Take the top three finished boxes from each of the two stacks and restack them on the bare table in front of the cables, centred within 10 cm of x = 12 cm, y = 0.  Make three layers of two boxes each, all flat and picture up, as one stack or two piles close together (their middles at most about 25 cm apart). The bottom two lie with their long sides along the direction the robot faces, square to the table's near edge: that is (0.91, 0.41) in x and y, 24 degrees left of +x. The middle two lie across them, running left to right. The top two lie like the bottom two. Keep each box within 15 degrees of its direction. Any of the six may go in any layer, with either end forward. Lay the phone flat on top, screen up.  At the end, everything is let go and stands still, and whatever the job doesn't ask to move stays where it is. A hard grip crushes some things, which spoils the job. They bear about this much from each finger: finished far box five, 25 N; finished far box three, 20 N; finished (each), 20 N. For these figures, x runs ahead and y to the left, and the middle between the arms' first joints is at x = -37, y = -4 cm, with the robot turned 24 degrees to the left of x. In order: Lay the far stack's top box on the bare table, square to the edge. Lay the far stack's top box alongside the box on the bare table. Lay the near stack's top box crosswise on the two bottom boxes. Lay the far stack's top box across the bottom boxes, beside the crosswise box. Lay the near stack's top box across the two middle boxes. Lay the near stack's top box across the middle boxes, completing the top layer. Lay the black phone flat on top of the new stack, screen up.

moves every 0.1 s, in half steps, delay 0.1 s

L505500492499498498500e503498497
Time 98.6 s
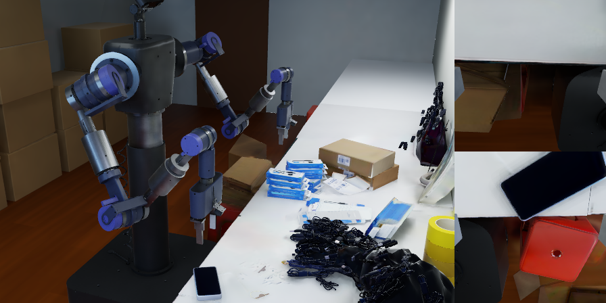C520 R481693592499600501463500407090e425677605 L563694815498600500466499406090e513679841

R499502496 L522502468502492493500e510494492
R499502496 L541502438502484489500e522488484
L553500412503480484500e530482476
L558498398501478480500e533478473
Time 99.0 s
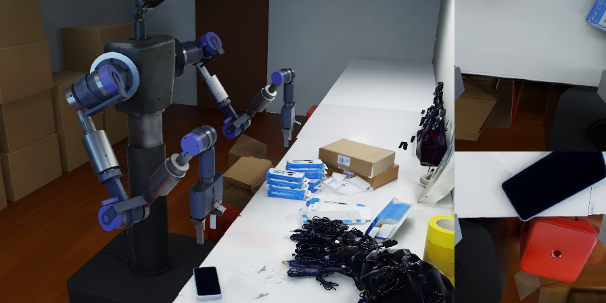C520 R481693592499600501463500407090e426677605 L569694806504600500475501403090e516677838

L558496391498476477500e532478471
L552496393496478478500e530478472
L543498408495480481500e527478475
L531498429496484484500e520482480
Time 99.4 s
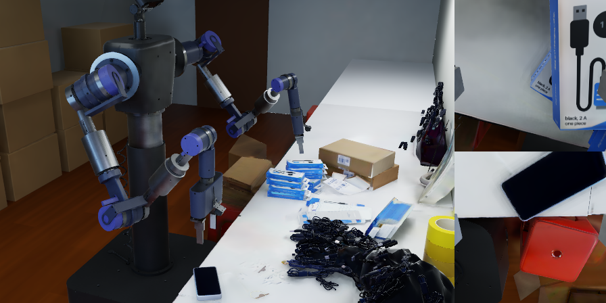C520 R481693592499600501463500407090e426677605 L581693783520598499494501400090e522673833

L518500457499492492500e512488487
L508502486e507496495
hold
hold
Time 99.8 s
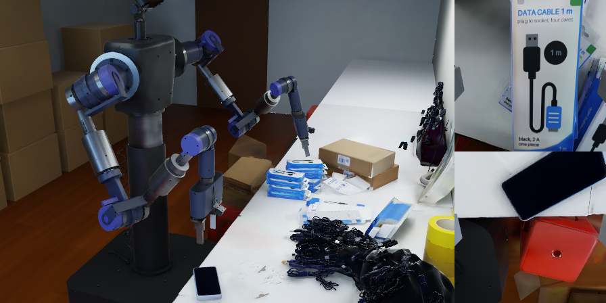C520 R481693592499600501463500407090e426677605 L584693774525597499499500400090e524670830

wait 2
L499506496
L497510492
L497512492500502500495
L497514492500502500495
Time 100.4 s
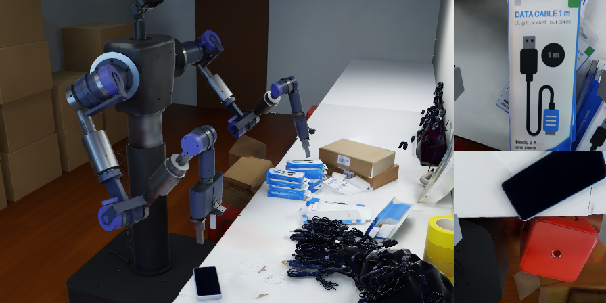C520 R481693592499600501463500407090e426677605 L585693773526597499499499400088e524671830

L498520494500500500495
L498524494500500500495
L497526499502500499495
L498528501502500499495
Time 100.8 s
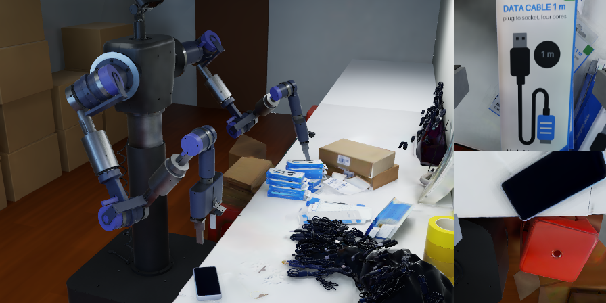C520 R481693592499600501463500407090e426677605 L584697772526597499499499400082e523672830

L500520500500500500495
L500520500500500500495
L498526501500500500495
L499520503500500500495
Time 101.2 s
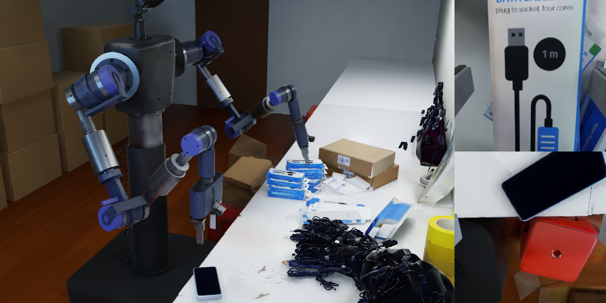C520 R481693592499600501463500407090e426677605 L584702772526597499498499400075e521673831

L501508502500500500495
L500502500500500500495
L500500500500500500495
L500500500500500500495
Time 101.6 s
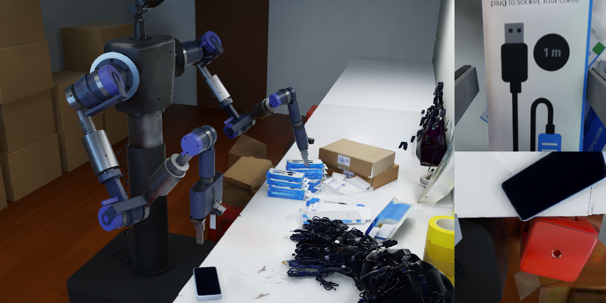C520 R481693592499600501463500407090e426677605 L584704772526597499498499400069e520674832

L500500500500500500495
L500500500500500500495
hold
hold
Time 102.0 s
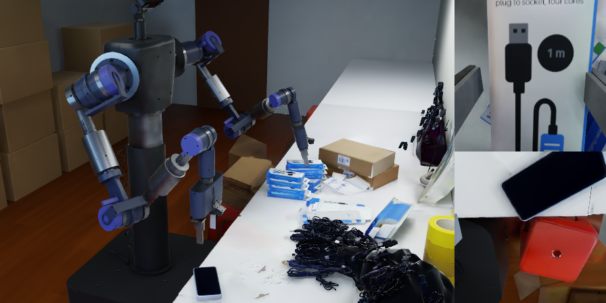C520 R481693592499600501463500407090e426677605 L584704772526597499498499400064e520674832

hold
L500488500
L500476500
L500472500
L500472500
L500482500
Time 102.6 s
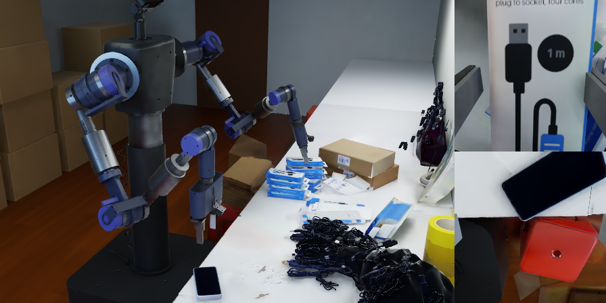C520 R481693592499600501463500407090e426677605 L584701772526597499498500400064e521673831

L502482499
L502474499
L501470497
L500472500
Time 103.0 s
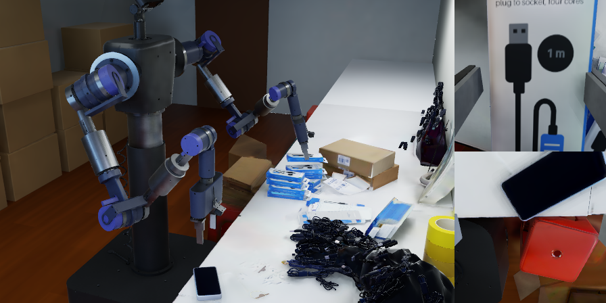C520 R481693592499600501463500407090e426677605 L584696772526597499498500400064e523671830

L500482500
L499494498
hold
hold
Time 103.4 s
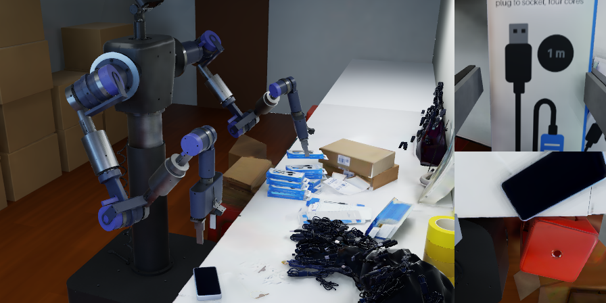C520 R481693592499600501463500407090e426677605 L584693772526597499498500400064e524670828

hold
L497502486500502500500e502498495
L486508450499508503500e503494480
L468518403498516505500e507488461
L446526360496524506500e507480444
L423532332496528508500e505474428
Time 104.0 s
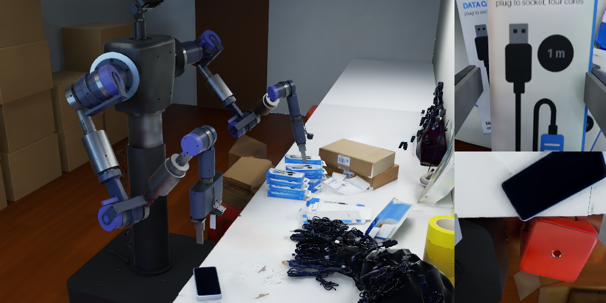C520 R481693592499600501463500407090e426677605 L578696757523597496490498401064e525668822

L401538317497528510500e505466415
L382540313499530509500e501458406
L369544324501528508500e496450401
L365548341502522506500e491444399
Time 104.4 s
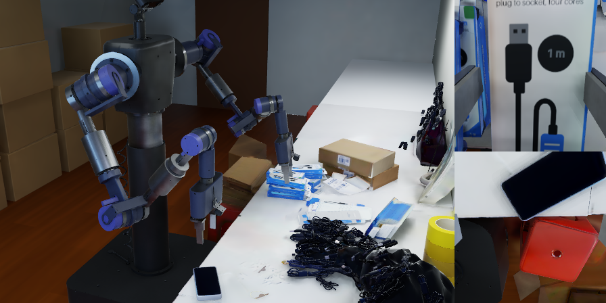C520 R481693592499600501463500407090e426677605 L556705718514599490469495405064e525660804

L370550362505518502500e484438399
L385548385506514500500e477434402
L407542404503506497500e471434409
L434536420502500493500e468436418
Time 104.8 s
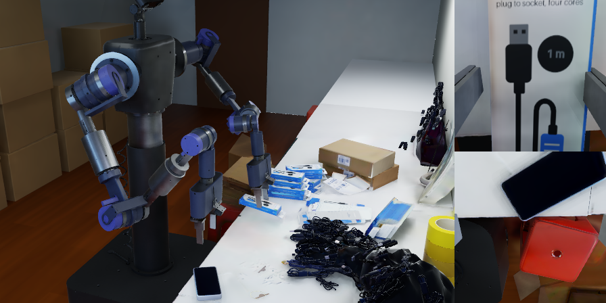C520 R481693592499600501463500407090e426677605 L529716690511599492459498409064e522647783

L460528432501498491500e463438424
L480516439498494490500e461444435
L496506448496492489500e464452447
L505498456496494489500e470460458
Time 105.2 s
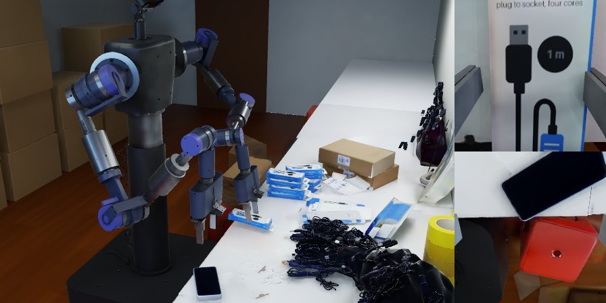C520 R481693592499600501463500407090e426677605 L521722676518598493462500407064e515635768

L509496467497494491500e476470470
L505494479496496495500e486484484
L502496493e497494497
hold
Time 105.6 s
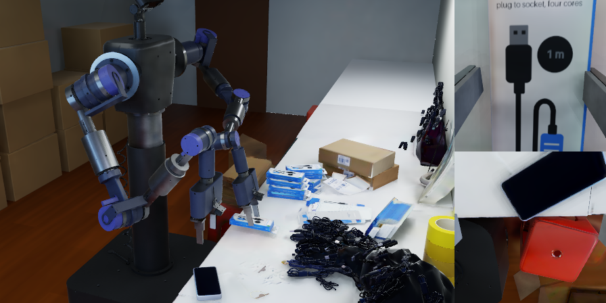C520 R481693592499600501463500407090e426677605 L522722670523597491465500406064e510630762

hold
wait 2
L500508500
L500514500
L500518500
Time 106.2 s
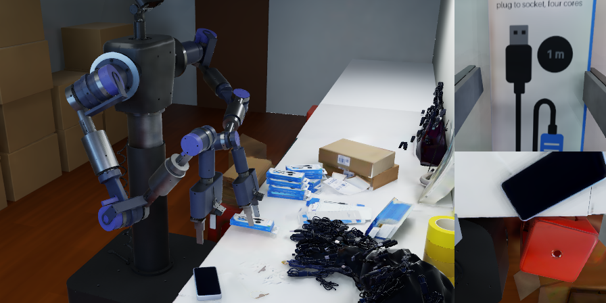C520 R481693592499600501463500407090e426677605 L522722669524597491466499406064e510630762

L500518500
L498514501
L500510500e498490494
L500506500500500500509e500490496
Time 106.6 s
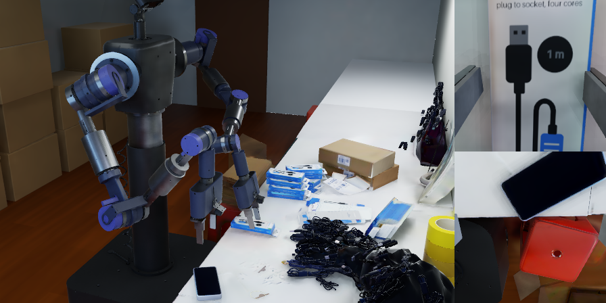C520 R481693592499600501463500407090e426677605 L522726670523597491466499406064e508630762

L502500499500500500509
hold
hold
hold
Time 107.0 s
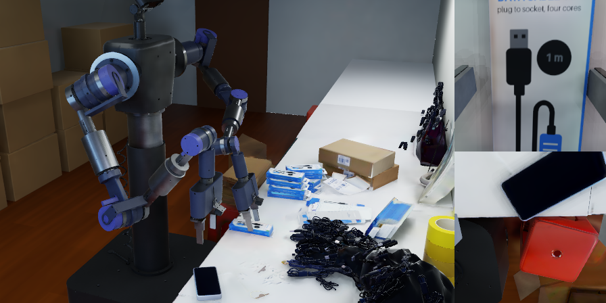C520 R481693592499600501463500407090e426677605 L522727670523597491465500406073e508630761

hold
L500488500
L498476501
L500472500
L502480499
L502482499500500500508
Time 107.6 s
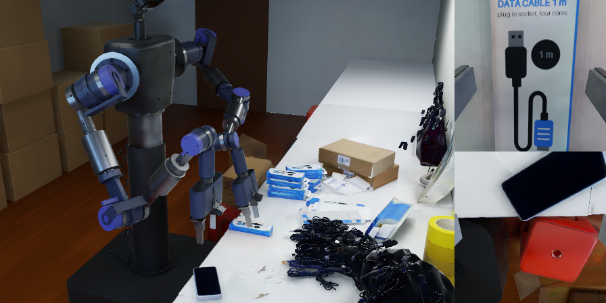C520 R481693592499600501463500407090e426677605 L521722669523597490465499406073e511628762

L500478500500500500509
L500486500e509480497
Le505486496
hold
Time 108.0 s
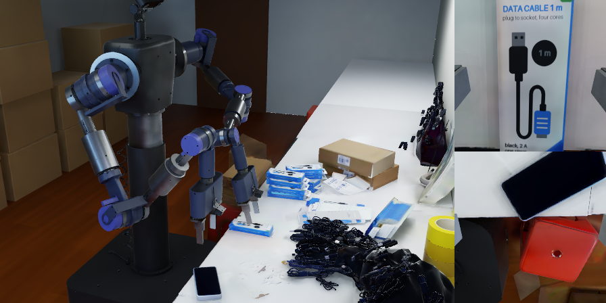C520 R481693592499600501463500407090e426677605 L521719669523597491465499406081e512625762

hold
hold
L499502503e498502501
L492502507503504501500e502510506
L485500512503508503500e507520514
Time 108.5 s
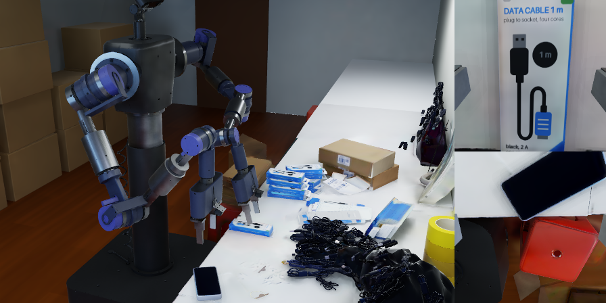C520 R481693592499600501463500407090e426677605 L521718669523597491464500407081e513625762

L481500518501510508500e515532524
L483496523501510508500e521540533
L491488527501510508500e518548538
L500482528496510508500e519556546
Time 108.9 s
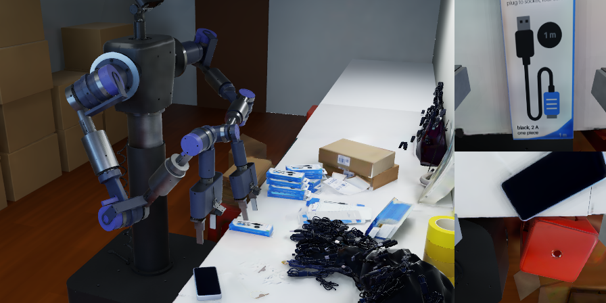C520 R481693592499600501463500407090e426677605 L519717672519598490458499409081e516630766

L519476535494506507500e521562556
L544470544494502507500e514566561
L568466556492496503500e509570565
L591466573492490501500e505572573
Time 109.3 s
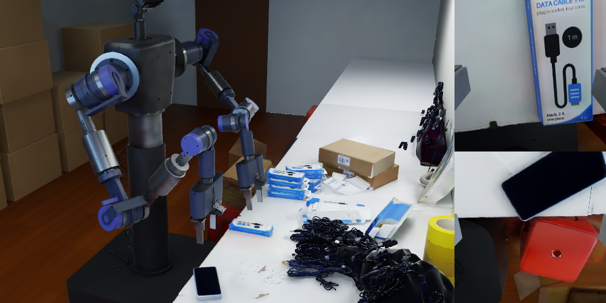C520 R481693592499600501463500407090e426677605 L525710681514598485454493412081e520645779

L611468593493484498500e500570577
L624474616496478495500e497566578
L630482640499474496500e490564578
L628488662500470496500e486560578
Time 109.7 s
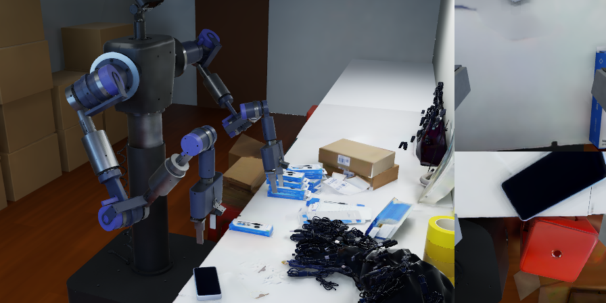C520 R481693592499600501463500407090e426677605 L550703703518597482465490407081e520660795

L617496679504466494500e483554576
L602502684507464495500e481546569
L582502681508466497500e480538563
L562504667508470499500e481530554
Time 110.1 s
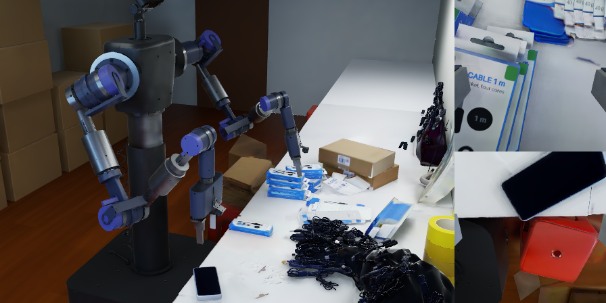C520 R481693592499600501463500407090e426677605 L574701740525596491488494401081e516670810

L544504642508474499500e484524544
L526502605506480500500e488516532
L512502562503490501500e492510520
L504502522e496504508
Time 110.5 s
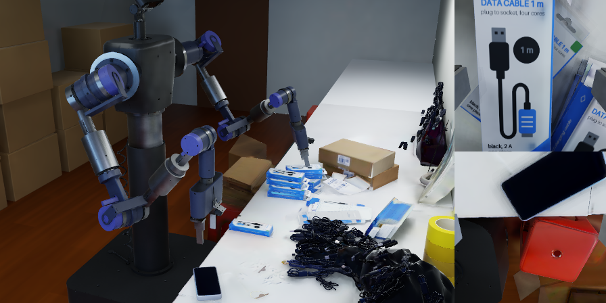C520 R481693592499600501463500407090e426677605 L583702767526597500505498400081e513675819

L500500506
hold
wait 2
L498510507
L495518510502504499500
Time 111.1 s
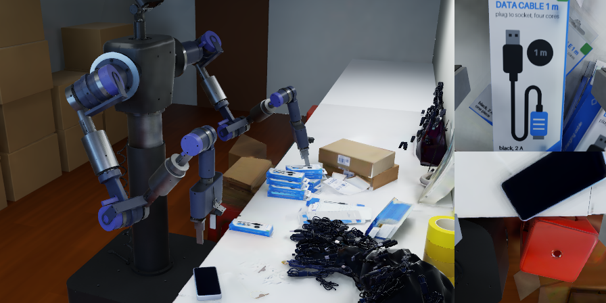C520 R481693592499600501463500407090e426677605 L583703769525597500506498400081e513676820

L496524506
L499526503
L499518503
L498520501500500500495
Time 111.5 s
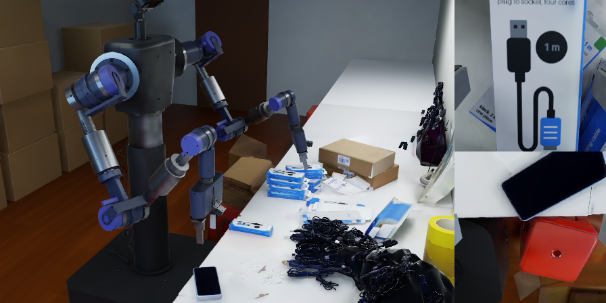C520 R481693592499600501463500407090e426677605 L582707770526597500504499400081e511677822

L500526500500500500495
L501518502500498500495
L501506502500498500495
L500500500500500500495
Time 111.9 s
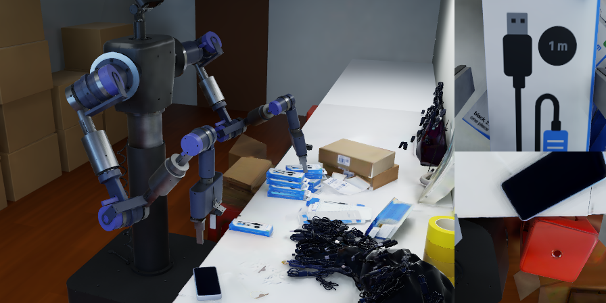C520 R481693592499600501463500407090e426677605 L582711770526597501504500400075e509678823

L500500500500500500495
L501500502500500500495
L499500503500500500495
L498500501500500500495
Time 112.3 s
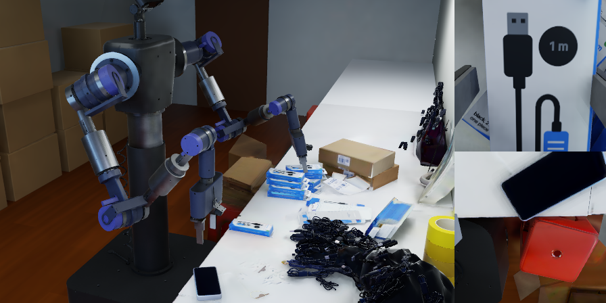C520 R481693592499600501463500407090e426677605 L582711770526597501504500400069e509678823

L500500500500500500495
L500500500500500500495
hold
hold
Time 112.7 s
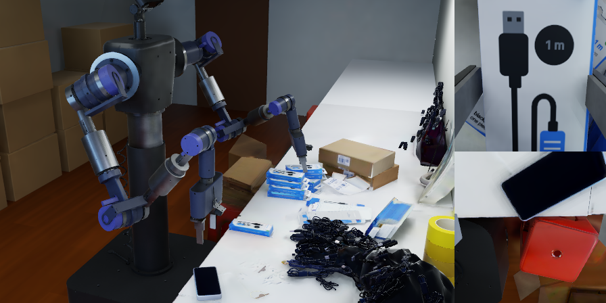C520 R481693592499600501463500407090e426677605 L582711771526597501504500400063e509678823

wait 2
L500488500
L500476500
L500472500
L502474499
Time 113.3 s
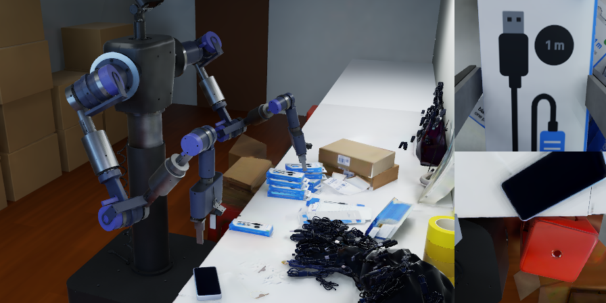C520 R481693592499600501463500407090e426677605 L582709771525597501504500400063e510678823

L502474499
L500472500
L500472500
L502474499
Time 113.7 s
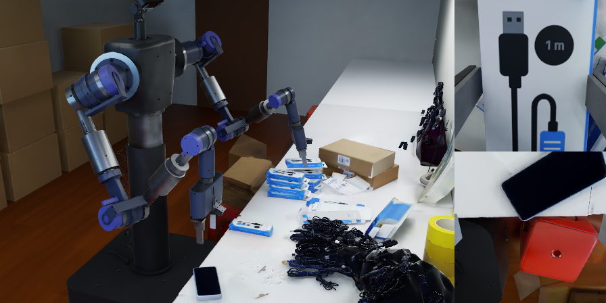C520 R481693592499600501463500407090e426677605 L582703771526597501504500400063e512676821

L501472497
L499472498
L502472499
L502472499
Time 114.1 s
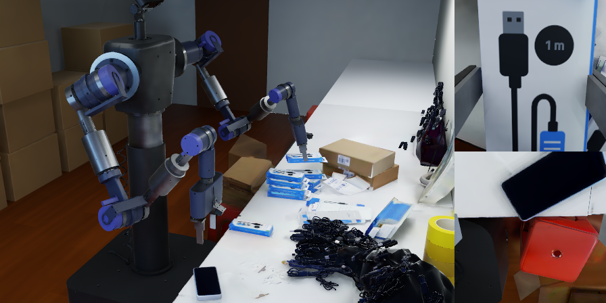C520 R481693592499600501463500407090e426677605 L582697771526597501504500400063e514675819

L500484500
hold
hold
hold
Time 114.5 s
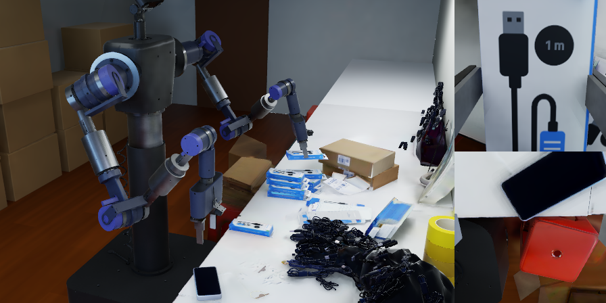C520 R481693592499600501463500407090e426677605 L582694771526597501504500400063e516674818

L498502482498504501500e500498496
L487508435497510499500e502492482
L465516376497518499500e504484464
L442522330496526500500e506476447
L416530307496530500500e506470436
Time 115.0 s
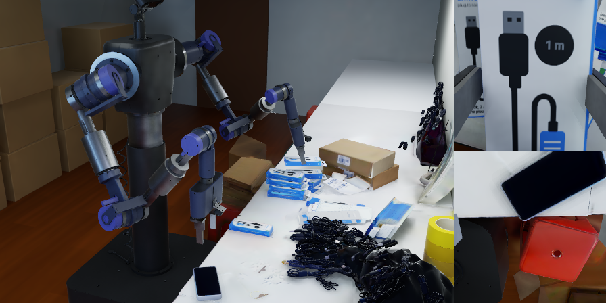C520 R481693592499600501463500407090e426677605 L576697752525597497494498400063e516671813

L393540303498530501500e503462428
L377548315501528502500e501458423
L373554340503524501500e496456425
L379558370502518499500e492458431
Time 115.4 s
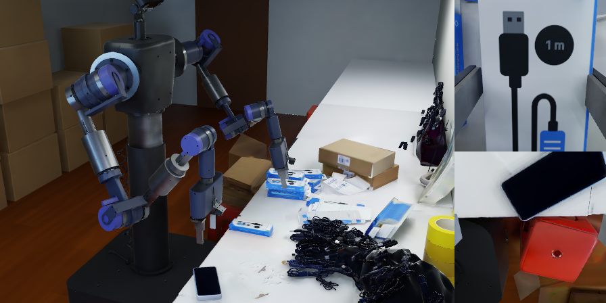C520 R481693592499600501463500407090e426677605 L552707711523597491474497404063e517663798

L398554401503512497500e491460440
L421548431503508497500e490464448
L447536454502506499500e490474461
L472520476e494484477
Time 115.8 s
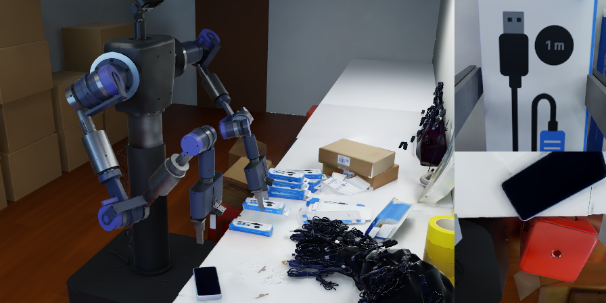C520 R481693592499600501463500407090e426677605 L532719692523597491466499406063e515656786

L490506491e498492490
hold
hold
hold
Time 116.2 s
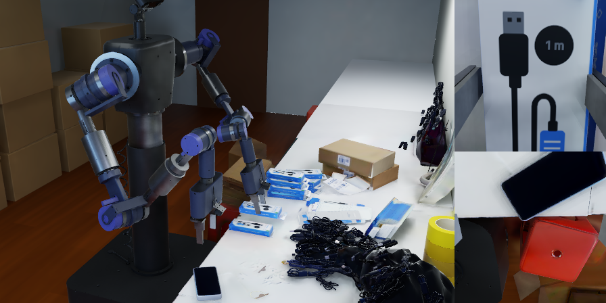C520 R481693592499600501463500407090e426677605 L530720689523597491465499406063e514654783

hold
L500508500
L500518500
L500520500
L500520500e511492500
L501520502e515488499
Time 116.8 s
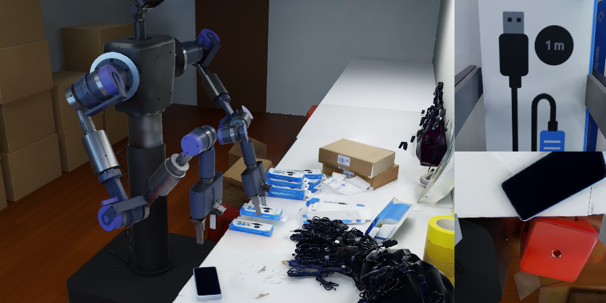C520 R481693592499600501463500407090e426677605 L530722689523597490465499406063e514654783

L503518501
L502510499
L500508500
L500508500
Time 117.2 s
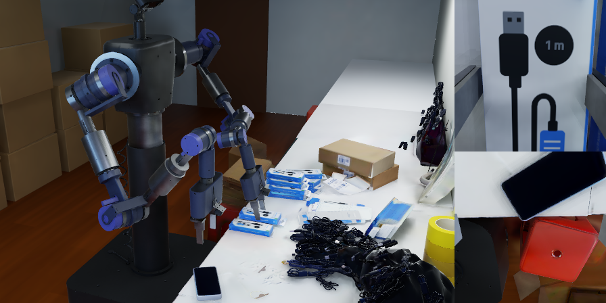C520 R481693592499600501463500407090e426677605 L529726689523597490465499406063e516653783

L500506500501500497509e512488498
L501502502501500497509e512488498
hold
hold
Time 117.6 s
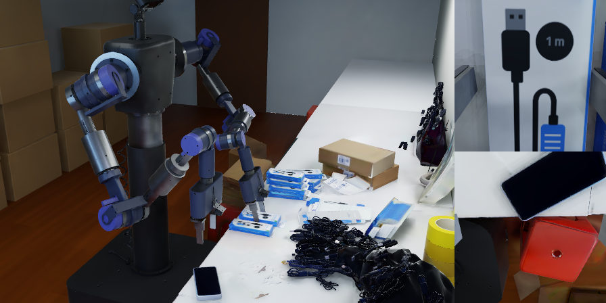C520 R481693592499600501463500407090e426677605 L529728689524597491465500406072e517652783

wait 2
L500488500
L500476500
L500472500
L500480500
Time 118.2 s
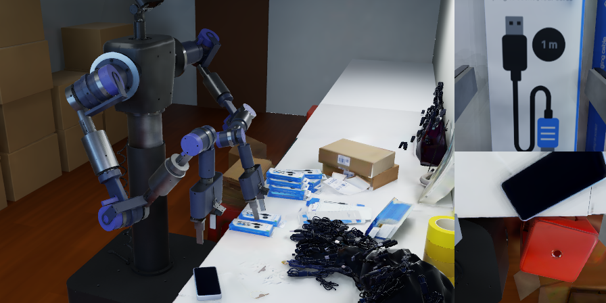C520 R481693592499600501463500407090e426677605 L529725689524597491464500407072e518651783

L502482499500500500509e521480499
L500480500500500500509e525476497
L502486499
L502496499
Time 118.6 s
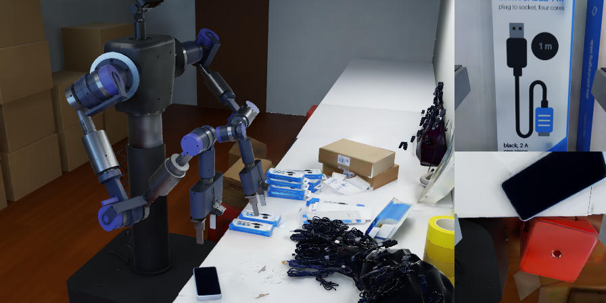C520 R481693592499600501463500407090e426677605 L529720689524597490465499406081e521648783

hold
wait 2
L498498501499500503500e500504504
L495488504499506503500e496514512
L495478510497512503500e493528522
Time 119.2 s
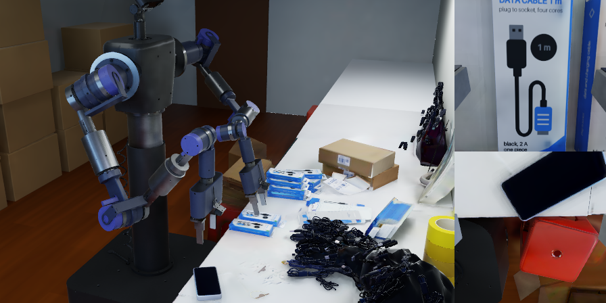C520 R481693592499600501463500407090e426677605 L529720688524597490465499406081e521648783

L501468519495514504500e487542535
L516460531494516502500e481552541
L532456548494514502500e476558549
L551456569494508502500e471562555
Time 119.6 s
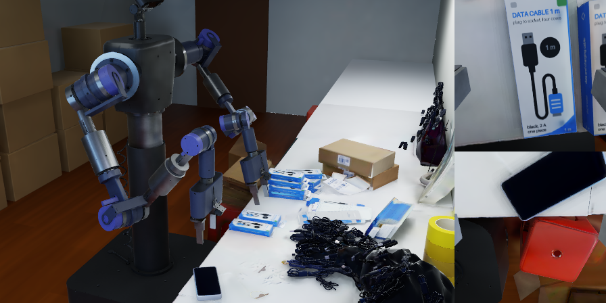C520 R481693592499600501463500407090e426677605 L532710693521596483452495412081e518657791

L569462594494502500500e465562562
L582472619497496499500e460562566
L583484640502492499500e459556562
L578494653504488499500e458550560
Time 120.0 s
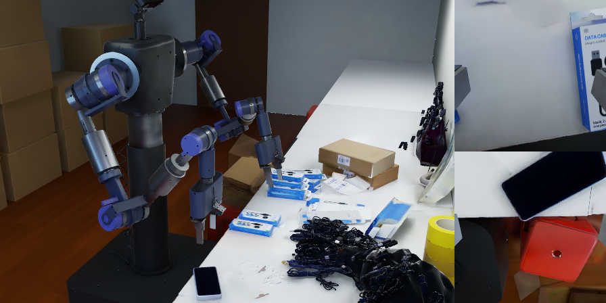C520 R481693592499600501463500407090e426677605 L548702715522596481450494413081e511670803

L566502655506486500500e458542554
L548506642507486502500e463532544
L533508612506488500500e472524534
L517506568504494500500e482514521
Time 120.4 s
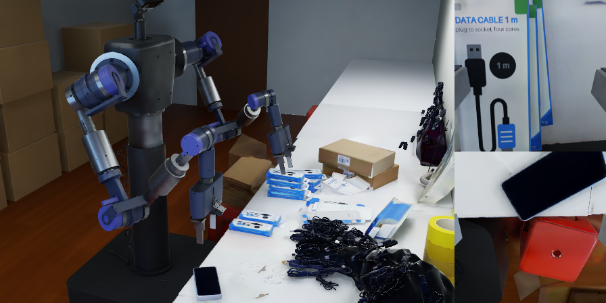C520 R481693592499600501463500407090e426677605 L560702743524596486457497410081e503678813

L506502528e495504508
L502502506
hold
hold
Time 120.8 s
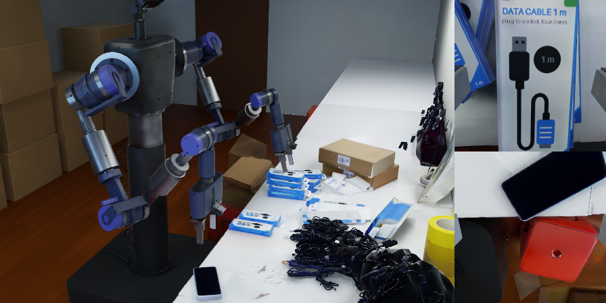C520 R481693592499600501463500407090e426677605 L562703752524596488460499408081e501680815

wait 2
L492506503
L486514503500504500500
L491522503500504500495
L498524501500500500495
L500518500500498500495e510502522
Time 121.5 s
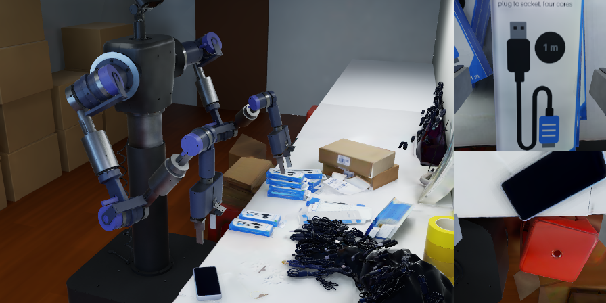C520 R481693592499600501463500407090e426677605 L560706752523597488459499409078e499681818

L501516502500500500495e513500525
L501518504500502500495
L498518501500500500495
L500514500
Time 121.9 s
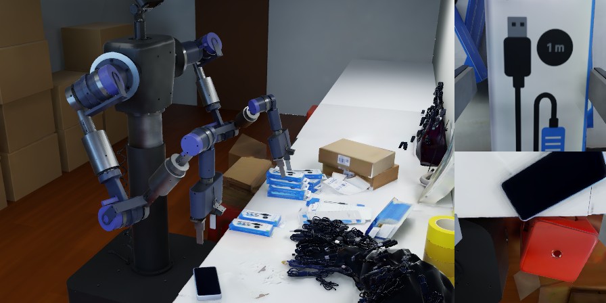C520 R481693592499600501463500407090e426677605 L561710753524596488459499409072e500681821

L500506500500500500495
L501502502500500500495
L501500502500500500495e508498505
L500500500500500500495
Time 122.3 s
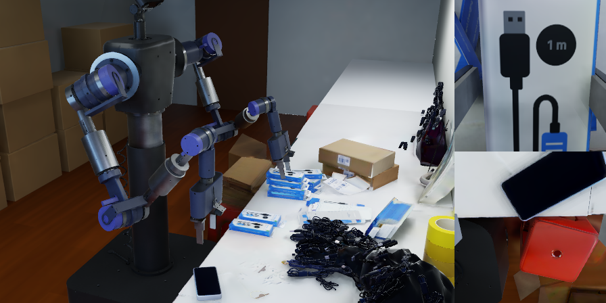C520 R481693592499600501463500407090e426677605 L560711753523597489459499409066e500682822

L502500499500500500495
L500500500500500500495
hold
hold
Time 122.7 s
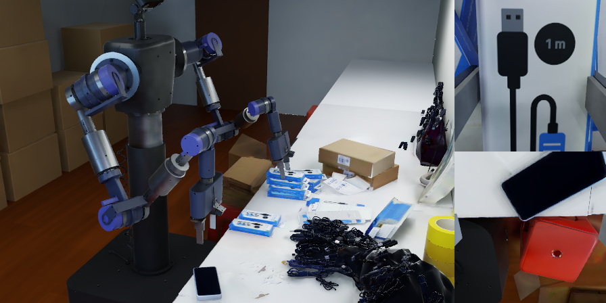C520 R481693592499600501463500407090e426677605 L560711753523597489459499409061e500682822

hold
L500488500
L500476500
L500478500
L502478499
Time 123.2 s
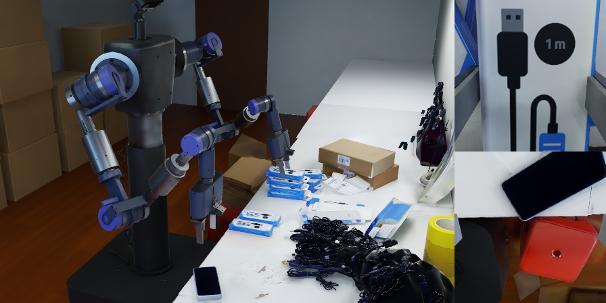C520 R481693592499600501463500407090e426677605 L560709753523597489459500409061e501681822

L500474500
L499478498
L499490498e514494503
Le511496507
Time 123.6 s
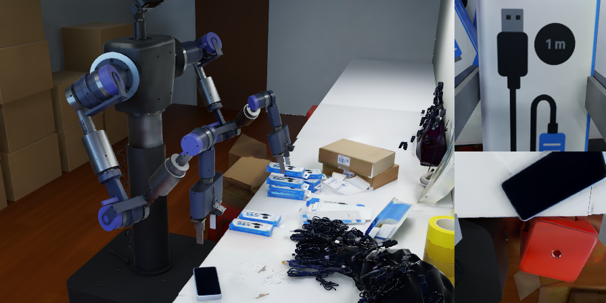C520 R481693592499600501463500407090e426677605 L560705753524597489458500409061e503680820

hold
hold
hold
L498502488500506500500e505498496
L490506450501522502500e513490484
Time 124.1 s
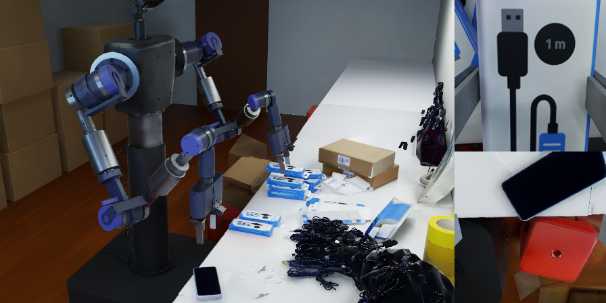C520 R481693592499600501463500407090e426677605 L560705752523597489458499409061e504679820

L476510405501542502500e524480468
L461514371499558503500e533472456
L445518350500570504500e539462445
L432522344501578504500e542452435
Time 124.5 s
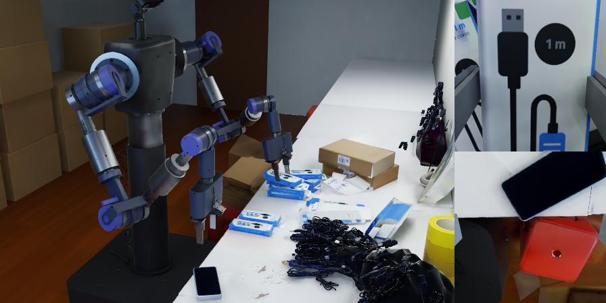C520 R481693592499600501463500407090e426677605 L553708731516597482428499430061e510675813

L425524349501580504500e543444431
L426526363500578504500e542436429
L437526380499572503500e541430432
L452526398498564501500e535426434
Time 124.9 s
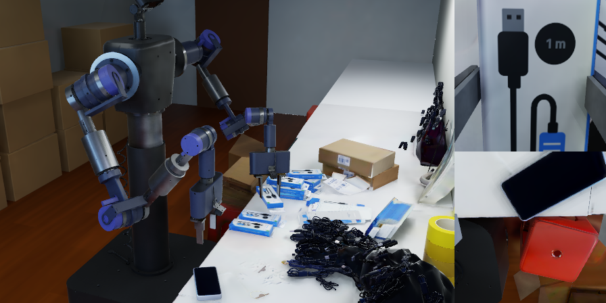C520 R481693592499600501463500407090e426677605 L537714699500597477401496485061e519662798

L473520416498554501500e530426436
L493514430497542499500e524428442
L509506443497532497500e519436453
L520500456496524495500e512446464
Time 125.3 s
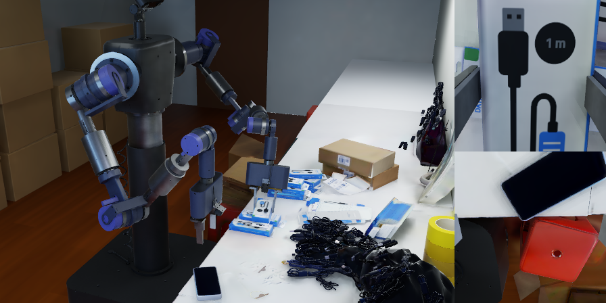C520 R481693592499600501463500407090e426677605 L532719681491597477403496524061e525648786

L522496466494516496500e508462476
L514496480497508497500e505478485
L506498493e502490493
hold
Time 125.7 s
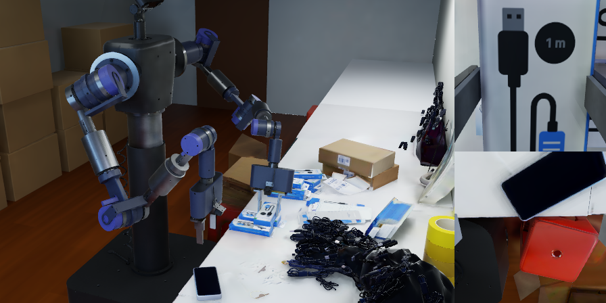C520 R481693592499600501463500407090e426677605 L535718675491597476406500534061e526640781

hold
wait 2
L500510500
L500518500
L500516500
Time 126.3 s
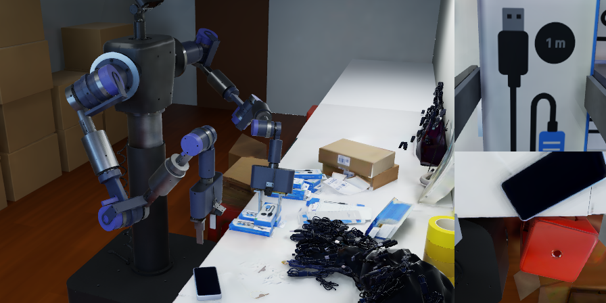C520 R481693592499600501463500407090e426677605 L535719675491597475406500534061e526640780

L500512500
L498510501
L498506501500500500509e507492502
L500502500500500500509e509492501
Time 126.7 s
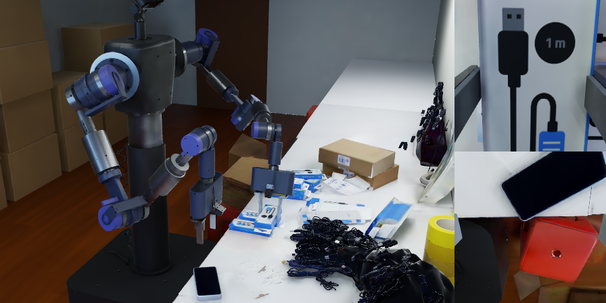C520 R481693592499600501463500407090e426677605 L535721675491596475406500535064e525640780

hold
hold
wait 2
L500488500
L501476502
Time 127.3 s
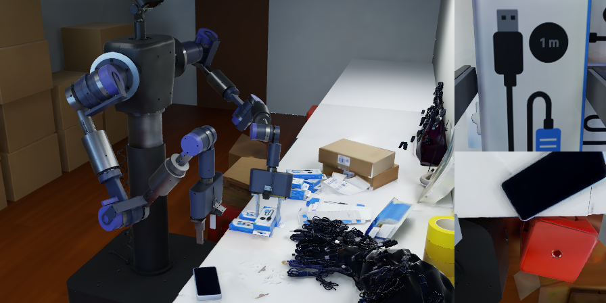C520 R481693592499600501463500407090e426677605 L534722675491597476406500535070e526640780

L500472500
L500480500
L500482500500500500511
L500480500500500500511e516482503
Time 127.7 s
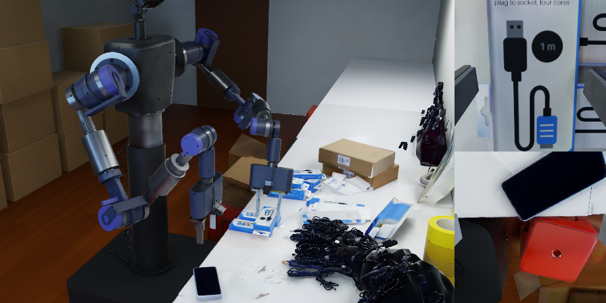C520 R481693592499600501463500407090e426677605 L534717675491596475406500535074e528638780

L502488499e513484501
L503496501
hold
hold
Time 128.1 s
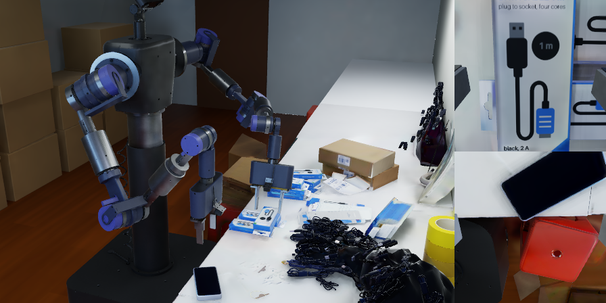C520 R481693592499600501463500407090e426677605 L534715675491596475406500535081e530637781

hold
L501500502501498502500e498502501
L498500507501492502500e498512507
L499498515501486502500e497524516
L502494523501478504500e493536522
L514492531501470504500e490546529
L526490542501462504500e486554537
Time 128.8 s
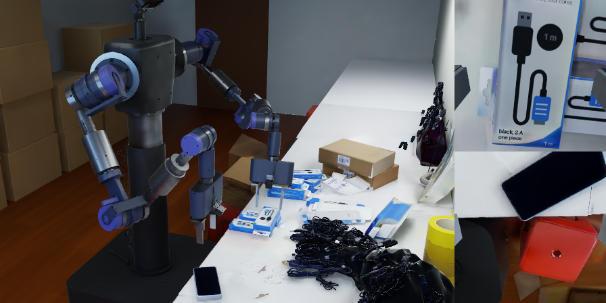C520 R481693592499600501463500407090e426677605 L536712678493596474402499521081e529642785

L543486552499452503500e482560545
L561484567498444501500e478564551
L579488586501434502500e474566552
L591490607501426502500e469564554
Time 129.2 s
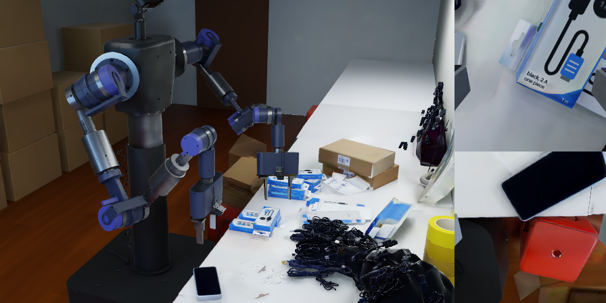C520 R481693592499600501463500407090e426677605 L547708691502596473402497481081e525655794

L599492630500420500500e464564558
L601498653500416500500e460562559
L595504670501416502500e460556559
L582508681503416501500e461548555
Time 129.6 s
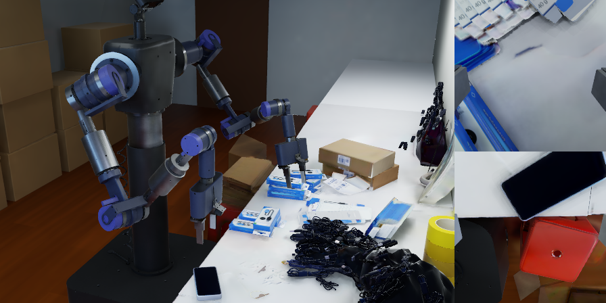C520 R481693592499600501463500407090e426677605 L566706715516596477426496433081e519666805

L565510683504420500500e461542551
L545512669504430500500e465534543
L528510645504442500500e468528535
L516508612504456500500e477520525
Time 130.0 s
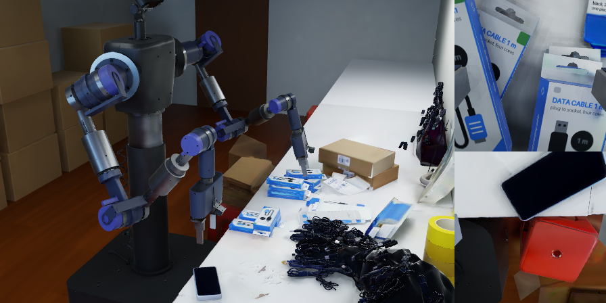C520 R481693592499600501463500407090e426677605 L582708757526596493482497402081e510676816

L507506566502474499500e487512516
L501504525502492499500e494504507
L498502505
hold
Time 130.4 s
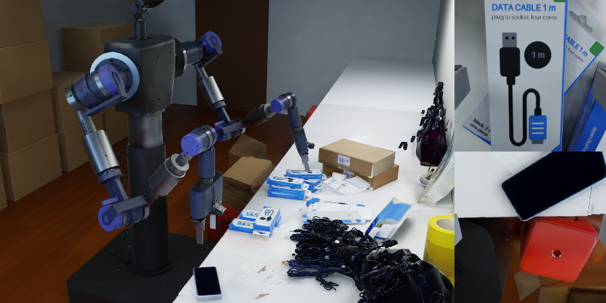C520 R481693592499600501463500407090e426677605 L584709769527596498499499400081e507678819

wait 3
L497512503
L492522507
L494516507
L499516503500500500495
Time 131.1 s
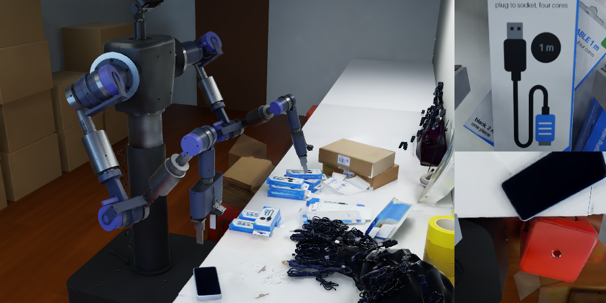C520 R481693592499600501463500407090e426677605 L583711770526597499499499400081e506679820

L500522500500500500495
L498524501500500500495
L498522501500500500495
L500516500501500502495
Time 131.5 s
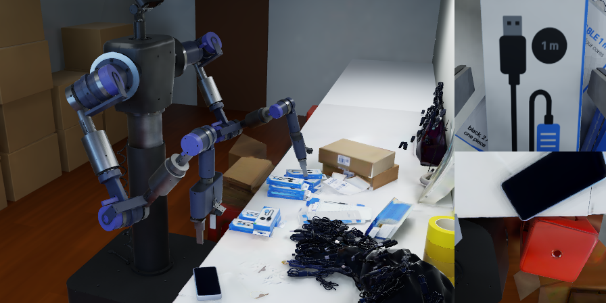C520 R481693592499600501463500407090e426677605 L583715770526597499499499400075e505680822

L500506500500500500495e506500511
L500500500500500500495e506500511
L501500502500500500495
L500500500500500500495
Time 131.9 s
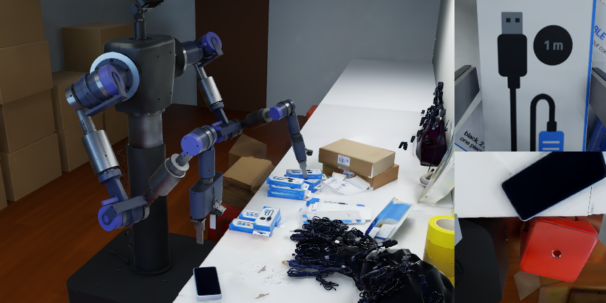C520 R481693592499600501463500407090e426677605 L583717770526597499499499400069e505680823

L500500500500500500495
L500500500500500500495
hold
hold
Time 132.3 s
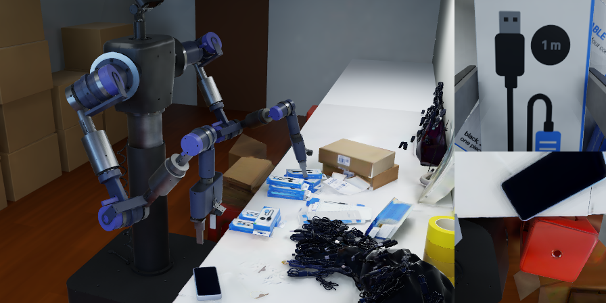C520 R481693592499600501463500407090e426677605 L583717770526597499499499400064e505680823

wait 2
L500488500
L500476500
L500472500
L502480499
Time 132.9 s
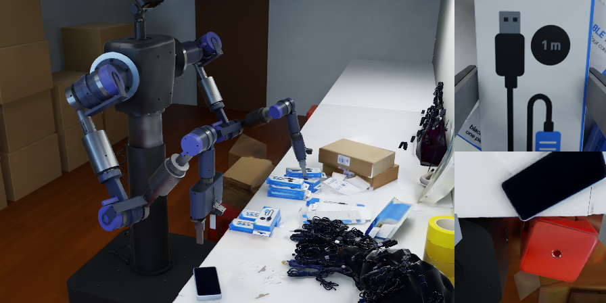C520 R481693592499600501463500407090e426677605 L582716771526597499499500400064e505680823

L502480499
L500474500
L500472500
L500480500
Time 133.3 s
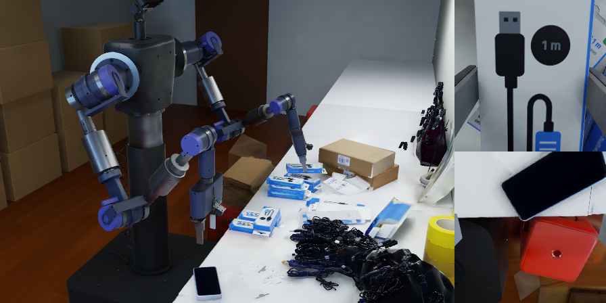C520 R481693592499600501463500407090e426677605 L582710771526597499499500400064e507679821

L499492498
hold
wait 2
L500500487500506500500e501498497
L490500450498522501500e507494489
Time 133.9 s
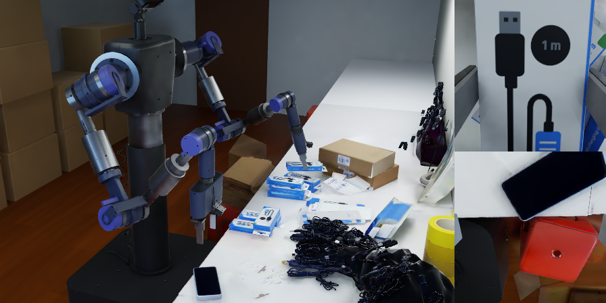C520 R481693592499600501463500407090e426677605 L582708770526597499498500400064e508678820

L474498401498544501500e513488476
L460498361498562501500e517480466
L439498335496574501500e520474456
L417498322496584501500e523470451
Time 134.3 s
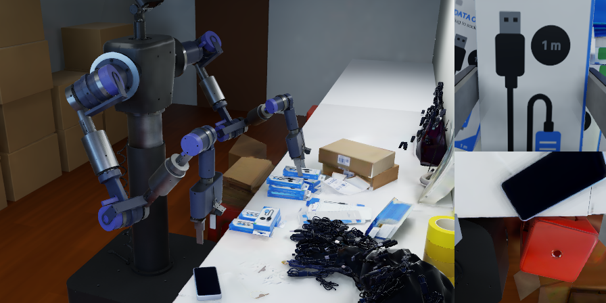C520 R481693592499600501463500407090e426677605 L575708747523597489461498408064e511675815

L396500321497592499500e522464445
L379502329499594498500e522460443
L369508348499592498500e521456441
L369510371499586498500e518456444
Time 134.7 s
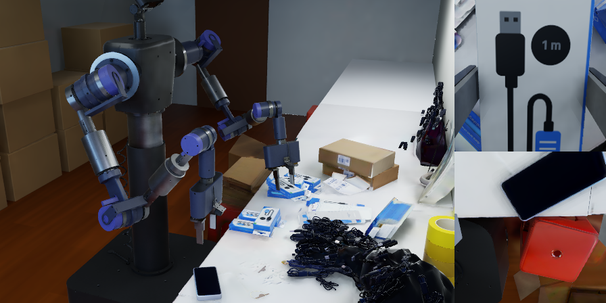C520 R481693592499600501463500407090e426677605 L551709709510596475410498456064e516667803

L375514397501578497500e514456446
L387516420501570497500e512458451
L406520441500560500500e508464459
L427516457500546500500e505470466
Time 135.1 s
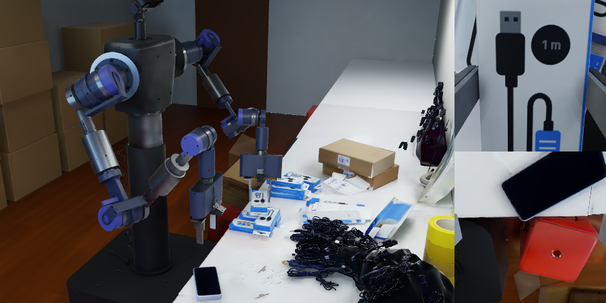C520 R481693592499600501463500407090e426677605 L525712688496596474401499514063e519659793

L447512473502532499500e503476473
L471508485500518500500e501486485
L492502495499506498500e501496497
hold
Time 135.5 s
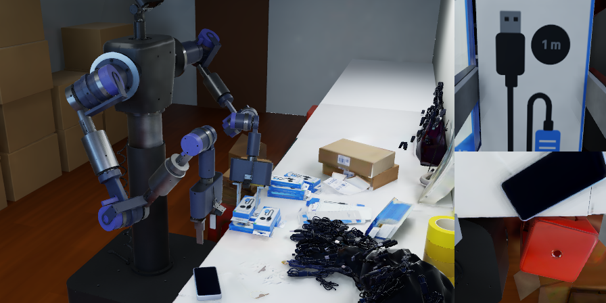C520 R481693592499600501463500407090e426677605 L515715683490596476406499534063e519654788

hold
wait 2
L500508500
L500518500
L500520500
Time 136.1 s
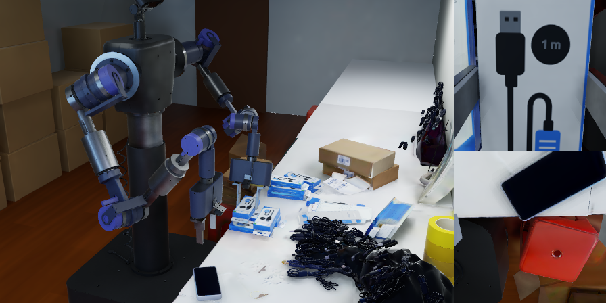C520 R481693592499600501463500407090e426677605 L516715682491596475406500534063e519654788

L500520500e512494504
L500520500e515492505
L501522502
L500512500
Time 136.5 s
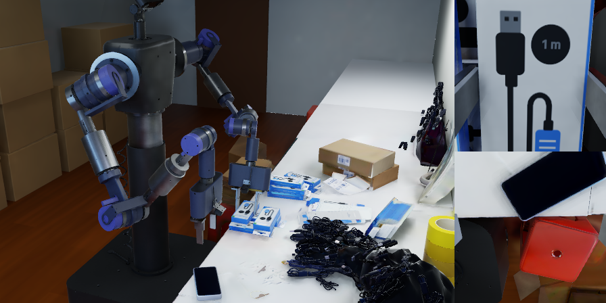C520 R481693592499600501463500407090e426677605 L515720682491597476406500535063e520654788

L500508500
L500508500
L498504501500500500509e511492502
L498502501500500500509e513490501
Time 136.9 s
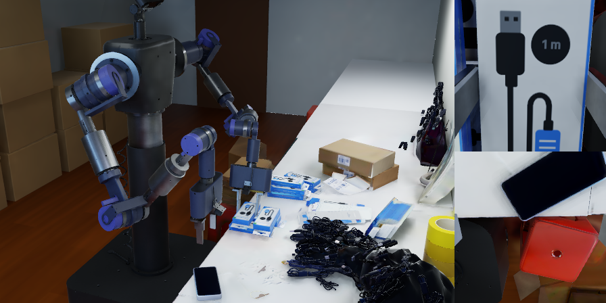C520 R481693592499600501463500407090e426677605 L515721682491596475406500535066e520654788

hold
hold
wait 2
L500488500
L500476500
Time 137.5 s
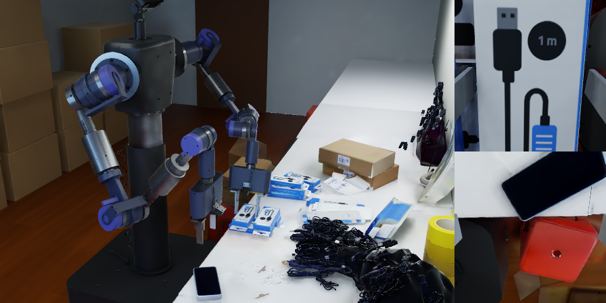C520 R481693592499600501463500407090e426677605 L514722682491597476406500535072e522653789

L500472500
L500480500
L502482499500500500509
L500478500500500500509e519480499
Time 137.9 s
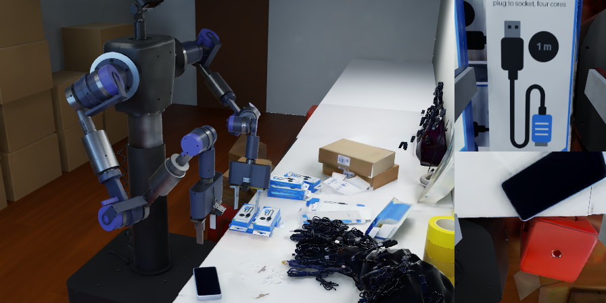C520 R481693592499600501463500407090e426677605 L514717682491596475406500535076e523651788

L500486500e517484500
hold
hold
hold
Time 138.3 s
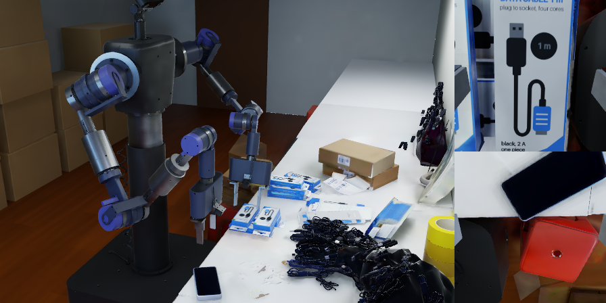C520 R481693592499600501463500407090e426677605 L515714682491596475406500535081e525650788

L501500504501496502500e497506503
L511494513499486503500e492520514
L526488524498470501500e487538528
L544486544498454501500e477552541
L565482566498440501500e468562552
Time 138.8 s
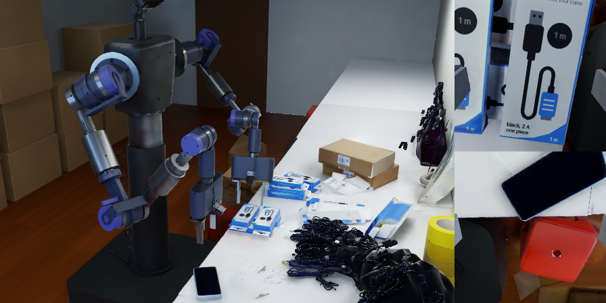C520 R481693592499600501463500407090e426677605 L520711686495596473402500518081e523655792

L586484590499426503500e460568559
L604488615499416503500e453568564
L611494645501410502500e450564567
L606500666503406501500e448558568
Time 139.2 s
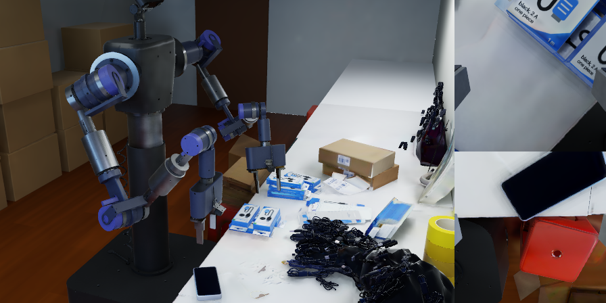C520 R481693592499600501463500407090e426677605 L540707707510596473409498459081e515669805

L592506675503410501500e449550564
L570510666503422501500e452540556
L545510635504440500500e462528542
L523506581504464499500e479516523
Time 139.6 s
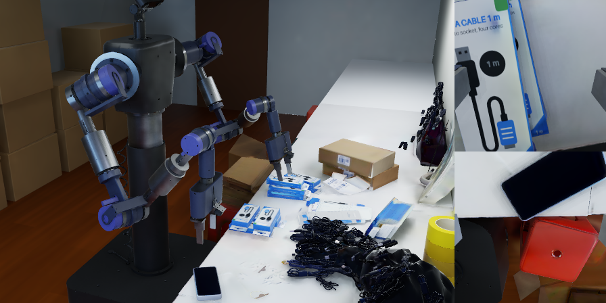C520 R481693592499600501463500407090e426677605 L559708743523596485452498412081e505678817

L508502529502488499500e491506510
L502502506
hold
hold
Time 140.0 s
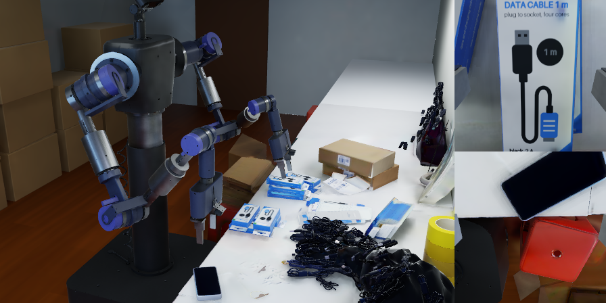C520 R481693592499600501463500407090e426677605 L561709750524596489461500408081e503680820

hold
L496510501
L496522501
L498526501500498500495
L498524501500498500495
L498514501
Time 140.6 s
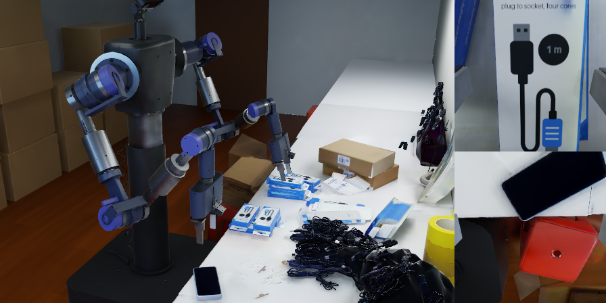C520 R481693592499600501463500407090e426677605 L561713750524596489462499408078e501681821

L501512502500500500495e507500514
L500516500500500500495e508500516
L501518502
L500510500500500500495
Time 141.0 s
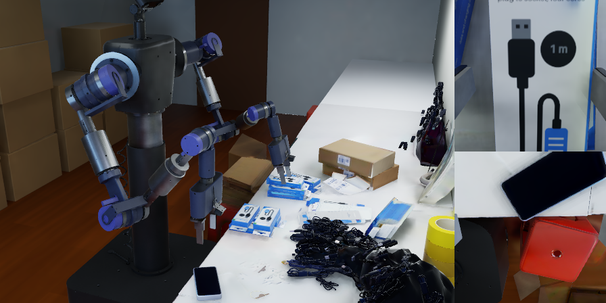C520 R481693592499600501463500407090e426677605 L561716750524596490462500407074e501681823

L500502500500500500495
L500500500500500500495
L498500501500500500495
L500500500500500500495
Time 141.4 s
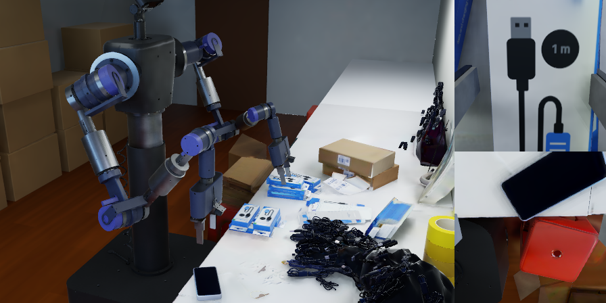C520 R481693592499600501463500407090e426677605 L561717750524596490462500408068e501681824

L500500500500500500495
hold
hold
hold
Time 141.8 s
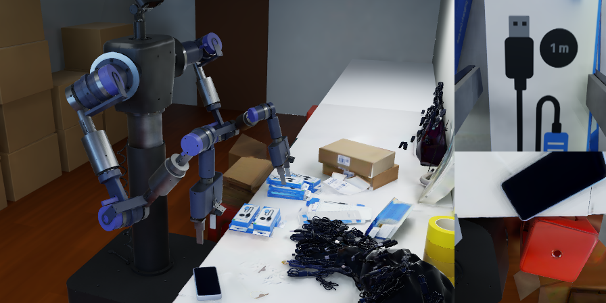C520 R481693592499600501463500407090e426677605 L561717750524596490462500408064e501681824

L500488500
L500476500
L500478500
L502478499
L502474499
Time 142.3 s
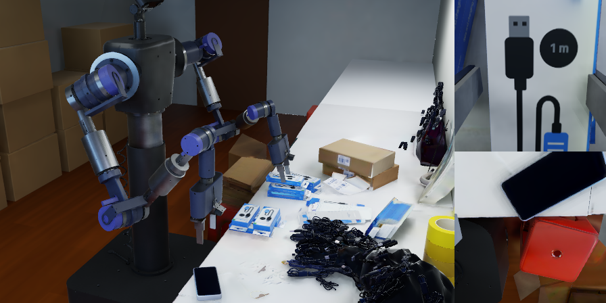C520 R481693592499600501463500407090e426677605 L560714751524597490462500408064e502681823

L499478498
L499490498
hold
hold
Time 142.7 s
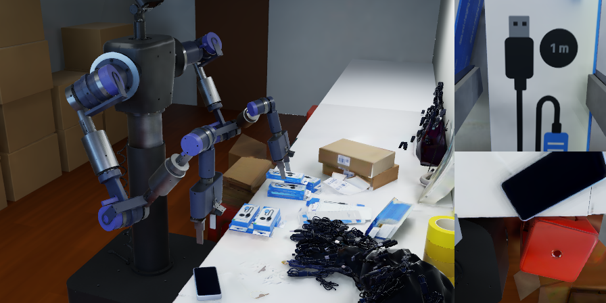C520 R481693592499600501463500407090e426677605 L560711751524596490462500408064e503680822

hold
L494500483498502501500e504498492
L476500436495506504500e511488472
L452500381494512507500e522474445
L427498337494518507500e531460422
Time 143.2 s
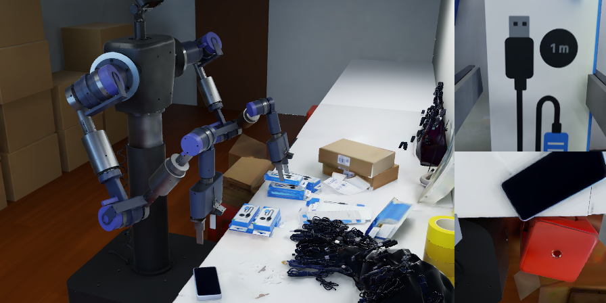C520 R481693592499600501463500407090e426677605 L556711741521597488459497409064e505678817

L405496318495520508500e535446404
L390496317497518510500e533432392
L388496330500512506500e529418387
L397498355505506502500e522408387
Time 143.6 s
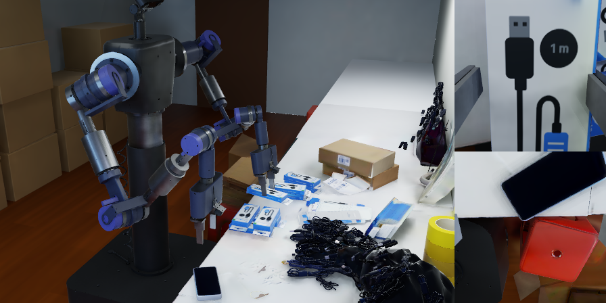C520 R481693592499600501463500407090e426677605 L535711703513598483449491414064e512666797

L420502382508500497500e514400393
L448500406506492493500e505400402
L477494425505484492500e496402414
L503488439502480489500e490410427
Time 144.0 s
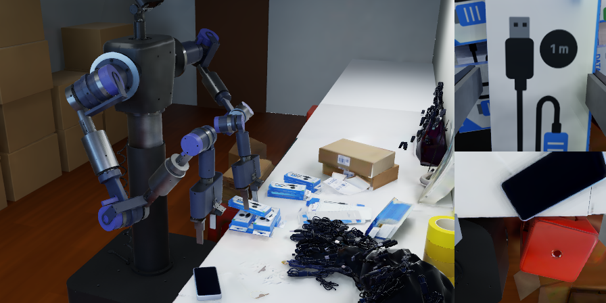C520 R481693592499600501463500407090e426677605 L519712679514598488453496412064e514646775

L518482451500480487500e486424444
L521482465498484490500e487444460
L514486480500492494500e492468477
L506494493e497488491
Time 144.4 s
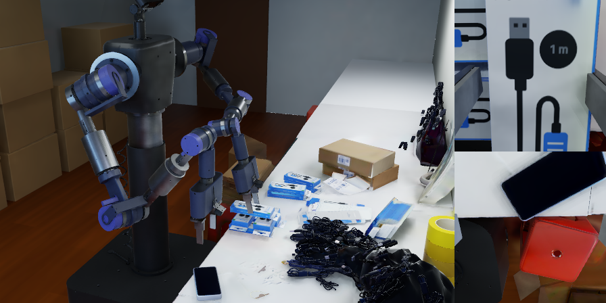C520 R481693592499600501463500407090e426677605 L522710670523597491464500407064e512632764

hold
hold
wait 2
L500508500
L500516500
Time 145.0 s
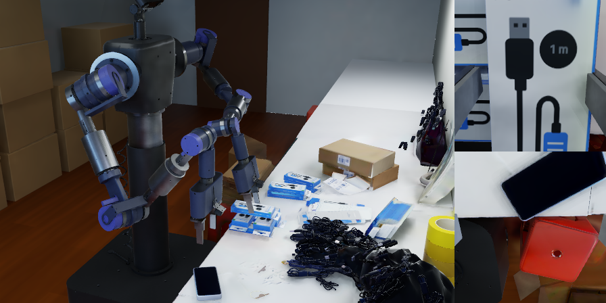C520 R481693592499600501463500407090e426677605 L522709670524597491465500406064e511630763

L500520500
L500520500
L500520500e506492500
L500520500e508488497
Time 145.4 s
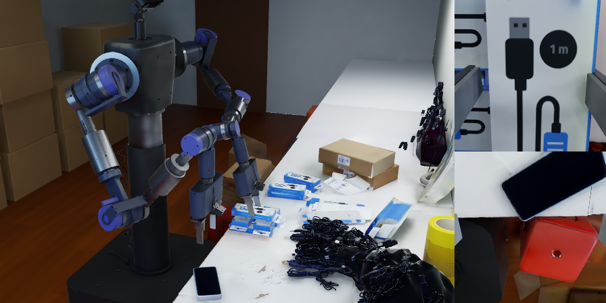C520 R481693592499600501463500407090e426677605 L522713669524597491465500406064e510631763

L502514499
L502510499
L500506500500500500509
L498502501500500500509
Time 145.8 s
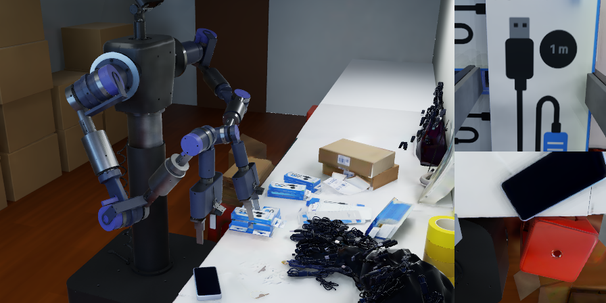C520 R481693592499600501463500407090e426677605 L522716669524597491465500406067e510630763

hold
hold
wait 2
L500488500
L500476500
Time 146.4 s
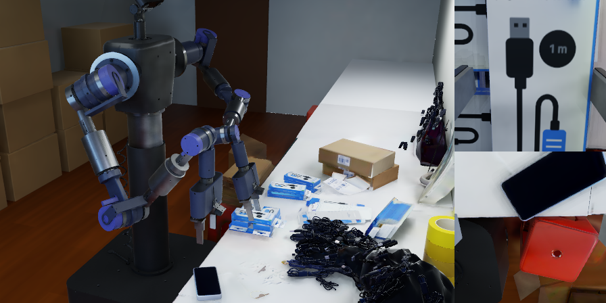C520 R481693592499600501463500407090e426677605 L522716669524597491465500406073e511629763

L500474500e522474501
L502480499e521474499
L504478500500500500508
L503474501500500500508
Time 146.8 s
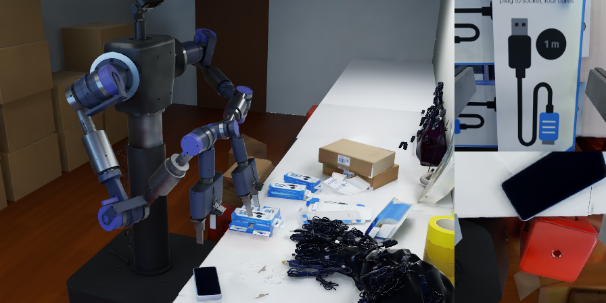C520 R481693592499600501463500407090e426677605 L521711669524597491464500407076e513626762

L502478499
L500478500
L500474500
L502478499e515472499
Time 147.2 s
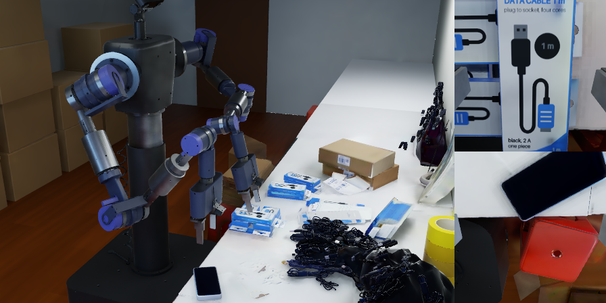C520 R481693592499600501463500407090e426677605 L521706669524597491464500407081e515623762

L500490500e512478498
L502496499
hold
hold
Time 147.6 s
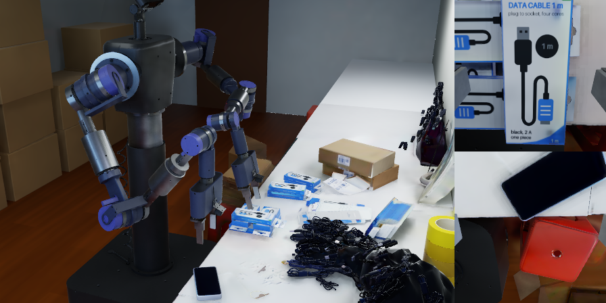C520 R481693592499600501463500407090e426677605 L521704669524597491464500407081e517620763

L508502505e509502507
L527508520e529506521
L552518543500498500500e554512542
L575524566e575518564
L588528589e587522585
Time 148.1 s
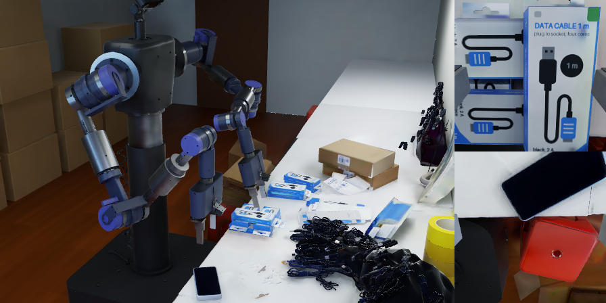C520 R481693592499600501463500407090e426677605 L530706675524597491465500406081e525621769

L593532608500496500500e592522605
L593532626e592520622
L586528641e584516635
L574522650500496500500e574510643
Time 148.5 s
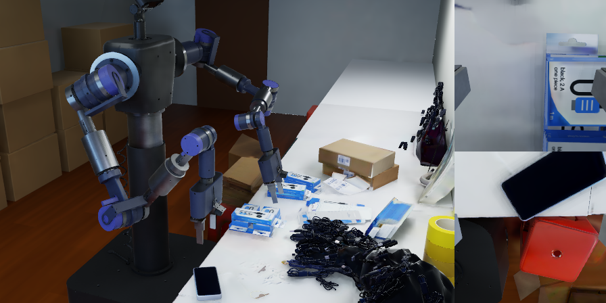C520 R481693592499600501463500407090e426677605 L549712699524597491466500406081e544626792

L560516651e560504644
L546510643e544500637
L533506631500496500500e531498625
L519502610e519494604
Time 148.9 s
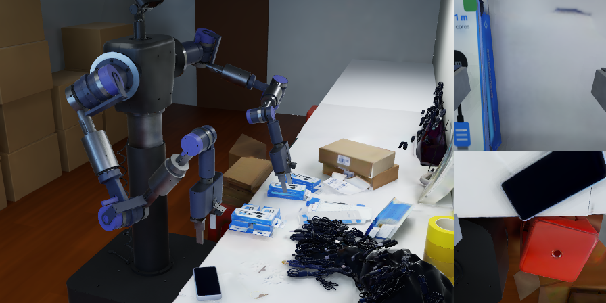C520 R481693592499600501463500407090e426677605 L560714730525596491468499405081e556627821

L511498581e511494577
L507498547e506496545
L502500518e501498515
L501500504
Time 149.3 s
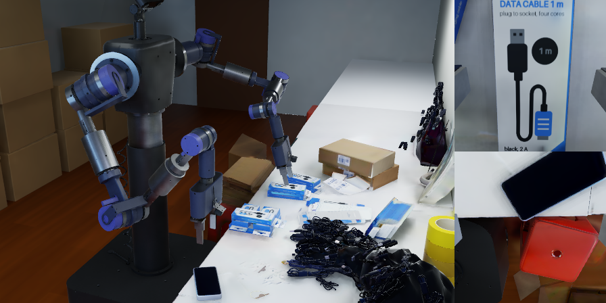C520 R481693592499600501463500407090e426677605 L563714745525596491469499405081e559626836

hold
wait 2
L499512503
L500524504500502500500
L499528503500502500495
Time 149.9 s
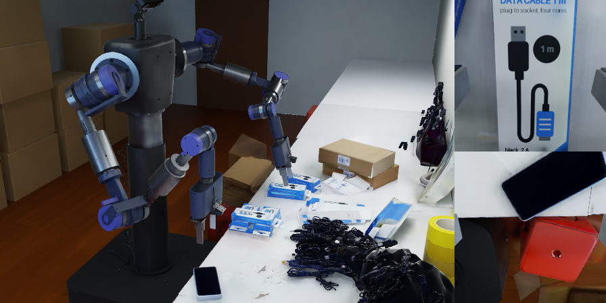C520 R481693592499600501463500407090e426677605 L562716745525596491469499405081e558626837

L500526500500500500495
L500526500500500500495
L498526501500500500495
L498514501
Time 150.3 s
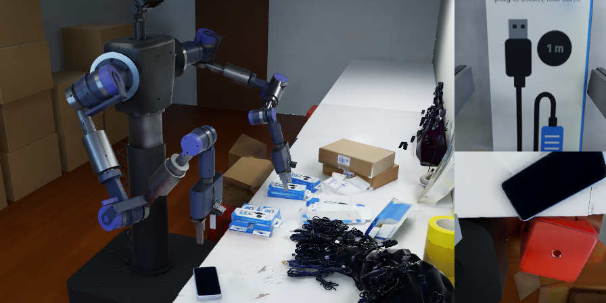C520 R481693592499600501463500407090e426677605 L563722746525596491468499405075e558628837

L500504500500500500495
L500500500500500500495
L500500500500500500495
L500500500500500500495
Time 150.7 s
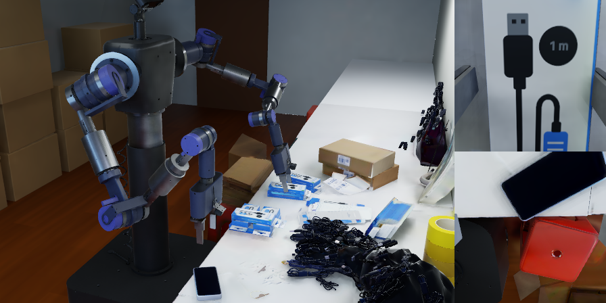C520 R481693592499600501463500407090e426677605 L562723746525596491468499405069e557629837

L500500500500500500495
L500500500500500500495
hold
hold
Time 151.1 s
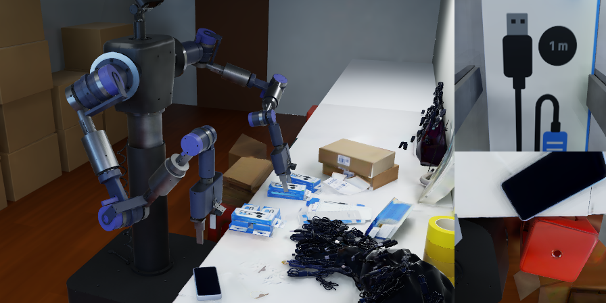C520 R481693592499600501463500407090e426677605 L562723746525596491468499405065e557629837

hold
L500488500
L500476500
L500472500
L502472499
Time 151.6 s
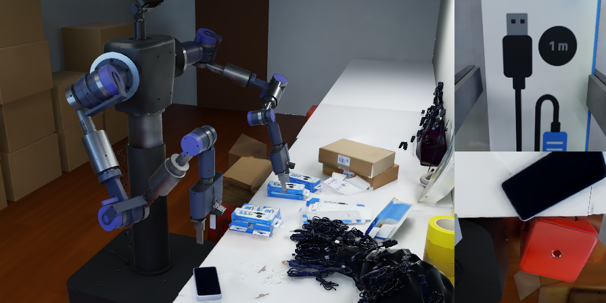C520 R481693592499600501463500407090e426677605 L561721746524597491468499405065e557629837

L502482499
L500482500
L500474500
L502472499
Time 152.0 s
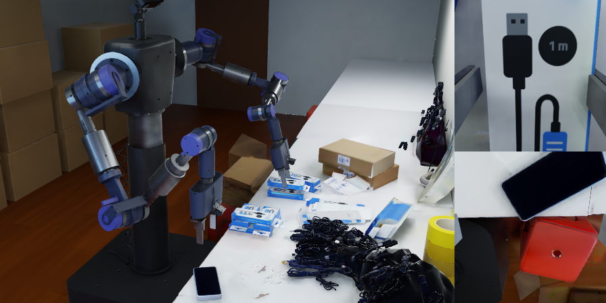C520 R481693592499600501463500407090e426677605 L561716746524597491468499405065e558627837

L502472499e501500502
L500482500e498506501
L500494500
hold
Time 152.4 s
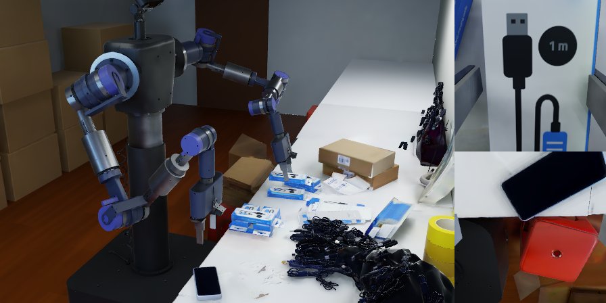C520 R481693592499600501463500407090e426677605 L562710745525596490469498405065e559625837

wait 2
L493502486e500498483
L476508447501502504500e498496441
L453512402502504506500e492490392
L434508367502504506500e480478354
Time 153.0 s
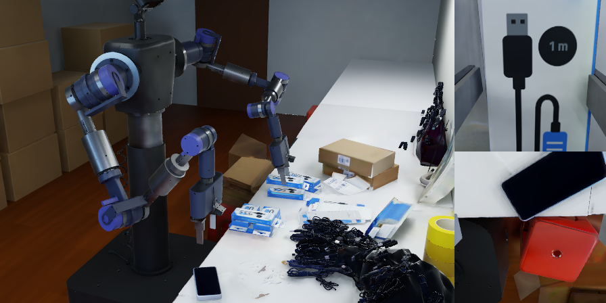C520 R481693592499600501463500407090e426677605 L558713739523597492468500405065e557625828

L420498346e464466332
L410490343500504500500e446458330
L409482352499504496500e433454341
L419476372498502494500e427454365
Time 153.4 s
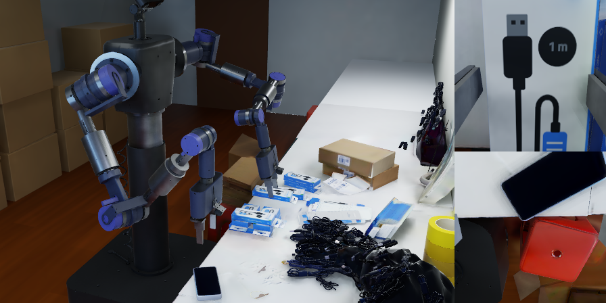C520 R481693592499600501463500407090e426677605 L541713707521598492466500406065e549618796

L434478403498502494500e435462398
L459484441e457476441
L484492478e484490478
L499498496
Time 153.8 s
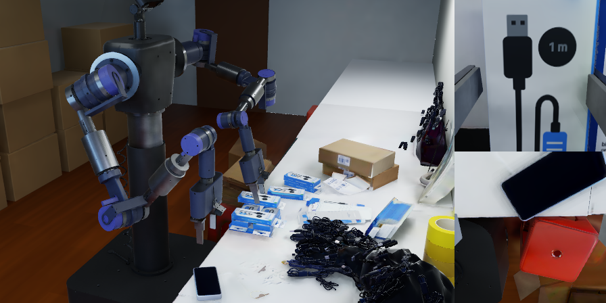C520 R481693592499600501463500407090e426677605 L528709689523597490465499406065e538612777

hold
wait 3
L500510500
L500518500
L500520500
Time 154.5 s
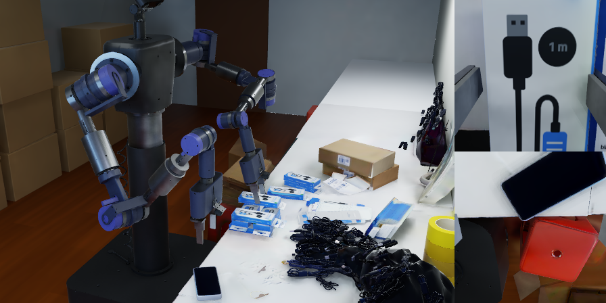C520 R481693592499600501463500407090e426677605 L529709689524597491465500406065e537612776

L500520500
L500520500
L498520501
L498512501
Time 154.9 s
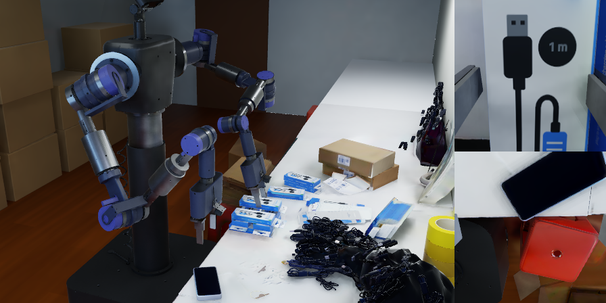C520 R481693592499600501463500407090e426677605 L530713689524597491466500406065e537613776

L500508500
L500508500
L500506500500500500509
L500502500500500500509
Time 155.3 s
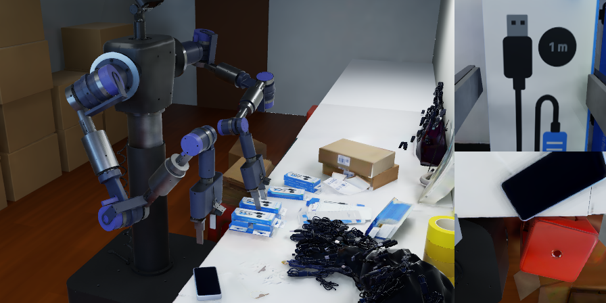C520 R481693592499600501463500407090e426677605 L530715689524597491466500406068e536615776

hold
hold
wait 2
L500488500
L500476500
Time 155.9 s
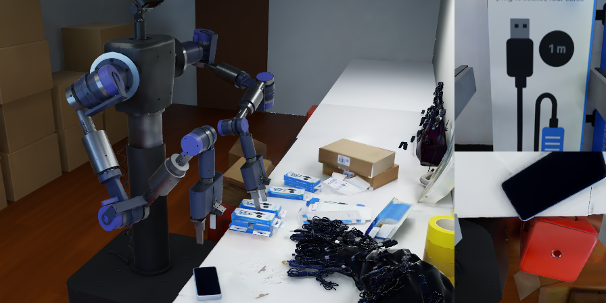C520 R481693592499600501463500407090e426677605 L530715689524597491465500406073e536614776

L502472499
L502480499
L500482500500500500508
L500478500500500500508
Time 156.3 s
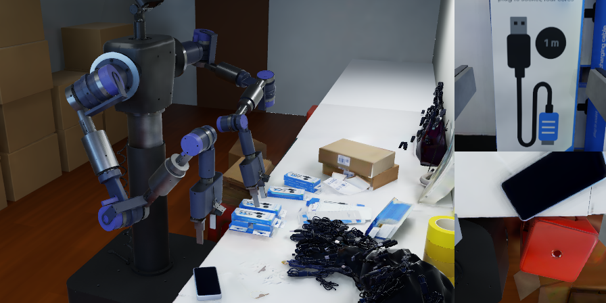C520 R481693592499600501463500407090e426677605 L529712689523597491465500406076e537613776

L500486500
hold
hold
hold
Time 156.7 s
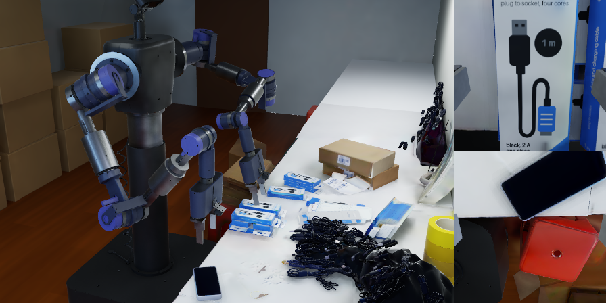C520 R481693592499600501463500407090e426677605 L529709689523597491465500406081e537611776

L503500509e507504508
L507502536503500503500e524514532
L515500569505502507500e542526561
L523496596503502508500e558534594
L532486616503502508500e562540616
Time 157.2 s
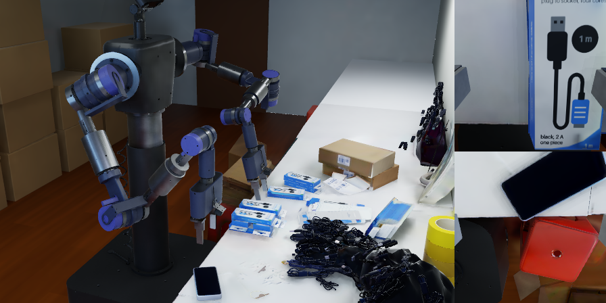C520 R481693592499600501463500407090e426677605 L531708699521597492464500407081e544615786

L541476630e558542634
L549466638e548540647
L554458636497498499500e536534651
L553456627496496495500e525526642
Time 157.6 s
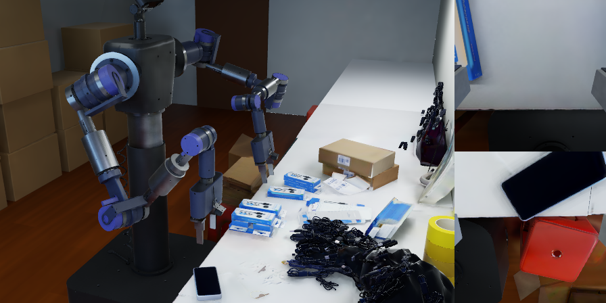C520 R481693592499600501463500407090e426677605 L540701727518598492463500407081e555623814

L547458615497496491500e513518623
L536464591497496492500e506510596
L522478554e502506557
L509492520e499502522
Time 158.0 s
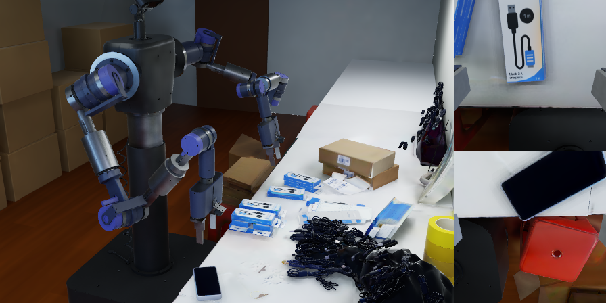C520 R481693592499600501463500407090e426677605 L549693749524597491465500406081e558626837

L501500504
hold
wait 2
R506506500499506498500e501502508
R518520498498526494500e498512530
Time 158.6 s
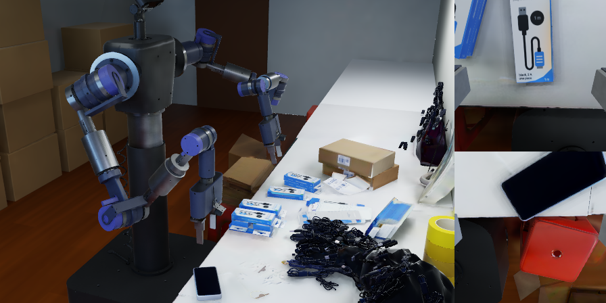C520 R482693592499600501462500407090e425678606 L550692750524597491465500406081e558626839

R528540494497550491500e494520560
R527556488493566488500e490526583
R519568482491574488500e485526597
R501574478493578492500e483522604
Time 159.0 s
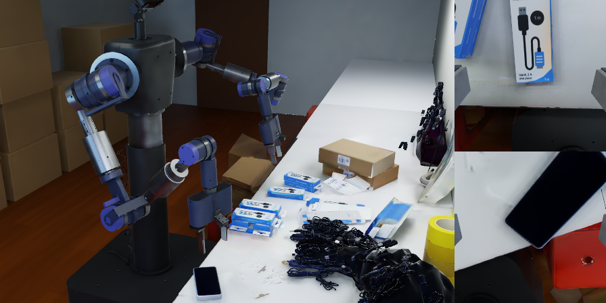C520 R487703589506600495428501431090e424682619 L550692750524597491465500406081e558626839

R481576477492576495500e482516602
R469570479490566497500e480510590
R465556485492548501500e484504572
R474534493494528502500e491502544
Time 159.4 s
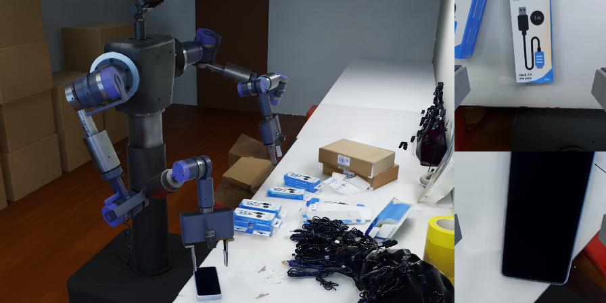C520 R483717584504599485403501478090e420685638 L550692750524597491465500406081e558626839

R491512499498510501500e497500516
hold
hold
hold
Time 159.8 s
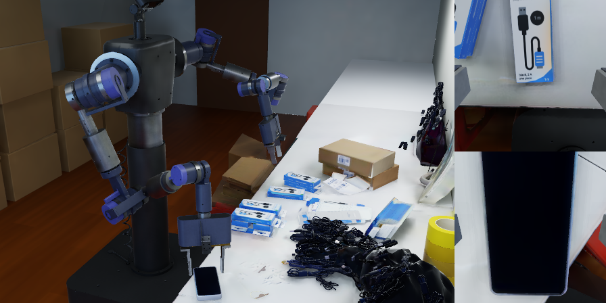C520 R481720583502599483401500486090e419685643 L550692750524597491465500406081e558626839

hold
R501512497
R504522492
R502516495
R501516497
R500522500
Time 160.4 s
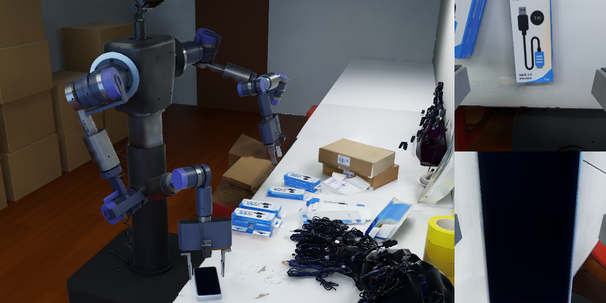C520 R482723581502598482401500486090e418685643 L550692750524597491465500406081e558626839

R498524501
R500524500
R500516500
R500504500500500500495
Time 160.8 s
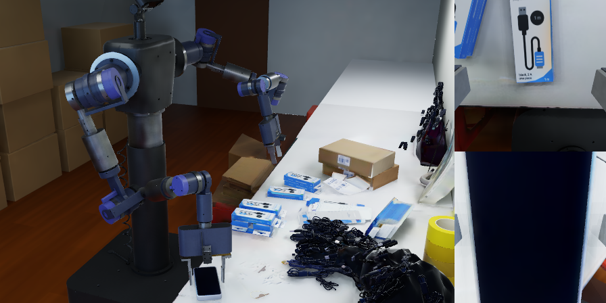C520 R482728581502598482401500486090e417685644 L550692750524597491465500406081e558626839

R500500500500500500495
R500500500500500500491
R500500500500500500491
R500500500500500500491
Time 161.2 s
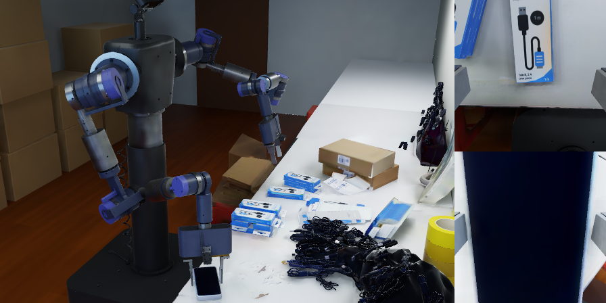C520 R482728581502598482401500486079e416685644 L550692750524597491465500406081e558626839

R501500502500500500491
R501500502500500500491
R500500500500502500495
R500500500500502500495
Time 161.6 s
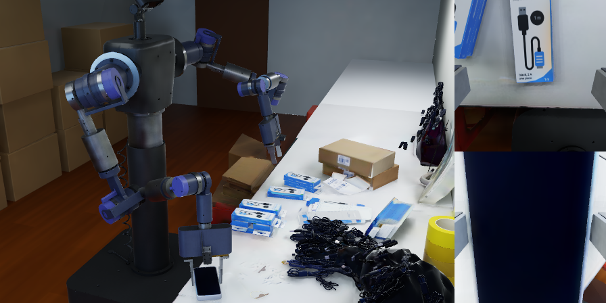C520 R482728581502598482401500486077e417685644 L550692750524597491465500406081e558626839

R500488500500500500495e500502487
R500476500500500500506e503500484
R499472498
R500480500
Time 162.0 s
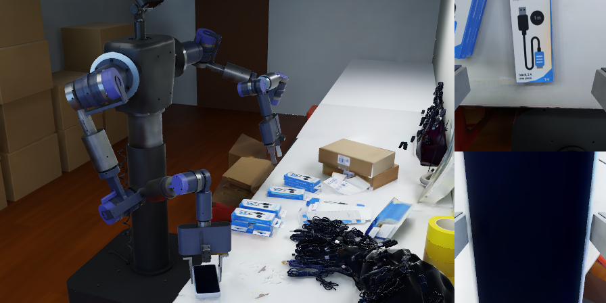C520 R481726582502599483401500487077e417685643 L550692750524597491465500406081e558626839

R499480498
R500474500
R502472499
R501480497
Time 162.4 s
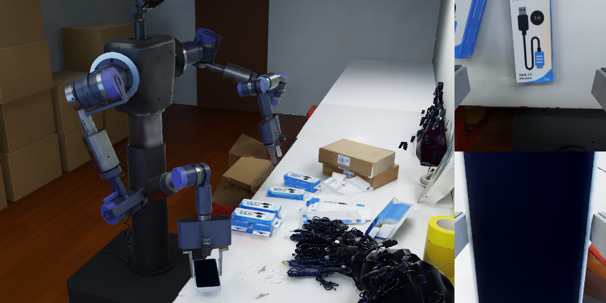C520 R481721582502599483401500487077e419685641 L550692750524597491465500406081e558626839

R501492497
hold
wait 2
R510498511500496500500e504498500
R542496540503486497500e512496504
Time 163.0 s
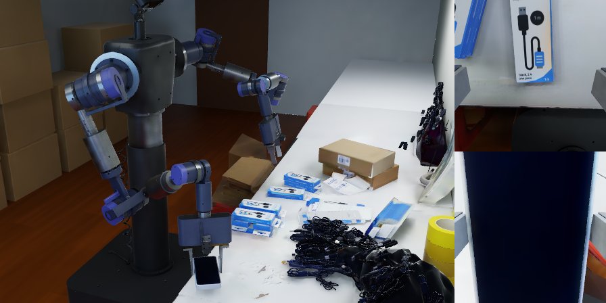C520 R482719582503599483401500487077e420685641 L550692750524597491465500406081e558626839

R580490577506474493500e525494510
R608482614506464493500e536490512
R622476647506454493500e544486516
R623470672505448492500e547484519
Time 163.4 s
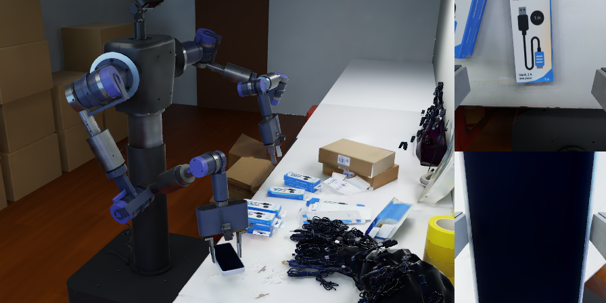C520 R500716601510599488406505465077e426683643 L550692750524597491465500406081e558626839

R610466688504444494500e550482520
R590464693500442496500e552478519
R569468688497444497500e551478517
R545476675494448500500e550476514
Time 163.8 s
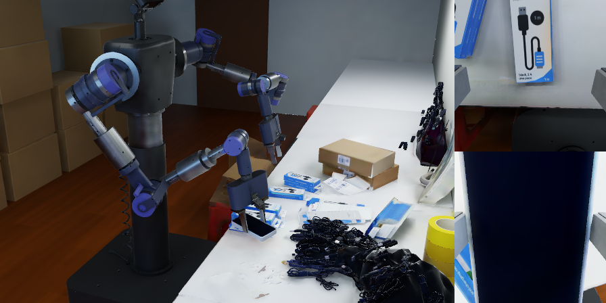C520 R522709642517598495430509429077e436679647 L550692750524597491465500406081e558626839

R526482650492452501500e545476513
R511488624491458503500e540478511
R503494595491468503500e534480507
R500498564492478501500e523486504
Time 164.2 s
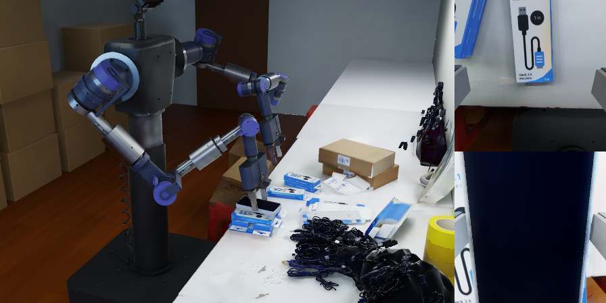C520 R527706673517598495457503410077e445675649 L550692750524597491465500406081e558626839

R500500534494488500500e512492504
R500500513e505496502
hold
hold
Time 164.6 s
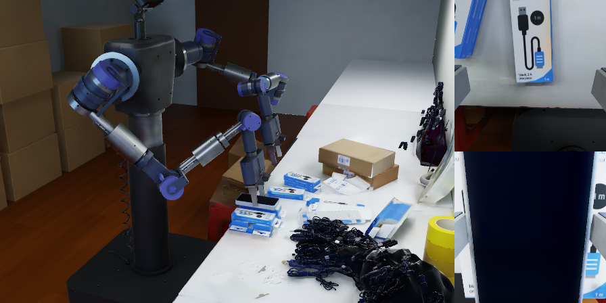C520 R527706680517598493465499406077e447673650 L550692750524597491465500406081e558626839

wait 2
R500510500
R500520500
R500514500
R500508500
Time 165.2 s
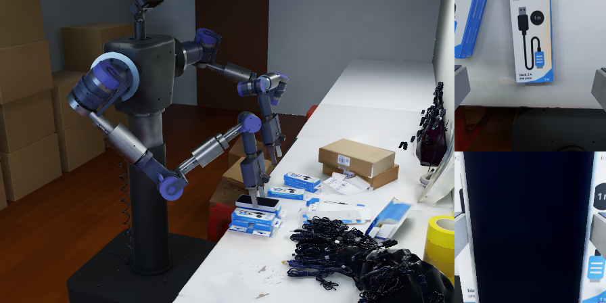C520 R527708680517598493465499406077e447673650 L550692750524597491465500406081e558626839

R500510500
R500506500500500500514
R498502501500500500513e503500490
Re503500490
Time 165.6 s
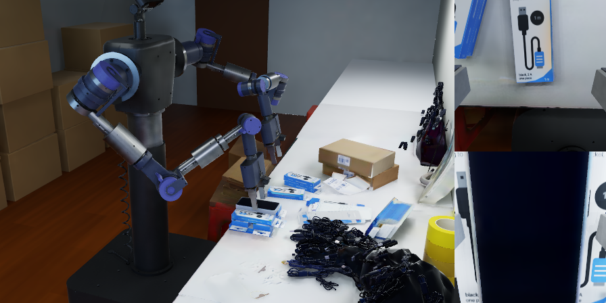C520 R527710680517598493465500406088e446674650 L550692750524597491465500406081e558626839

hold
hold
hold
R500488500
R500476500
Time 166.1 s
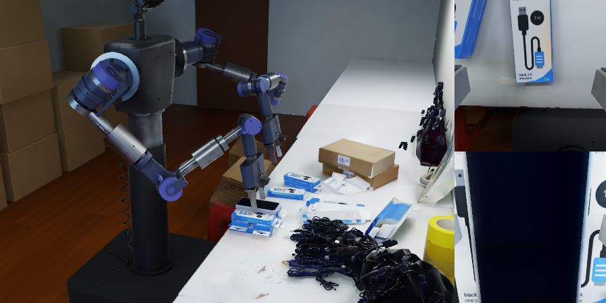C520 R527709680517598493465500406090e447674649 L550692750524597491465500406081e558626839

R502472499
R502480499
R500480500
R498474501
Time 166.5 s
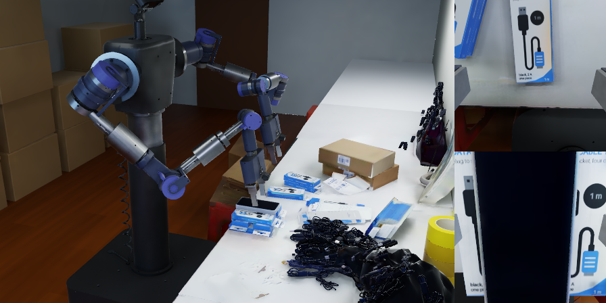C520 R527705679517598493465499406090e449672649 L550692750524597491465500406081e558626839

R500472500
R501480502
R503492501e509494490
Re507498489
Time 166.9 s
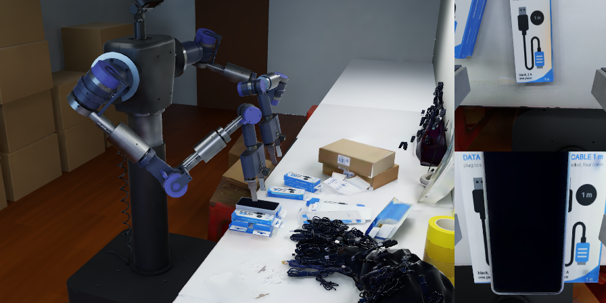C520 R527700680517598493465499406090e451671649 L550692750524597491465500406081e558626839

hold
hold
hold
R492498471503500501500e496506478
R470490400505502502500e479518427
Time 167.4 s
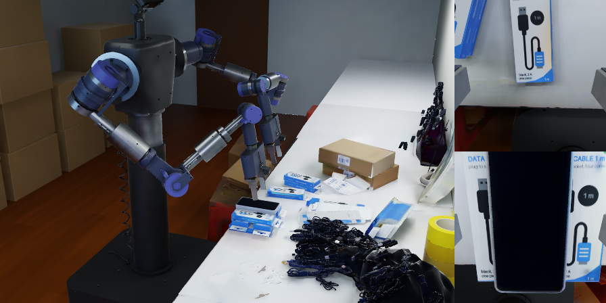C520 R527699679517598494465500406090e451671645 L550692750524597491465500406081e558626839

R439478329505504502500e460526374
R415466297500502500500e443522351
R411462315495498498500e441512362
R436474379e457504407
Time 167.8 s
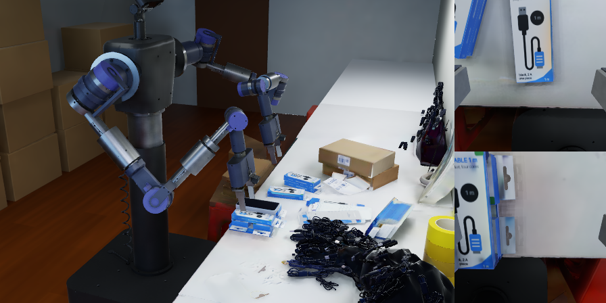C520 R513694644517599495465501406090e443675624 L550692750524597491465500406081e558626839

R474490452e482500464
R495498491
hold
hold
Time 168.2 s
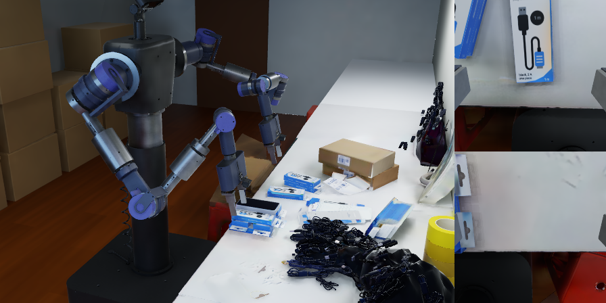C520 R507691633517598494464501407090e438675613 L550692750524597491465500406081e558626839

hold
hold
hold
hold
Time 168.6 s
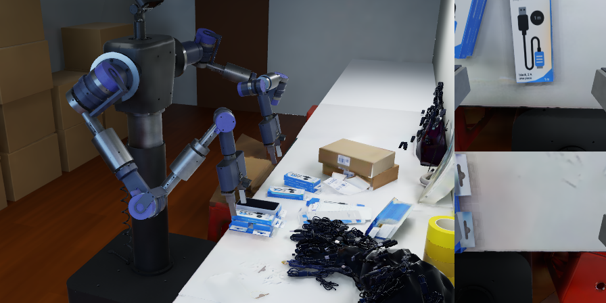C520 R507691633517598494464501407090e438675613 L550692750524597491465500406081e558626839

hold
hold
hold
hold
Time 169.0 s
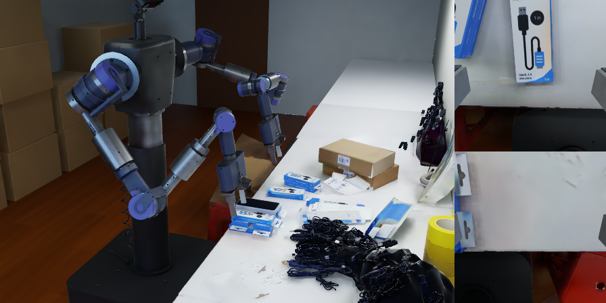C520 R507691633517598494464501407090e438675613 L550692750524597491465500406081e558626839

hold
hold
hold
hold
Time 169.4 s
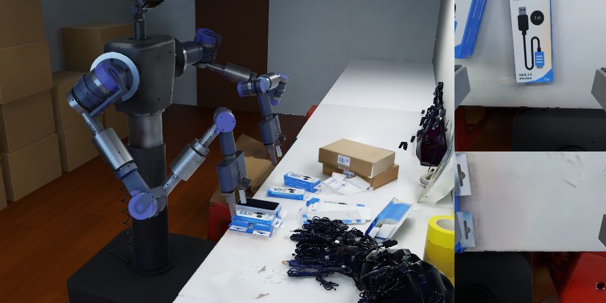C520 R507691633517598494464501407090e438675613 L550692750524597491465500406081e558626839

done
